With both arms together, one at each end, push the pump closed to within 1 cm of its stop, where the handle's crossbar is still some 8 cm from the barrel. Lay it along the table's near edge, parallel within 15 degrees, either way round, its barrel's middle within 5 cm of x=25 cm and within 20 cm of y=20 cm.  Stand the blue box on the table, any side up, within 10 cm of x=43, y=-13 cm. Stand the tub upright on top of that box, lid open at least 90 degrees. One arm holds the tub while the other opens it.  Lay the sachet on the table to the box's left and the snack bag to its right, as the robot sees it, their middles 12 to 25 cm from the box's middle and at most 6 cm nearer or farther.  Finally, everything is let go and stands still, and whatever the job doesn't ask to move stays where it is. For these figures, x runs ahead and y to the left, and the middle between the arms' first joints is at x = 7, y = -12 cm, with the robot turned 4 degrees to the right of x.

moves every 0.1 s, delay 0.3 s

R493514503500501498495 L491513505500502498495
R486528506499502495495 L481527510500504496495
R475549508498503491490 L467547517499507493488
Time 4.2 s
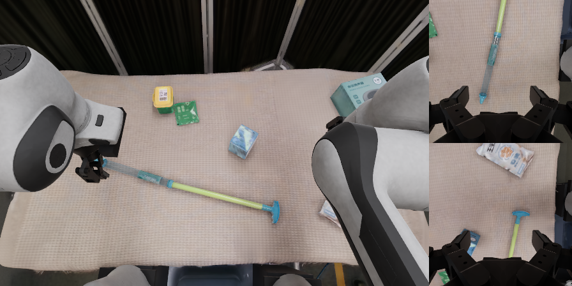C569 R565641292497600501495501400085e561558173 L438644293501600497498497400085e435557177

R466566509497504487493 L456564522498509491492
R460575503497505484489 L449575524497511490486
R457577498496506482493 L447579526497512490492
R455574489496506480489 L448579527497512490486
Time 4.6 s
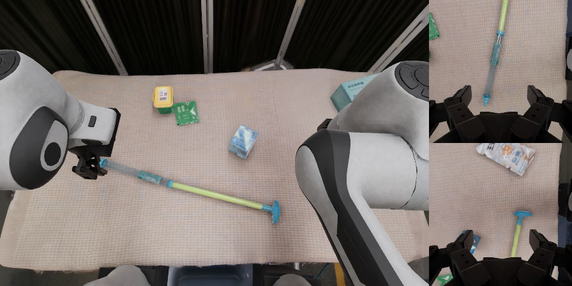C569 R560647294502600501494501400075e559557176 L433650296505600499494500400075e434556181

R454570484497507480494 L451578529497511490492
R452565477497507479491 L457569529497510491489
R451562473497507479495 L461562530497510493495
R456554474497506482491 L475543525497507496500
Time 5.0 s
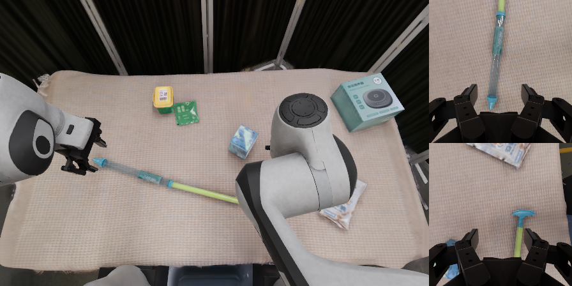C569 R547668291521598496489499401062e555553188 L418671301516599498483501401059e430551201

R459547479497506485500 L486527519498505498500
R473532489497505491500 L495514514499503500500
R485519496497504495500 L499506510
R495509501498504497500 L500503507
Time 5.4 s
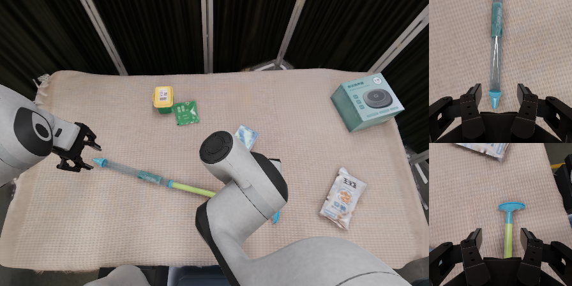C569 R534684281541591494484501401052e550551203 L407686306524597495476500403051e428551223

R501504503499503498500 L500503505
R503501503499502498500 L499504503
R503501502499502498500 L499504502
R502501501 L499504501
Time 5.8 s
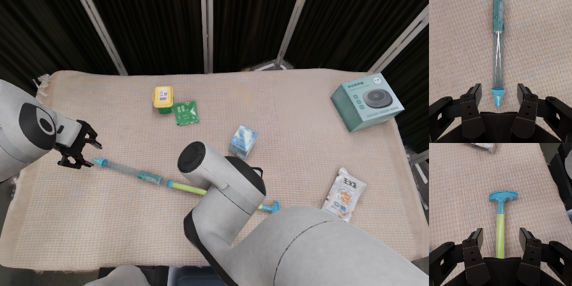C569 R528690279545589491481500402051e549551214 L406688308523597494474500403051e429551228

R501502500 L500502501
hold
hold
hold
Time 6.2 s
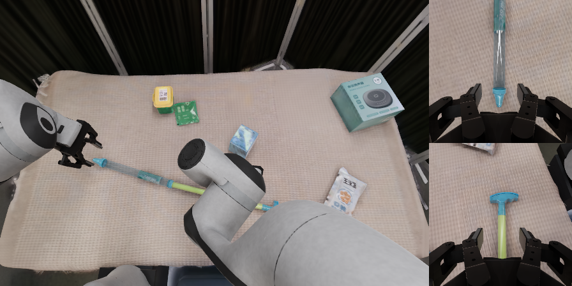C569 R529690279546588490479500402051e549551216 L406689309524597494474500403051e429552230

hold
hold
hold
R507510498 L504518498
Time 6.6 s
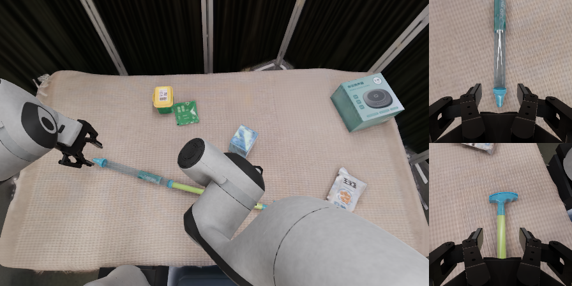C569 R529691279546588489479499402051e549551217 L406689309523597494474500404051e429552231

R513522497 L508536497
R521538494500499500492 L512556495
R525551491500499501492 L515570492
R523555489499500503494 L514565491497502501500
R520553488499501504500 L511554493497502501500
R513543490499501505500 L507533496
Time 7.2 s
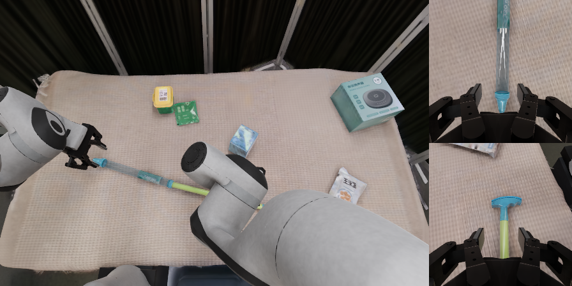C569 R533695280549586491480501402046e549551221 L408697310525597496475502403051e430554237

R508534492499501505500 L503516501
R503522494499501504500 L501505504
R499514496500501504500 L501500505
R497508498500501503500 L501499503
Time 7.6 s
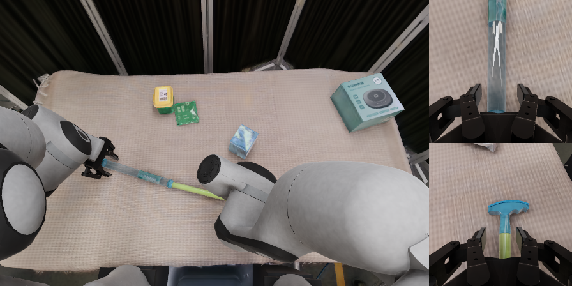C569 R541708278550586491481501402042e552554235 L411712307524597493474499403051e432559250

R496505500501500503500 L501500502
R497503500501500503460 L502500501501500500460
R497503500501500503460 L501499500500500500460
R498502499500500502461 L500499499500500500460
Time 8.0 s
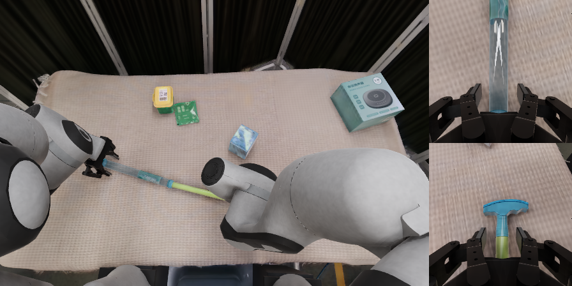C569 R542711277549587490480500402042e553556240 L411713308524597493474499404051e432559251

R499502498500500502472 L499499499500500500461
R500501497500500501481 L499499499500500500471
R500501497500500501482 L499499499500500500474
R492489499500500501482 L504487497500500500474
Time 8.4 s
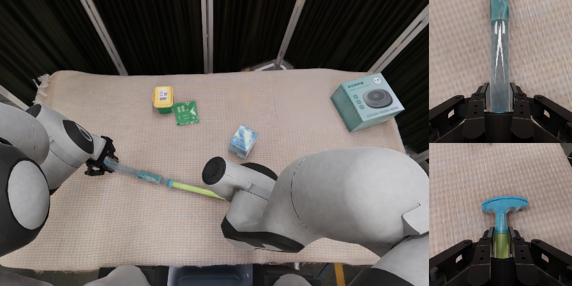C569 R541712277548587490479500402018e554556240 L412713308524597493473500404028e432559251

R483477502500500501482 L508474496500500500474
R468472507 L517470493
R457469513 L525469488
R449474515 L533475483
R445480515 L538482480
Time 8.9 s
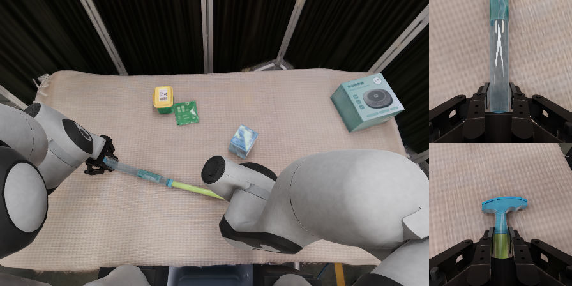C569 R539711277546588489478500402018e553555239 L412711309523597494473500404026e432559250

R443486514498498499490 L540488478497499499490
R441492513497500499490 L540491479
R441495512496501500490 L538492480
R441497512496501500490 L536492481
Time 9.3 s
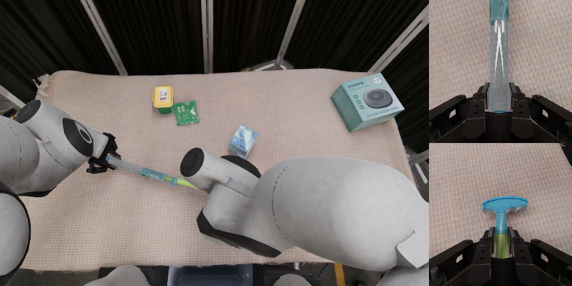C569 R526704282546588493480503402018e550555236 L418705308524597495473502404026e432555242

R446497510496501500490 L532493482
R451498508496501500490 L529493483
R459498506497501500490 L525494484
R466498504497501500490 L522494486
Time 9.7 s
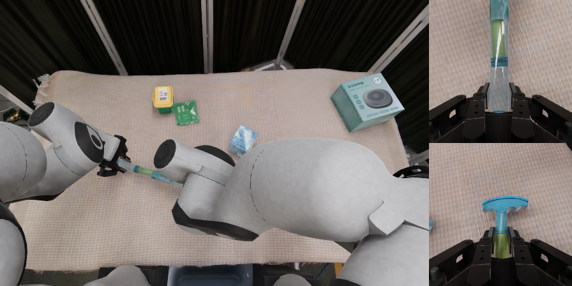C569 R512703286547588493481503402018e547558243 L427704306524597494473501404026e434554239

R476498502497501499490 L517494488
R484497500497501499490 L513494490
R490497499 L510494491
R494496498 L509494492
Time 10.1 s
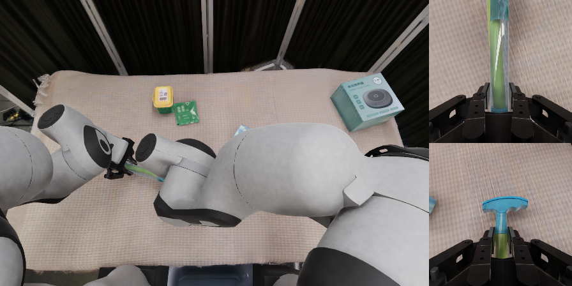C569 R502703289546589492480502402018e544562249 L432704304524597493473500404026e435553237

R495496497 L507494492
R493496497 L506495493
R492497498 L504497495
R490497498 L503499496
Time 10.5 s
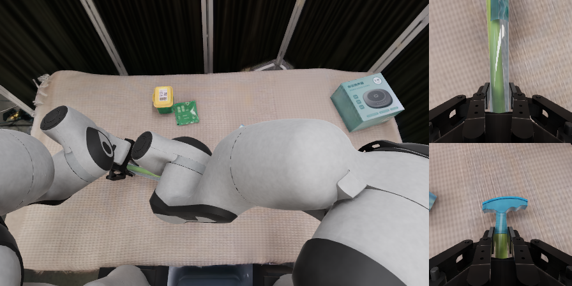C569 R500703289546588492480501402018e544563250 L433704303524597494473500404026e435553235

R490498498 L503501497
R490498498 L503501497
R490498498 L503501497
R490498498 L503501497
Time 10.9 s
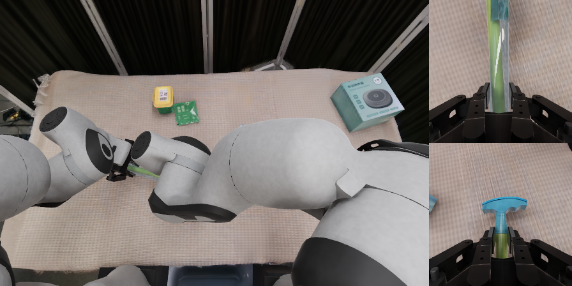C569 R501703289548587491480501402018e544563251 L434702302523597494474501403026e435552233

R490498498499500502521 L503501497
R490499499499500502521 L503502497
R490499499499500502520 L503502497
R493499498499500501511 L500502499
R498483498499499501500 L497501501
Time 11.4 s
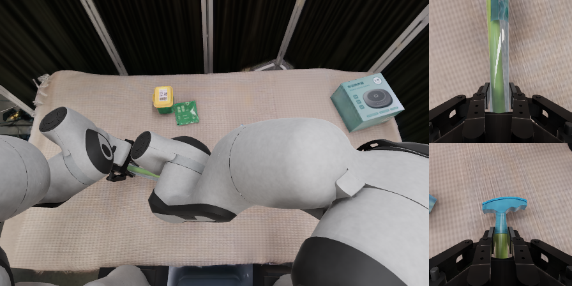C569 R501703289548587491480501402022e544563251 L434702302523597494474501403026e435552233

R503467499499498501500 L495501503
R515457515497486505509 L479502495499497500490
R529450530497475509509 L463502487499495500490
R541458541496466512514 L440503475500492500490
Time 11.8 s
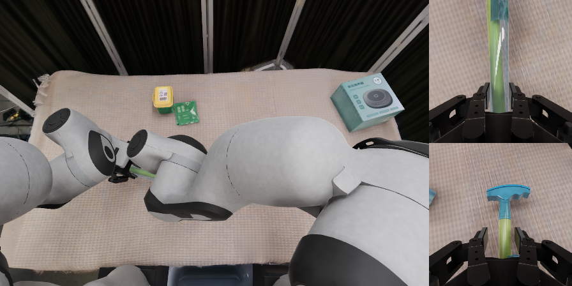C569 R497702289546588490480499402038e544563250 L436702301524597494473500404026e435552232

R548471545496462514508 L424503464500491500490
R550483543496459515514 L416501457501491499490
R548490541496458515508 L415500455501491499490
R547492540495458516514 L421499450502491499490
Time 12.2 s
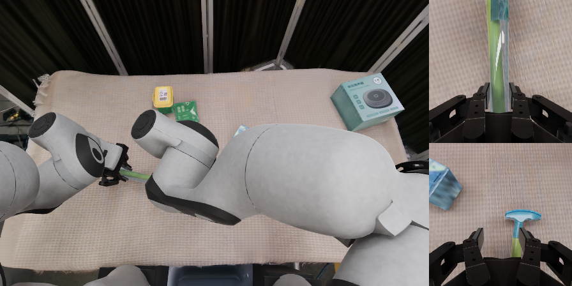C569 R500690299538592495503493400052e547558242 L425703297523597494480499402026e432552231

R545492541495458516508 L426500446502492499490
R543491542496458516514 L434500437501492499490
R541491542497458516508 L441501431501492499490
R535492537497462514510 L451505434501493499490
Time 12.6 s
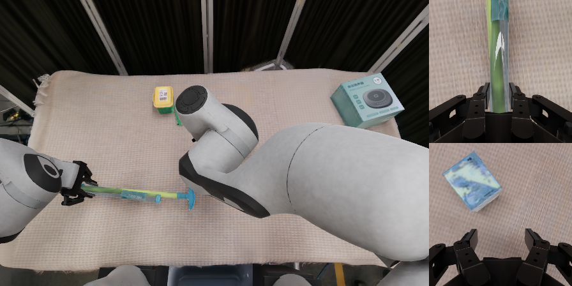C569 R511687314522598501543491410069e553555236 L399704282524597497492499400026e426551226

R530492534498466512505 L459508439502494499490
R517496523499477508505 L474516459502497499490
R508500513500486505500 L485523476
R502502504500492502500 L492521489
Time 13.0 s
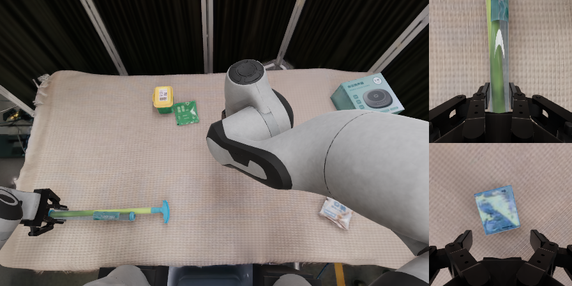C569 R522684327505600500575496434082e557554237 L381705262525597500503499400026e421551221

R500502500500495501500 L493518493497503503490
R501501499500496501500 L492513497497503503521
R502500499501497501500 L491509501498503503521
R502500499 L491507502499502503521
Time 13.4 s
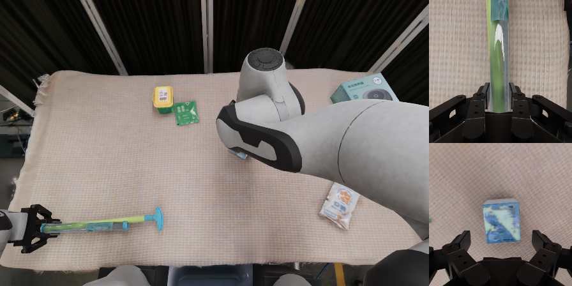C569 R525684332500600500583499444085e559555240 L379709254527596504507502400026e419552222

R502500499 L491507501499502503514
R503500499 L493506500499502503505
R503500498 L495505499
R503500498 L497503499
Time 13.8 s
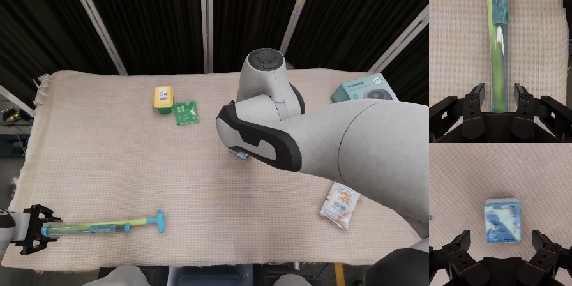C569 R524684332499600499585500447085e559555240 L378710254526596502506501400045e419552225

R503500498
R503499498
R502498499
R501498499
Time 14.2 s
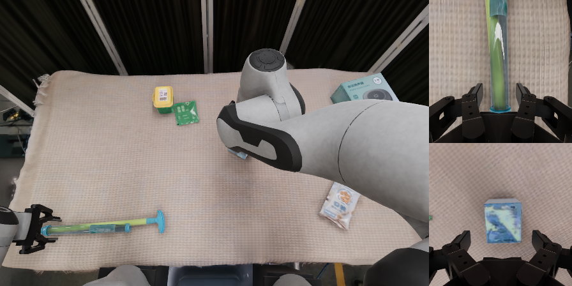C569 R525684332499600500585501447085e560555240 L376712253524597501504500400047e418553229

R500498499
hold
hold
hold
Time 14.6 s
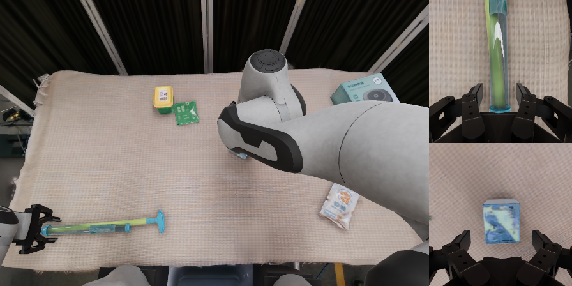C569 R525684332499600500585501447085e559555239 L376712253524597500504499400047e418553229

hold
hold
hold
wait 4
L502500499
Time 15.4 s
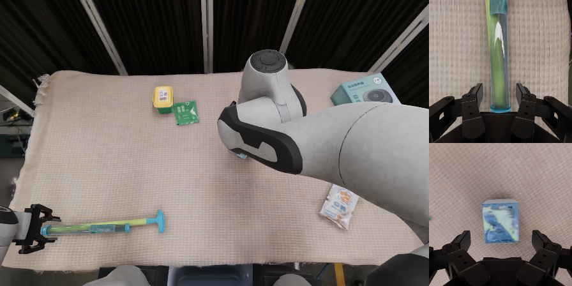C569 R525684331500600500585501447085e559555239 L376712254524597501504500400047e418553229

L502501498
R500513500499498500500 L503482499500499499500
R500525500499497500500 L505464501500500498500
R501536501500496500500 L524450514500499491505
R502543503500496499500 L544442528502498485505
R503543504 L562452538503498479510
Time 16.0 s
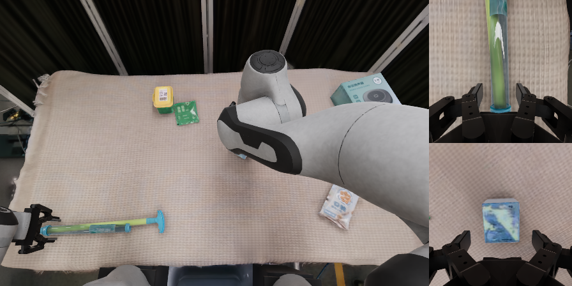C569 R525684331499600500585501447085e559555240 L376710253524597500503499400047e419553226

R502541505 L571465542501499476506
R501536505 L577477546499500474510
R501532506 L579484547497501473506
R501522507 L576488547496502473510
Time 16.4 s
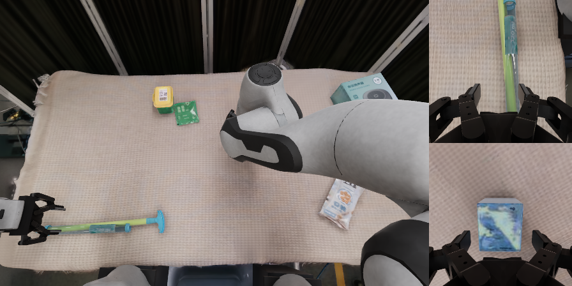C569 R525694330499600499587500451085e561558246 L389697262539592504505502400056e423551208

R501514507 L573491546496504473506
R501507508 L569493546496504474510
R501504509 L568496547496505474506
R501502509501501499460 L568497548497505474510
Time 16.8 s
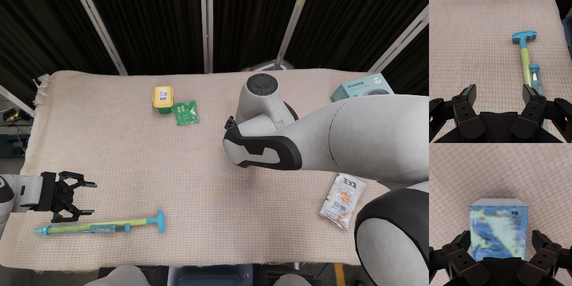C569 R525703329499600499587500451085e563561252 L415690277564577508508504400067e423551212

R502502509501501498460 L568499548497505474506
R502502507501501499460 L561501544497505477509
R501503504500501499460 L554503539498504480500
R501503501500501500460 L532506526498504486500
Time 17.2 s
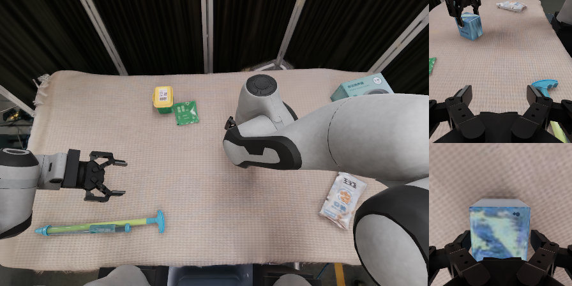C569 R525703330499600499587501451076e563562253 L438684292583555508508502400079e426552229

R501505500499500500460 L515507515499503492500
R501494500499500500460 L502506507499503496500
R501484500499500500460 L498503504499502497500
R501475499 L498501503499502497500
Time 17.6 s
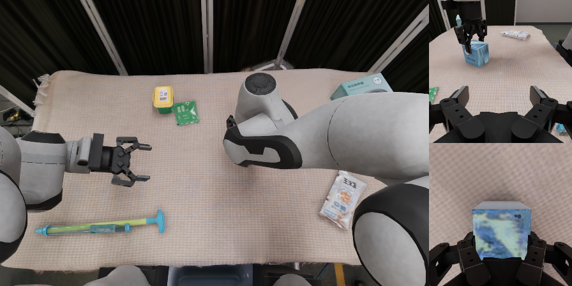C569 R525702331500600501587500450060e563562253 L454683303592539506506501400085e430557245

R501465498 L498501503499502497500
R502468495 L497502502
R503475494 L497503501
R503483492 L498503500
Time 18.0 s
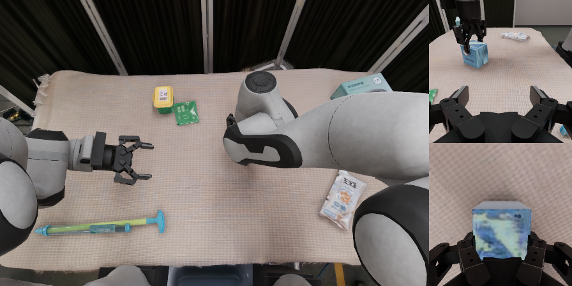C569 R525701333499600501586501450060e562562252 L455684304593537505505500400085e431558248

R503489491
R502492490497499500490
R502492491 L501498499
R502492492 L501498499
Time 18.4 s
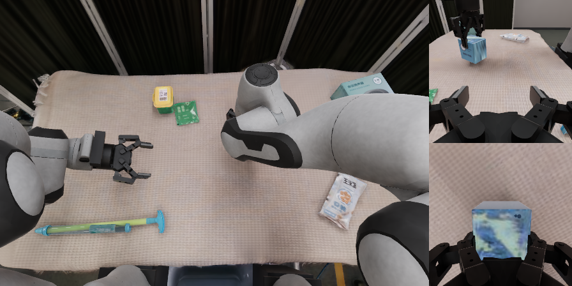C569 R525696334500600502586501449060e562560249 L454685305593536504504499400085e431560251

R502493495 L501498499
R502496496 L500498499
R501499497 L500498499
R501501498 L500498499
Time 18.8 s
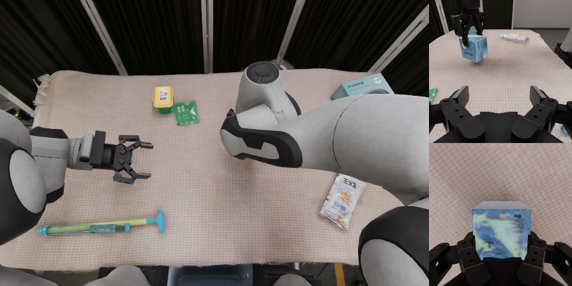C569 R525694332500600500586500450060e562559248 L454685305593536504504499400085e431560252

L500498499
L500498499
R499501502 L500498499
R499501502 L500498499
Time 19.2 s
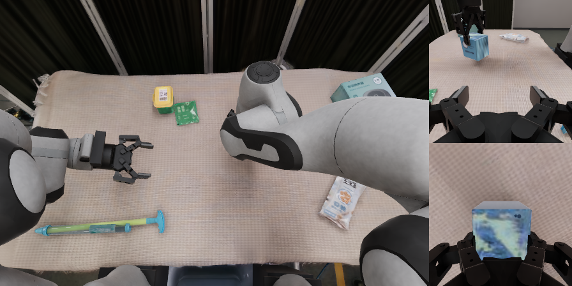C569 R526693331500600499587499450060e561558246 L454685305593536504504499400085e431560252

R499501502
R499501502
R499501502
R499501502
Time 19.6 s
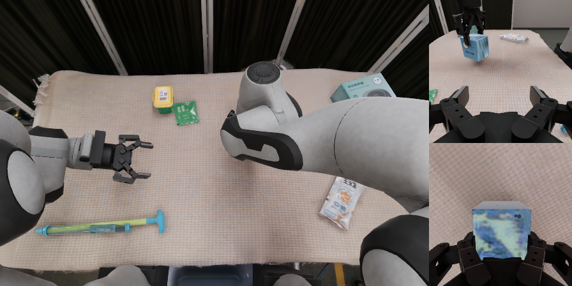C569 R526693331500600499587499450060e561558246 L454685305593536503504500400085e431560251

R499501502
R499501502
R499501502
R499501502
R499501502
R499501502
R499501502
R499501502
R492502489501491501490
R486503476501483500490
R477505457500471500490
R472505441500463500490
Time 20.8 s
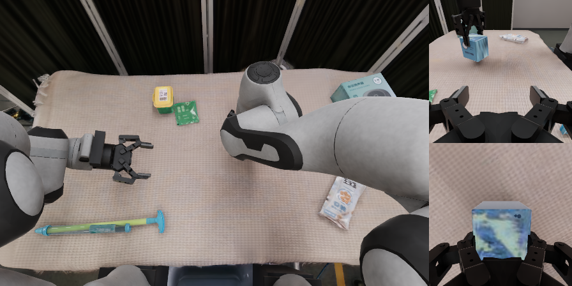C569 R525693331500600499587500451060e561558246 L454684304593536503504499400085e431559251

R475506437501462499490
R481508438502464498490
R493514455502475497490
R501520471502484498490
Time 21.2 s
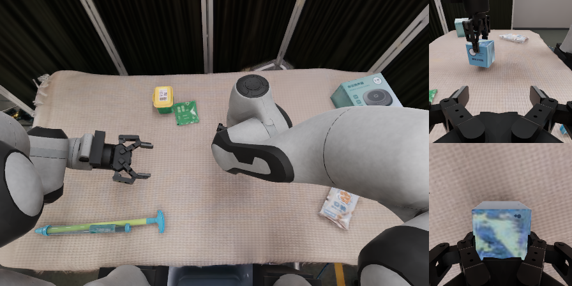C569 R517696321498600498597502477060e559557244 L454684304593536503504499400085e431559251

R506515485502491498490
R507510493502495499490
R506507497501497499525
R505505498501498499525
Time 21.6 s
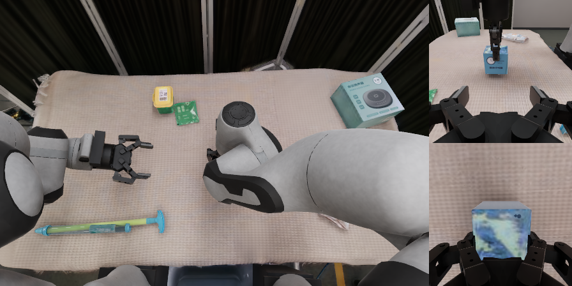C569 R512700308499600499600501501060e557556240 L454684304593536503504499400085e431559251

R505504497501498499525
R504503497501498499518
R503485497501498499509
R502467498
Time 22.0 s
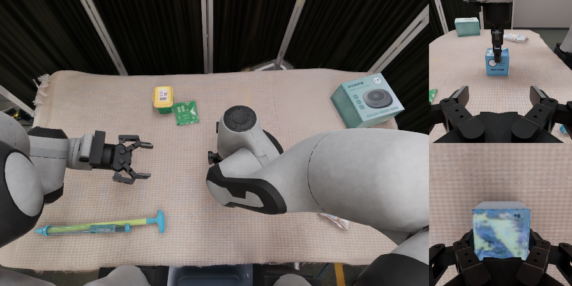C569 R512702308499600499600501503072e557556241 L454684304593536503504499400085e431559251

R490452514500498500500
R481443528500498500500
R467457545500498502500
R456475556498498505500
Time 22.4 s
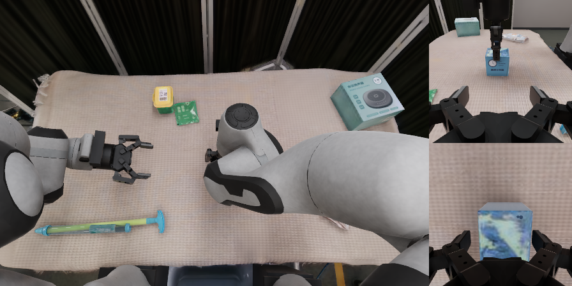C569 R511698309496600500600504503085e556555239 L454684304593536503504499400085e431559251

R448495562496498507500
R444509566495499508500
R442517570494499508500
R441519572494499508500
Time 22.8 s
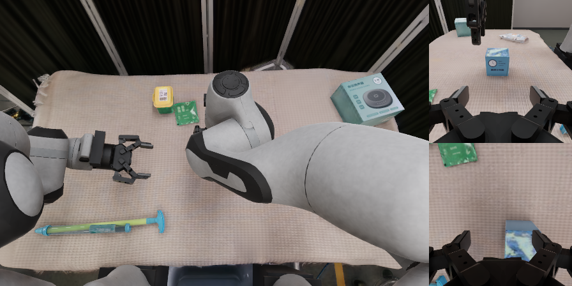C569 R500683323493600504600507506085e555555238 L454684304593536503504499400085e431559251

R440517574495499507500
R439515576495500507500
R439512577496500506500
R439511577497500506500
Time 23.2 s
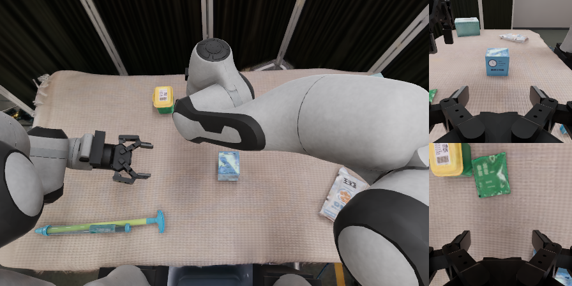C569 R483684342482598502598518508085e556566258 L454684304593536503504499400085e431559251

R445510570497500505500
R451509564498499504500
R468508544
R482506528
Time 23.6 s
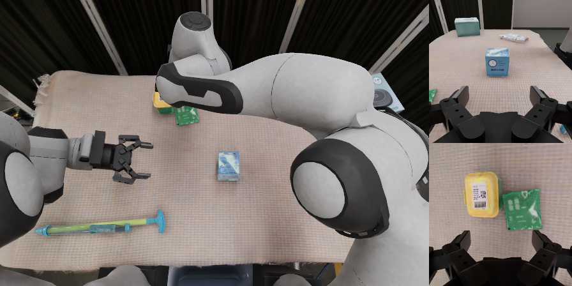C569 R464685362473596499596527508085e551584274 L454684304593536503504499400085e431559251

R493503515
R499499508500498498500
R501496504500498497500
R501495501500498497500
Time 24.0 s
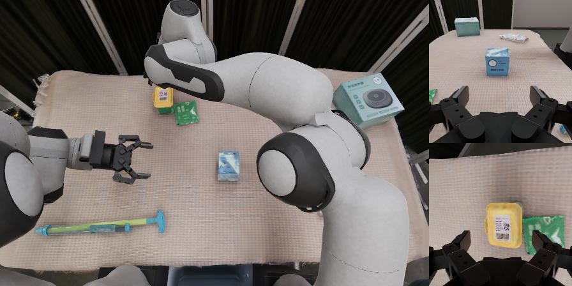C569 R454688374468595498595532506085e543599282 L454684304593536503504499400085e431559251

R499496500500498497500
R498498499
hold
R501502500
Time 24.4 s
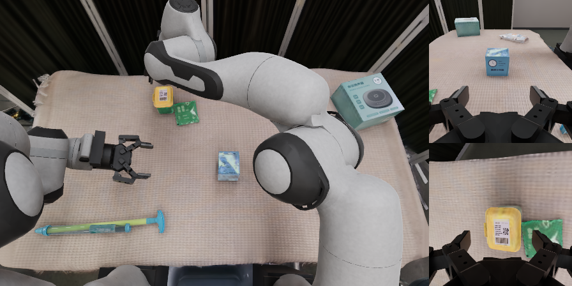C569 R454688376470595498595531507085e542601283 L454684304593536503504499400085e431559251

R502502500
R502501500
hold
hold
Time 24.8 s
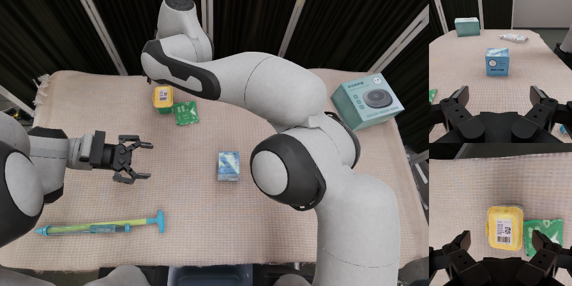C569 R453688376471596497595529508085e541602283 L454684304593536503504499400085e431559251

hold
R497515499504501501500
R494530499507501501500
R489543498509502501500
R486550496509502501500
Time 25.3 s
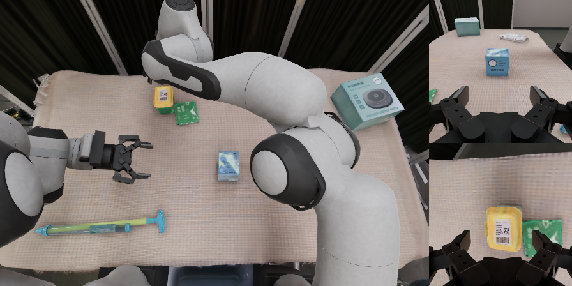C569 R454688376471596497595529508085e541602283 L454684304593536503504499400085e431559251

R485545496506502498500
R486536497504502496500
R491525500504502488500
R496517504505502482500
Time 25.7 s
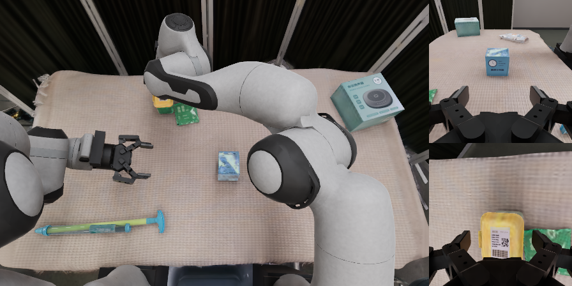C569 R452699375471596504595528510085e539604283 L454684304593536503504499400085e431559251

R499513505504502479500
R500510505503502479500
R499507506502503486500
R500505508502503492500
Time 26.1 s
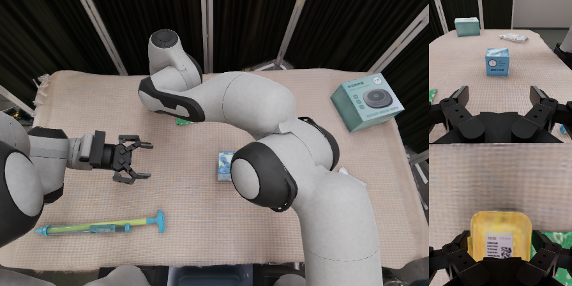C569 R450709374484598507598515512085e533609282 L454684304593536503504499400085e431559251

R501504508502503497500
R503502508
R503501506501502500460
R501499504500502500460
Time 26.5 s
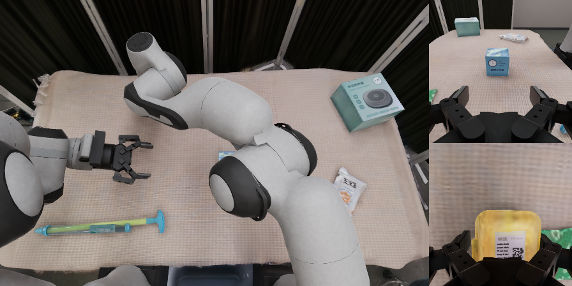C569 R449710373498600509599500512085e525613280 L454684304593536503504499400085e431559251

R500499502500502500460
R500500500500501500460
R499501499500501500460
R499500499500501500460
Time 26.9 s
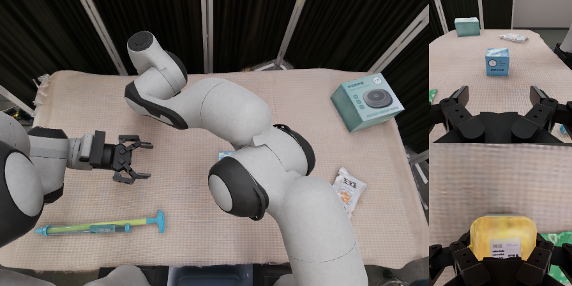C569 R450710375499600510599500511067e524614280 L454684304593536503504499400085e431559251

R498484499500500500460
R498468499
R499446499
R500428497
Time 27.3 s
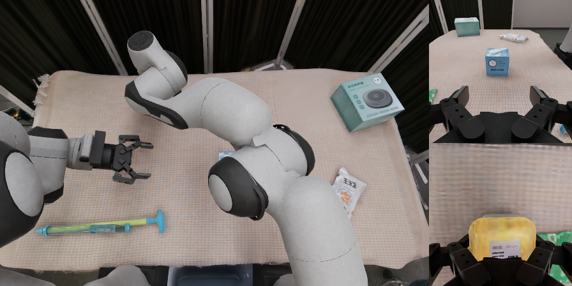C569 R450710375499600510599500510063e524614280 L454684304593536503504499400085e431559251

R501425495
R501429493
R501454491
R501477491497499502490
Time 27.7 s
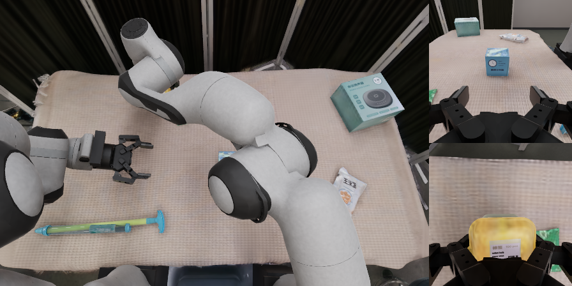C569 R450698377500599511600499510063e524610279 L454684304593536503504499400085e431559251

R500494491497499502490
R500501491496499502490
R500502491496499502490
R500501492497499502490
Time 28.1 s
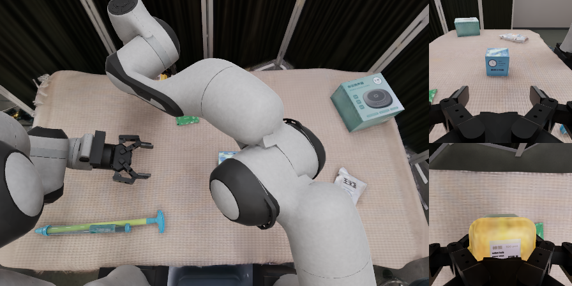C569 R450683377501599513600498509063e525603277 L454684304593536503504499400085e431559251

R500500494498499502490
R501499496
R501497497
R500496499
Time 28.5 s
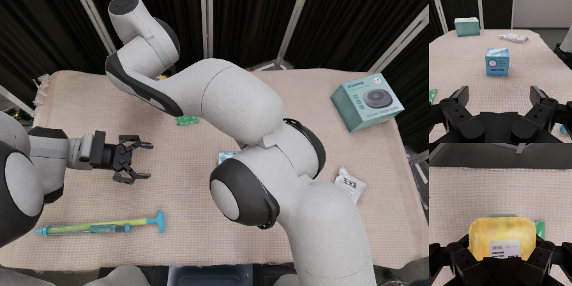C569 R450683376501599511600499508063e525603277 L454684304593536503504499400085e431559251

R500496499
R499498500
hold
R499501501
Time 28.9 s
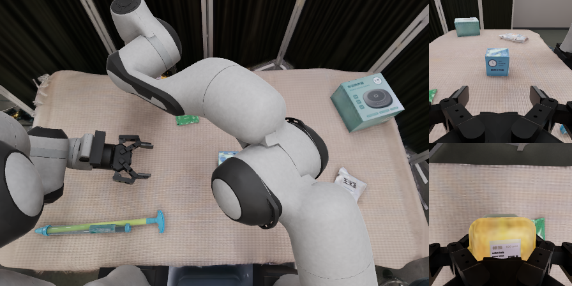C569 R450683375500600509600499509063e526602277 L454684304593536503504499400085e431559251

R499502502
R499501502
hold
hold
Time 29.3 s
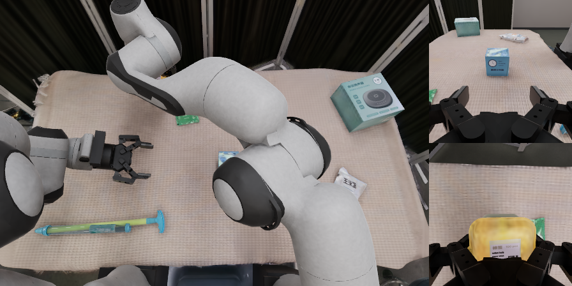C569 R450683375499600510600500510063e526601276 L454684304593536503504499400085e431559251

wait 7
R512501487500509500490
R525502473500519500490
R545502452499531500490
R563500434499540499490
R576498421499545498490
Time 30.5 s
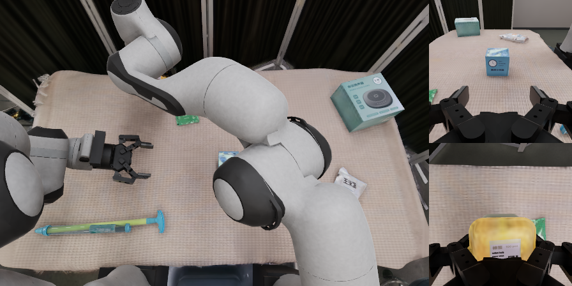C569 R450683375499599510600501506063e527599276 L454684304593536503504499400085e431559251

R584498410499548496490
R588504399497549496490
R589510394496550496490
R588511395497550497490
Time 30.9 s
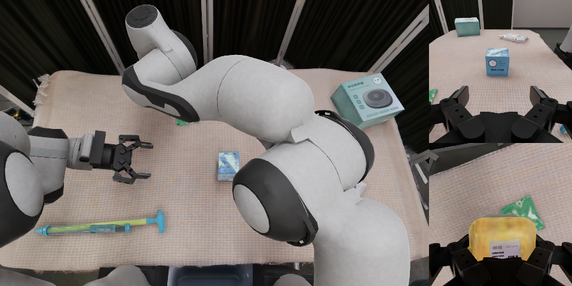C569 R462682365499599511595504469063e534584270 L454684304593536503504499400085e431559251

R586505402499550498490
R583500407501550498490 L515503500
R581497410502551498490 L530506501
R574498416502547499490 L552511500
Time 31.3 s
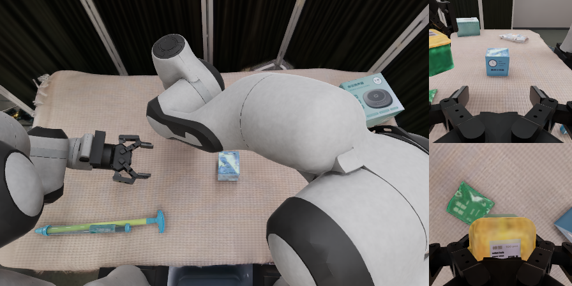C569 R484685342506600505569500428063e542566254 L454684304593536503504499400085e431559251

R568501422502544499490 L568514499
R550510441502531499490 L576516497
R533518459502521499490 L578516497
R518517475501512500490 L567515498
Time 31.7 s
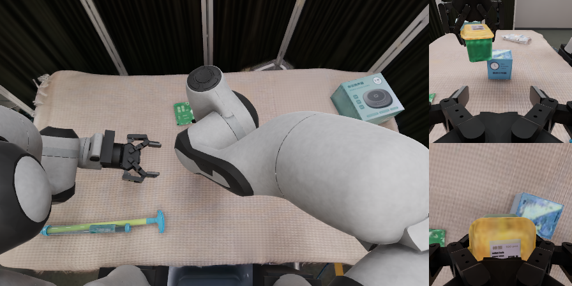C569 R505686320509600501528498404063e549556238 L463686306593536505505499400085e434560251

R510512485501507500490 L557514499
R507507491501504500490 L533512500
R507504494 L515509500
R507503494 L502507502
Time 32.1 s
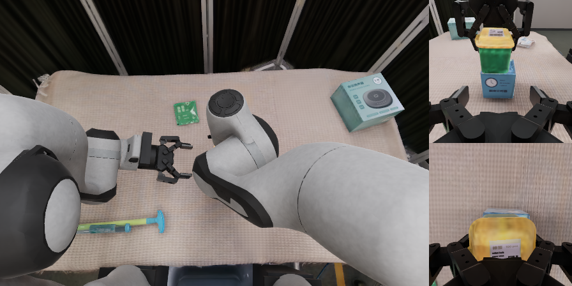C569 R514689310510600500508499400063e552553229 L486690307593536504504499400085e441560252

R507503493 L497506503
R506503494 L497505503
R505501495 L498505503
R503500497 L498505503
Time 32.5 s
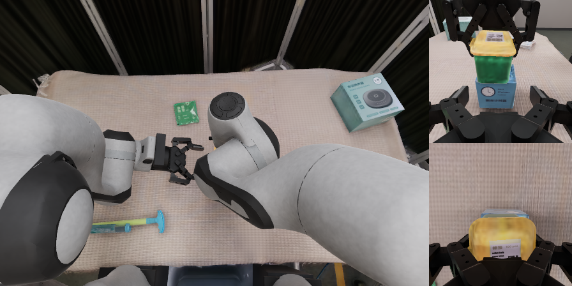C569 R515690309509600501506500400063e552552229 L493691306593536503504499400085e444560252

R502500498 L498504503
L499502503
L501500502
L502499501
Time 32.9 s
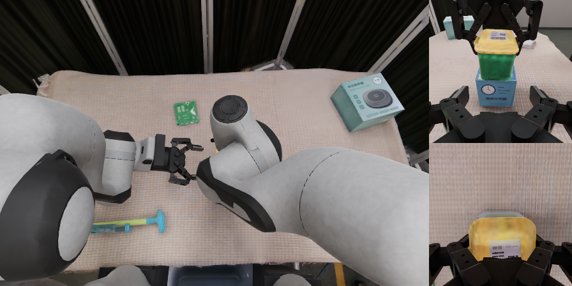C569 R516690308509600501504500400063e552552229 L492692306593537504504499400085e444561253

L503498500
L502498499
L501498499
L500498499
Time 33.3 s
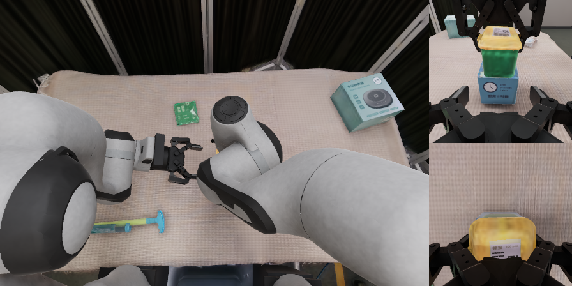C569 R516690308509600501504500400063e552552228 L492693307593537504504500400085e444561254

hold
hold
hold
hold
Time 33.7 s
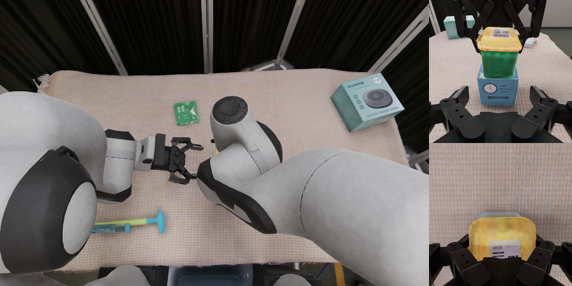C569 R516690308510600501505500400063e552552228 L492692307593536503504500400085e444561254

hold
L512500499
L524500499
L533500500
L538502500
L536504501
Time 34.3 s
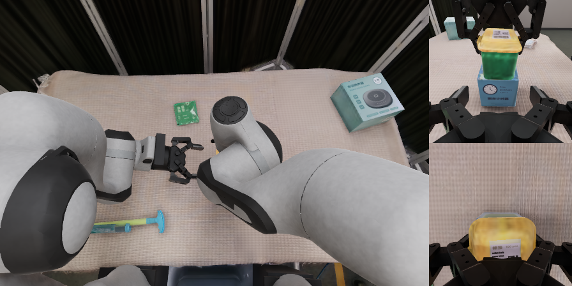C569 R516690308510600501505500400063e552552228 L493692307593535504504499400085e444561254

L533506502500500504500
L529506502500500504500
L526506503500499504500
L517506503499499504500
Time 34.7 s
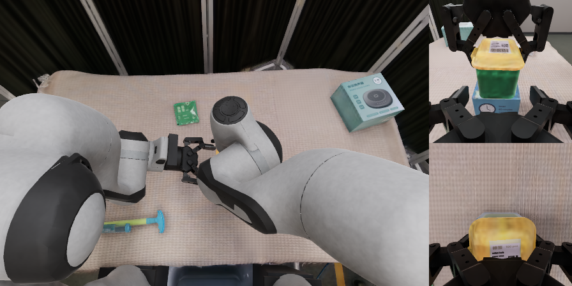C569 R516690308510600501505500400063e552552228 L504691307594533504504500400085e447562254

L510506503499499505500
L504506502499499505500
L501506503499499504500
L502504502499499504460
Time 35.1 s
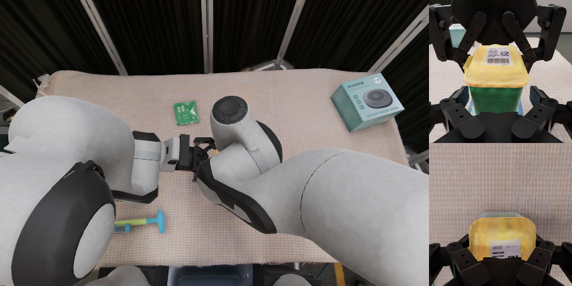C569 R516690308510600501505501400063e552552228 L511691307594533504504500400085e449562254

L502504502499500504460
L502503502499500503460
L502502502499500503460
R500500500500500500522 L502503501499500503460
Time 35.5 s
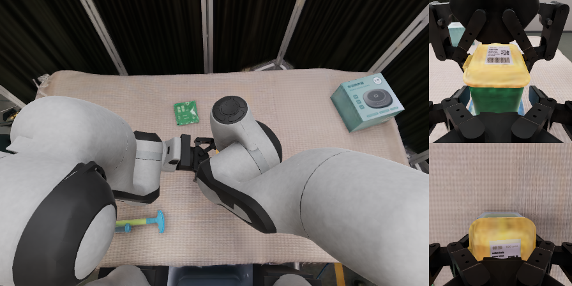C569 R516690308510600501505500400063e552552229 L511691307594534504504501400078e450562254

R500500500500500500522 L502504498498500502460
R498497499495500501522 L502504498498500502460
R497494498490500503515 L501503498499500502460
R495490496483500505506 L499503499
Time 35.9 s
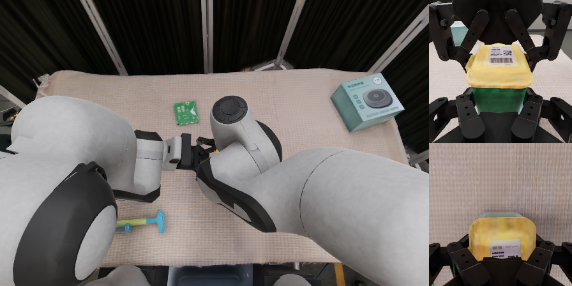C569 R516691308510600501504500400066e552552229 L511692308594535504505501400058e450562254

R493486495477500507500 L499503499
R493485496473500508500 L498503499
R493485497471500508500 L498503499
R493486498470500507500 L498503499
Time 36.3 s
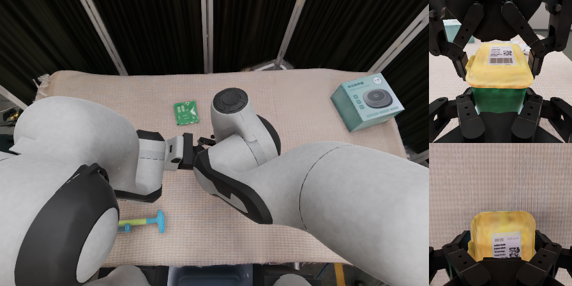C569 R516689308509599493503492400085e552553230 L512692308593536504504499400058e450562254

R492487498470500506500 L498503499
R491489498473500506500 L498503499
R491490498476499506500 L498503499
R491493498482499505500 L498503499
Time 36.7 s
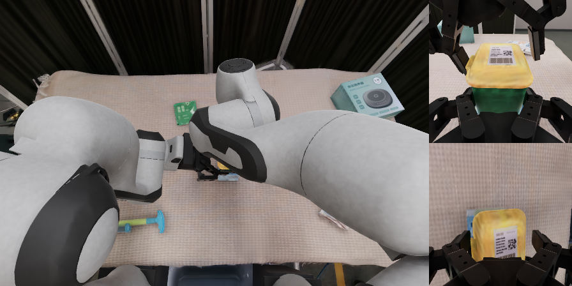C569 R516684307506594467502467405085e551555237 L512692308593536504504499400058e450562254

R491494498488499505500 L498503499
R491494497493499505500 L498503499
R492492495495499505500 L498503499
R493491494495499505500 L498503499
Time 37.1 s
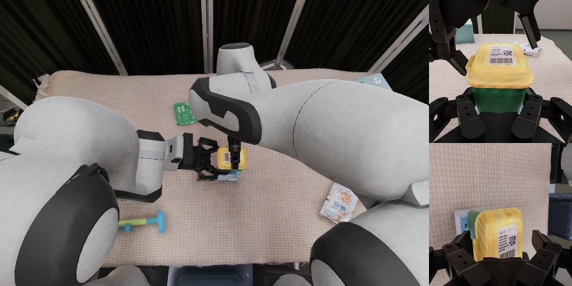C569 R516683307506586450501450413085e550559247 L512692308593536504504499400058e450562254

R493491493496499505500 L498503499
R495493495497500504500 L498503499
R497496497498500503500 L498503499
R500497498 L498503499
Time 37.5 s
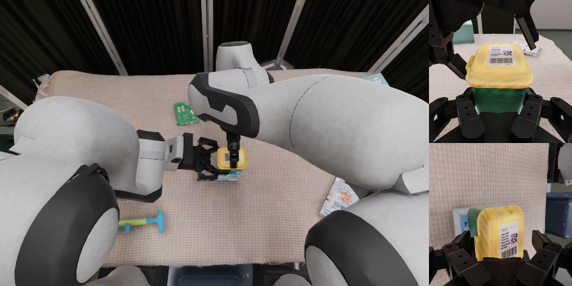C569 R514683307505585447502447415085e550561249 L512692308593536504504499400058e450562254

R501499499 L498503499
L498503499
L498503499
L498503499
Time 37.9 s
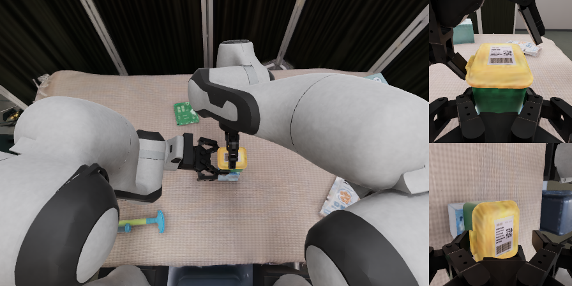C569 R513682306502583445504445417085e550561249 L512692308593536504504499400058e450562254

L498503499
R502498499 L498503499
R503496499 L498503499
R503491499 L498502499
R503486499 L498502499
R502481498 L498502499
R501477497 L498502499
R500475493503500500500 L498502499
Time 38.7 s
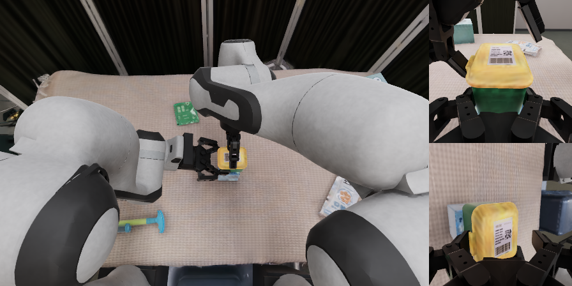C569 R514681306502583445504445417085e550560249 L512692308593536504504499400058e450562254

R500473489505500500500 L498502499
R501474481511500500500 L498502499
R501476472517500499500 L498502499
R501481464522500499500 L498502499
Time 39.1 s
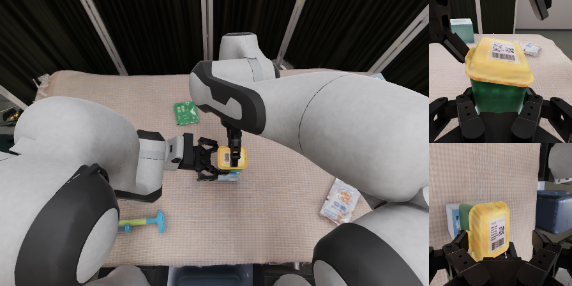C569 R514675306502584445504445416085e551558245 L512692308593536504504499400058e450562253

R501485458525500499500 L498502499
R502493454526501499500 L498502499
R504499452527502499500 L498502499
R505505455523502499500 L498502499
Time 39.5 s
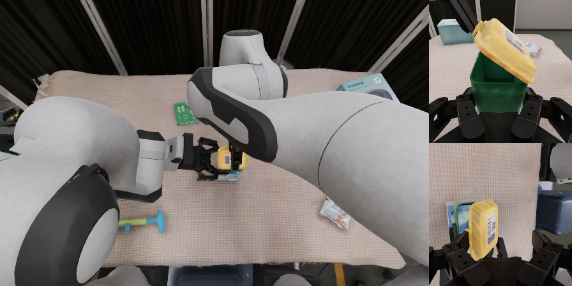C569 R514668301501590456506456410085e553553231 L512692308593536504504499400058e450562253

R506509458519503499500 L498502499
R505509467514503499500 L498502499
R505510476510503499500 L498502499
R503498490507503499500 L498502499
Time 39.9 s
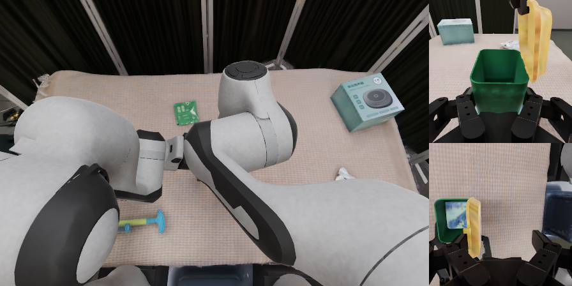C569 R514666289501597475507475403085e557550208 L512692308593536504504499400058e450562253

R501486502505502500500 L498502499
R499476509504502500500 L498502499
R499470512503502500500 L498502499
R518478511502505498500 L498502499
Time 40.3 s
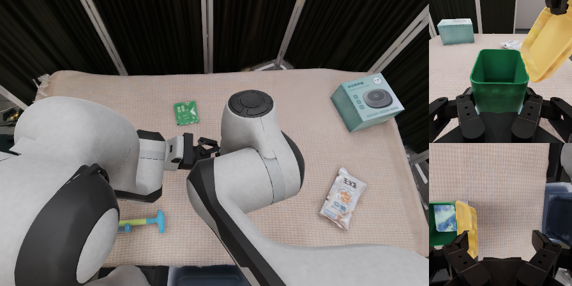C569 R515666282501598482507482402085e560550196 L512692308593536504504499400058e450562253

R536488510502508497500 L498502499
R562499509502512495500 L498502499
R580505509503514493500 L498502499
R591508507504514492500 L498502499
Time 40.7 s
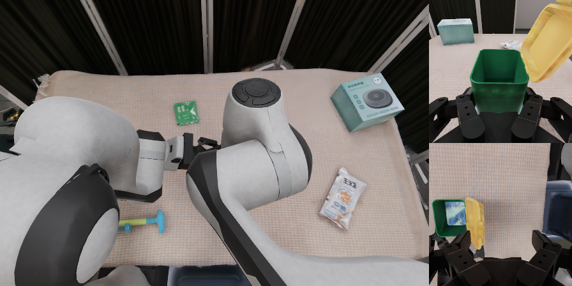C569 R516659285499599484505485401085e561551193 L512692308593536504504499400058e450562253

R594509505504514492500 L498502499
R593509504505514493500 L498502499
R591509505505514493500 L498502499
R591510503506514492500 L498502499
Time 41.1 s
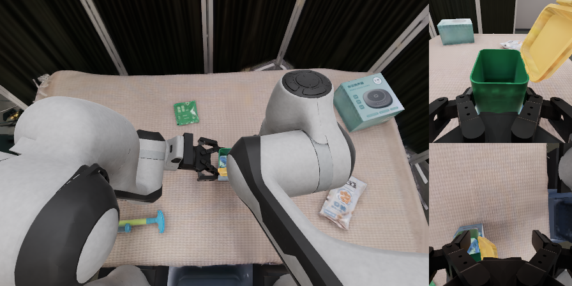C569 R537659289501599485490485402085e561552190 L512692308593536504504499400058e450562253

R590511501506513492500 L498502499
R589512496505513492500 L498502499
R589513491505513492500 L498502499
R588515486505513492500 L498502499
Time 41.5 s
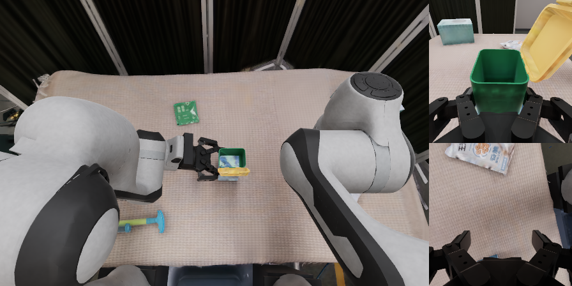C569 R565661291503599487473488405085e560552188 L512692308593536504504499400058e450562253

R587517483505513492500 L498502499
R578533482504512493500 L498502499
R570547484503510493500 L498502499
R547568490502506495500 L498502499
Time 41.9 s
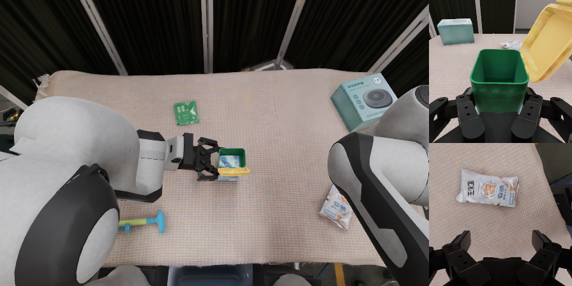C569 R592663288507599490457494410085e559552189 L512692308593536504504499400058e450562253

R528583496501503496500 L498502499
R511584501 L498502499
R504579503 L498502499
R501554505 L498502499
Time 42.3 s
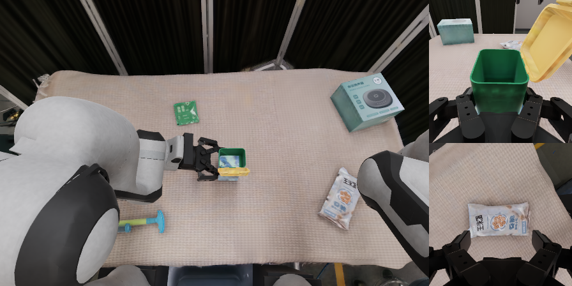C569 R612674283510599492447499415085e561551197 L512692308593536504504499400058e450562253

R502532506 L498502499
R503514507 L498502499
R504504508502499497500 L498502499
R504501508503499497500 L498502499
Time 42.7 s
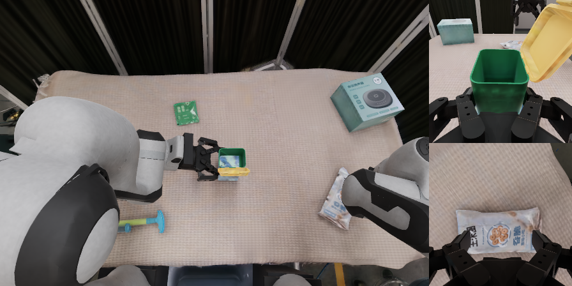C569 R613694282510599490446497416085e568550215 L512692308593536504504499400058e450562253

R503502506502499497500 L498502499
R501503504 L498502499
R500503502 L498502499
R499503501 L498502499
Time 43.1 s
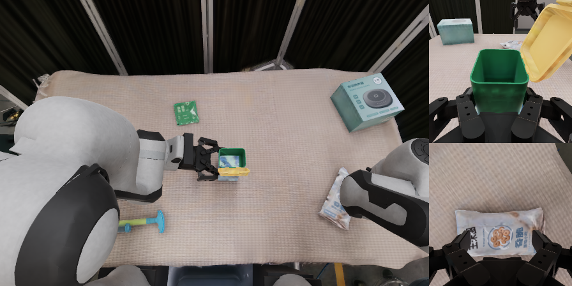C569 R614696283511599491447498415085e569550218 L512692308593536504504499400058e450562253

R499502500 L498502499
L498502499
L498502499
L498502499
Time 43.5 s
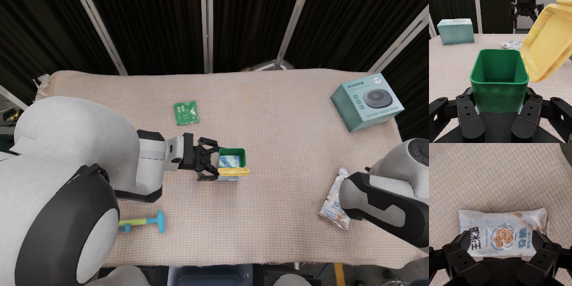C569 R614697284513599492447500415085e570550219 L512692308593536504504499400058e450562253

L498502499
R514504490 L498503499501500501527
R528509480 L498503499501500501527
R537522473 L498503499501500501527
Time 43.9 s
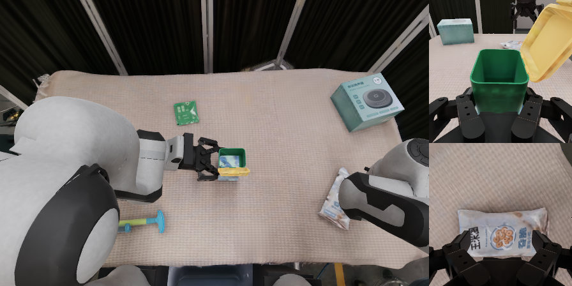C569 R614697284513599492447500415085e570550219 L512692308593536504504499400058e450562253

R539535470 L498502500501500500521
R525544479 L484494500501500499512
R512549489 L470488501
R503542498499498501500 L458482499
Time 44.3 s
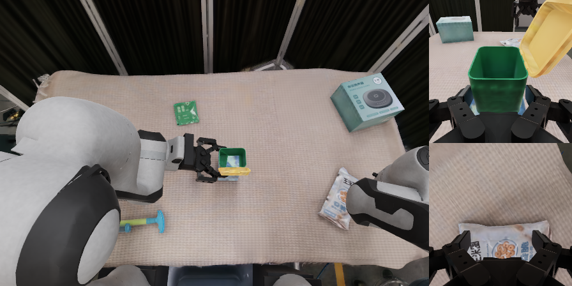C569 R621699280514599492445501416085e573551221 L512693308593537503504499400077e450562253

R503534503 L451475496
R505520504 L463456495500501497500
R507510504 L478440493499500496500
R494503512 L487425503495494501495
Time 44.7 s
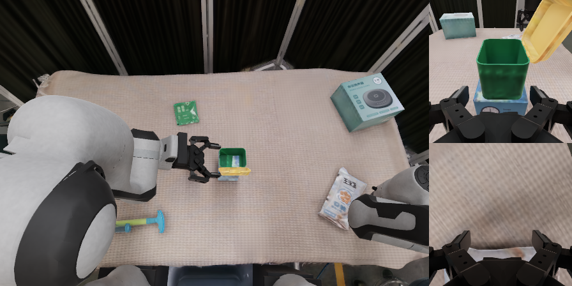C569 R624712275512599493446500416085e580555232 L505693309592539504505500400085e449561253

R480500519 L490417512491488506495
R466499526 L484432525485480514488
R457499529 L481449532482474519492
R452499528 L480470536479471522486
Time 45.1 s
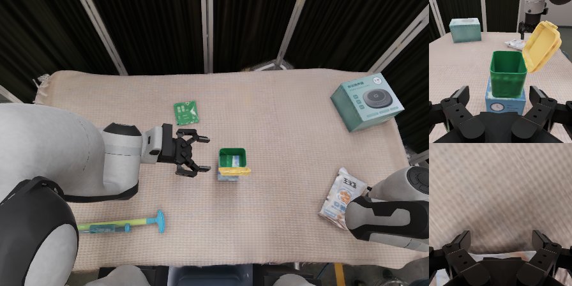C569 R623716276512599492446500416085e583557237 L497681312591540507509497400082e442556243

R451498525 L480485539478470524492
R452498523 L480494545477469524486
R454497522 L481498548478470523492
R469496514497501500500 L486499538484478517495
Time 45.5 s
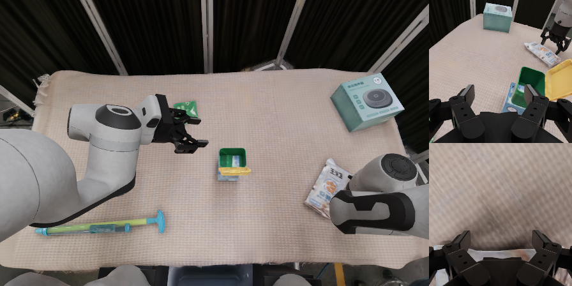C569 R610716285512599494447502415085e578557240 L491667324578559521537483409067e438551226

R470496516497501500500 L486502538485479516493
R483495510497502499500 L488505530488484513493
R476495514497502499500 L486506534487482514494
R483496510497502499500 L488505530489484512500
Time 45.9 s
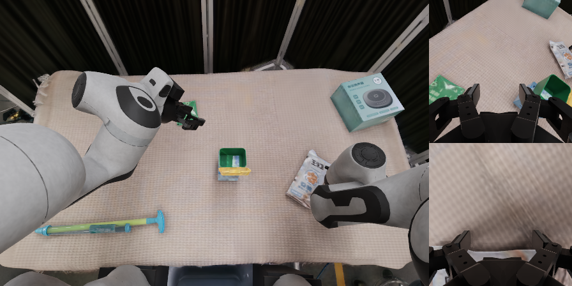C569 R596717292512599495448501414085e574557242 L486665335557578526565477427055e439551225

R474496516497502499500 L485504535487481515492
R481497511498502499500 L485503531489484513492
R473497516 L482503538487480515494
R481498511497501499500 L484503531488484512500
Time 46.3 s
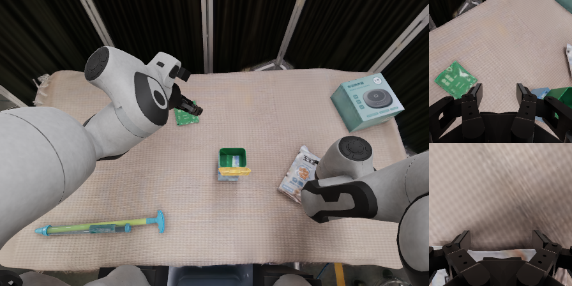C569 R589716295512599494448501415085e571557243 L483666343542588523579477443048e442552231

R474498515497501499500 L479507538484479516492
R469499519497501499500 L474512545481474520492
R475499515497502500500 L472532549480473522489
R484500510497502500500 L474552551481474521495
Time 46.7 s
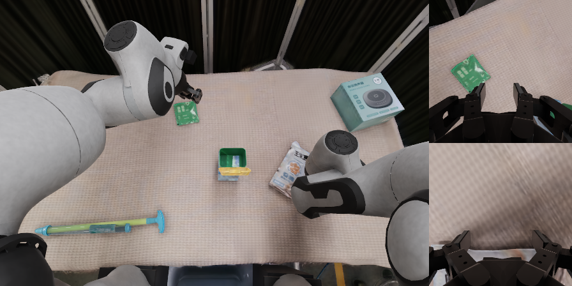C569 R582716299512599495448502415085e569558244 L481666351527594519590483460039e444554238

R497484503496502499500 L481575538486482516495
R505468498496502499500 L486589526491489511500
R509445495497501499500 L488584515495494507500
R511426492 L489572511498497505500
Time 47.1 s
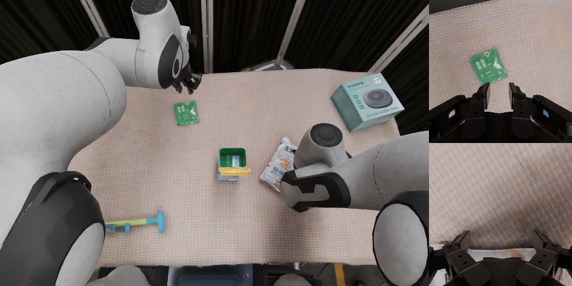C569 R574715303512599495448502415085e566558244 L475674361508600506599493485027e449561252

R512421489 L491542510500498503500
R510424485 L494517510
R505447483 L496500510
R500469483499499502500 L496493509
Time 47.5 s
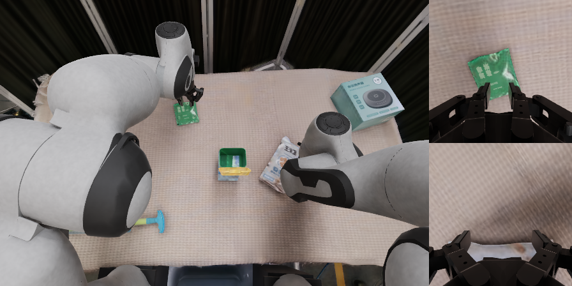C569 R577704304513599493446501416085e565554235 L473701364501600499600499491027e455573266

R496487484498499503500 L495493508
R495496486497499503500 L494496504
R496498489497499503500 L493498501
R496497491497499503500 L493500499
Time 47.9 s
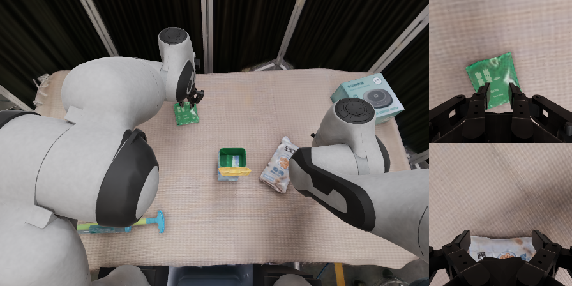C569 R580689303515599495446504416085e563550219 L473703366500600501600500491027e456575269

R497496493498499502500 L495500498
R498495496 L497500497
R498496498 L500500497
R499498499 L501500498
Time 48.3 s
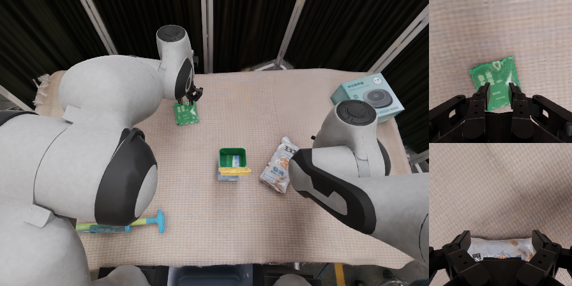C569 R579689301513599493446501416085e563550217 L472703367500600501600500493027e456575269

hold
L502499499
hold
hold
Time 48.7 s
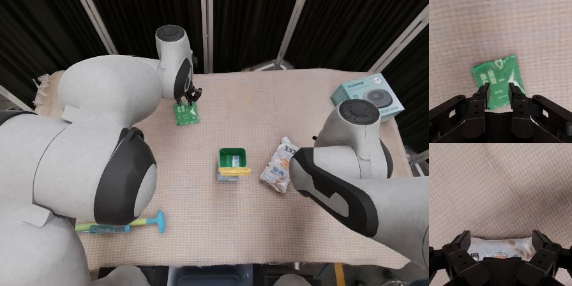C569 R579688300513599492447500415085e562550216 L471703367500600500600500493027e455575269

hold
hold
hold
hold
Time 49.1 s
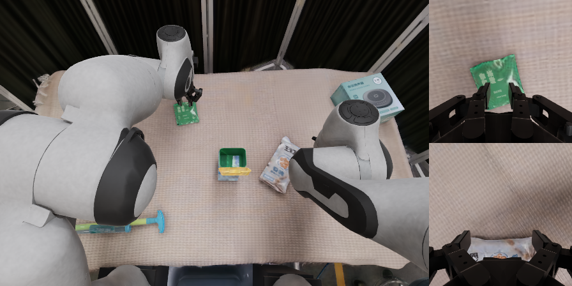C569 R579688300513599492447500415085e562550215 L472703366500600500600500492027e455575269

L499511501
L498524503
L498532503
L498537505
L500531507
L502523509
L503516510
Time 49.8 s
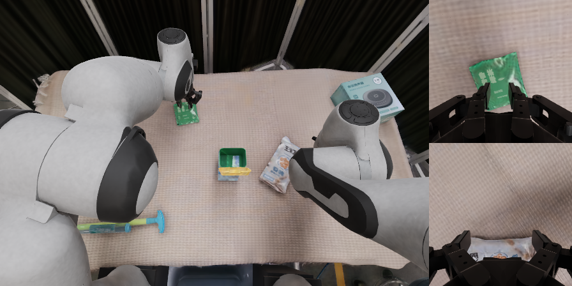C569 R579688300513599492447500415085e562550215 L471707365499600498600501493027e456577270

L503512510
L501511499503500499500
L500512489
L499513478
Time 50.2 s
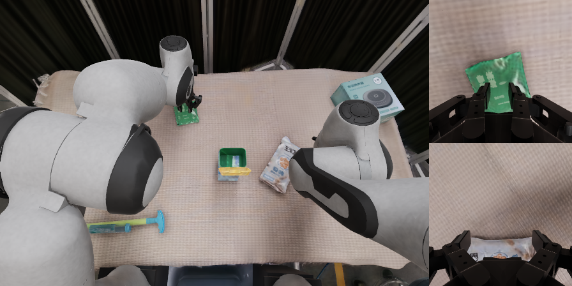C569 R579688300513599492447500415085e563550216 L471712365499600497600501493027e456580273

L497512470
L496510462
L496511454
L495511450
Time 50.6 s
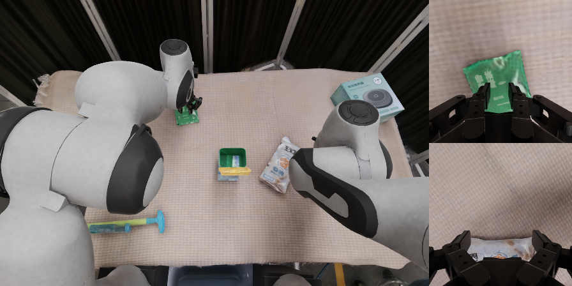C569 R579688300513599492447500415085e563550216 L471714364499600499600501492027e456579272

L495512448
L495513447
L494515446
L494515446
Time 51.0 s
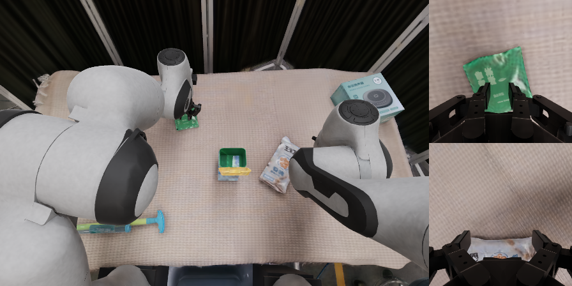C569 R579688300513599492447500415085e563550216 L471714357499600500600501492027e456575269

L493516445
L493517444
L492516443
L492516442
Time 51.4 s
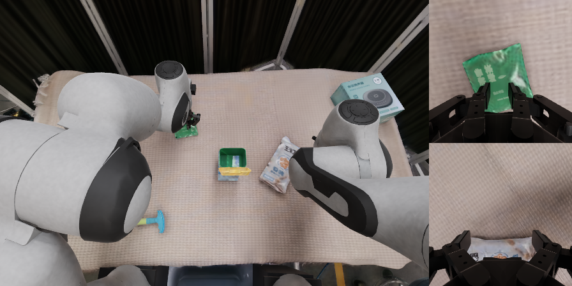C569 R579688300513599492447500416085e563550216 L470714347500600501600500492027e455571264

L492515441
L492515440
L491516441
L491518441
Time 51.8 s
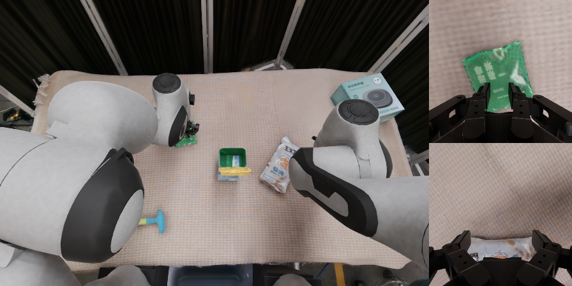C569 R579688300513599492447500416085e563550216 L470714338500600502600500492027e454567260

L491517441
L490515440
L490517439497499500500
L490516438497499500500
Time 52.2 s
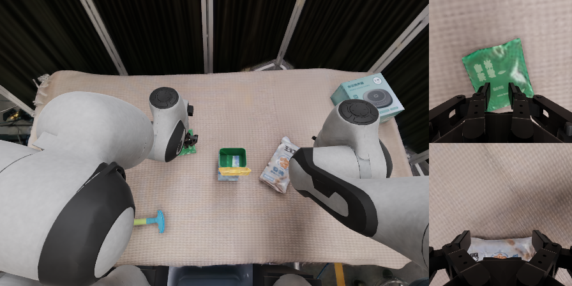C569 R579688300513599492447500416085e563550216 L470714328500600502600500491027e453564255

L490516439497499501500
L489515439497499501500
L489514439497498501500
L489513449498498501500
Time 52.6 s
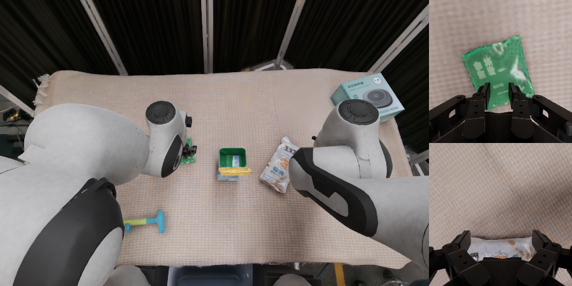C569 R579688300513599492447500415085e563550216 L469714318501600502600499491027e452561251

L490512459498498501500
L492497468498498501500
L493482475
L494463480499498501521
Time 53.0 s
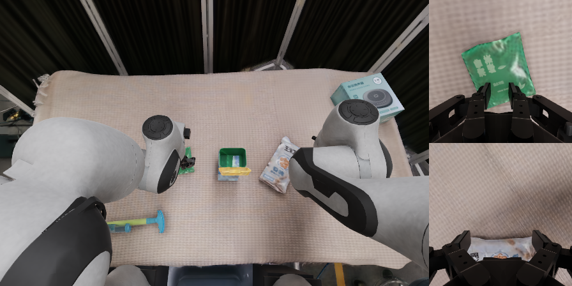C569 R579688300513599492447500415085e563550216 L469714308501600502600499491027e451558246

L495447487500499500521
L497436491501499499540
L497431490501499498531
L498435488501499498537
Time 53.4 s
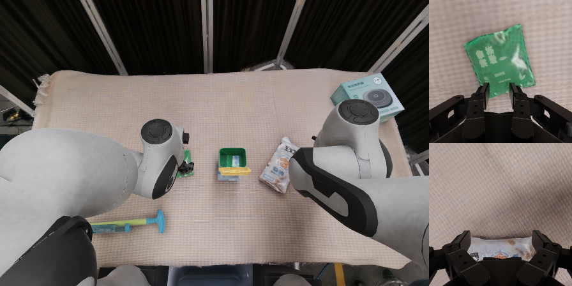C569 R579688300513599492447500415085e563550216 L467710304499600499600501492034e448555240

L498441487501499498529
L497462488500499498520
L497481489500500499511
L497496490
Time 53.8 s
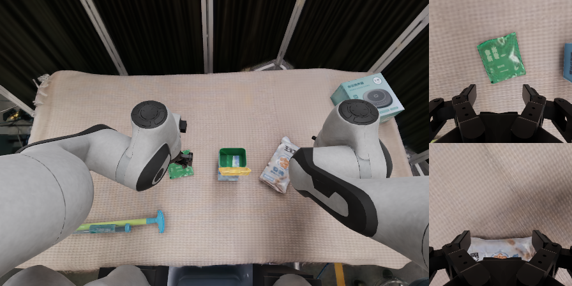C569 R579688300513599492447500415085e563550216 L467690304499600500600501492069e438550224

L497505491
L500500500
L500500500
hold
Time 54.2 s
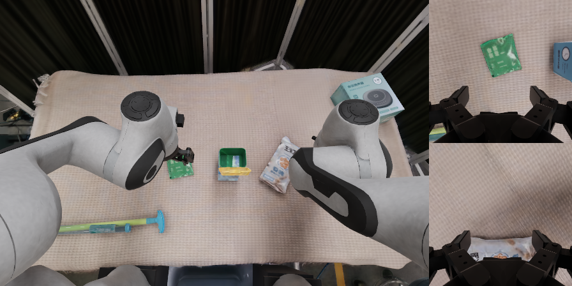C569 R579688300513599492447500415085e563550216 L467681303499600501600501492085e433549214

hold
hold
hold
hold
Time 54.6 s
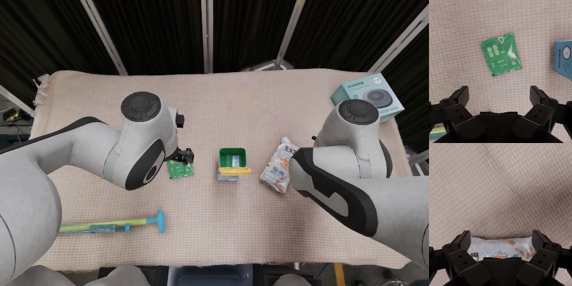C569 R579688300513599492447500415085e563550216 L467681303499600500600501492085e433549214

hold
hold
hold
hold
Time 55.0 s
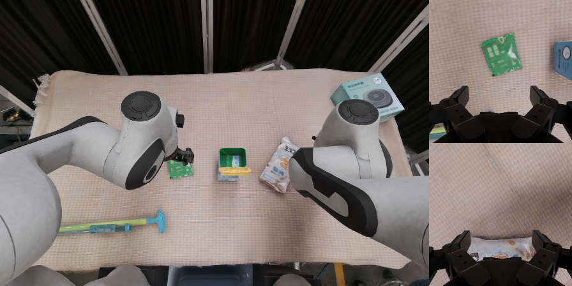C569 R579688300513599492447500415085e563550216 L467681303499600500600501492085e433549214

hold
hold
hold
hold
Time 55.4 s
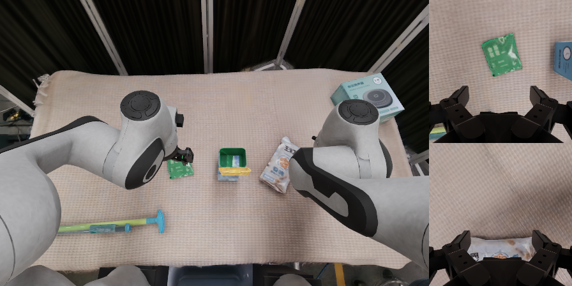C569 R579688300513599492447500415085e563550216 L467681303499600500600501493085e432549214

done
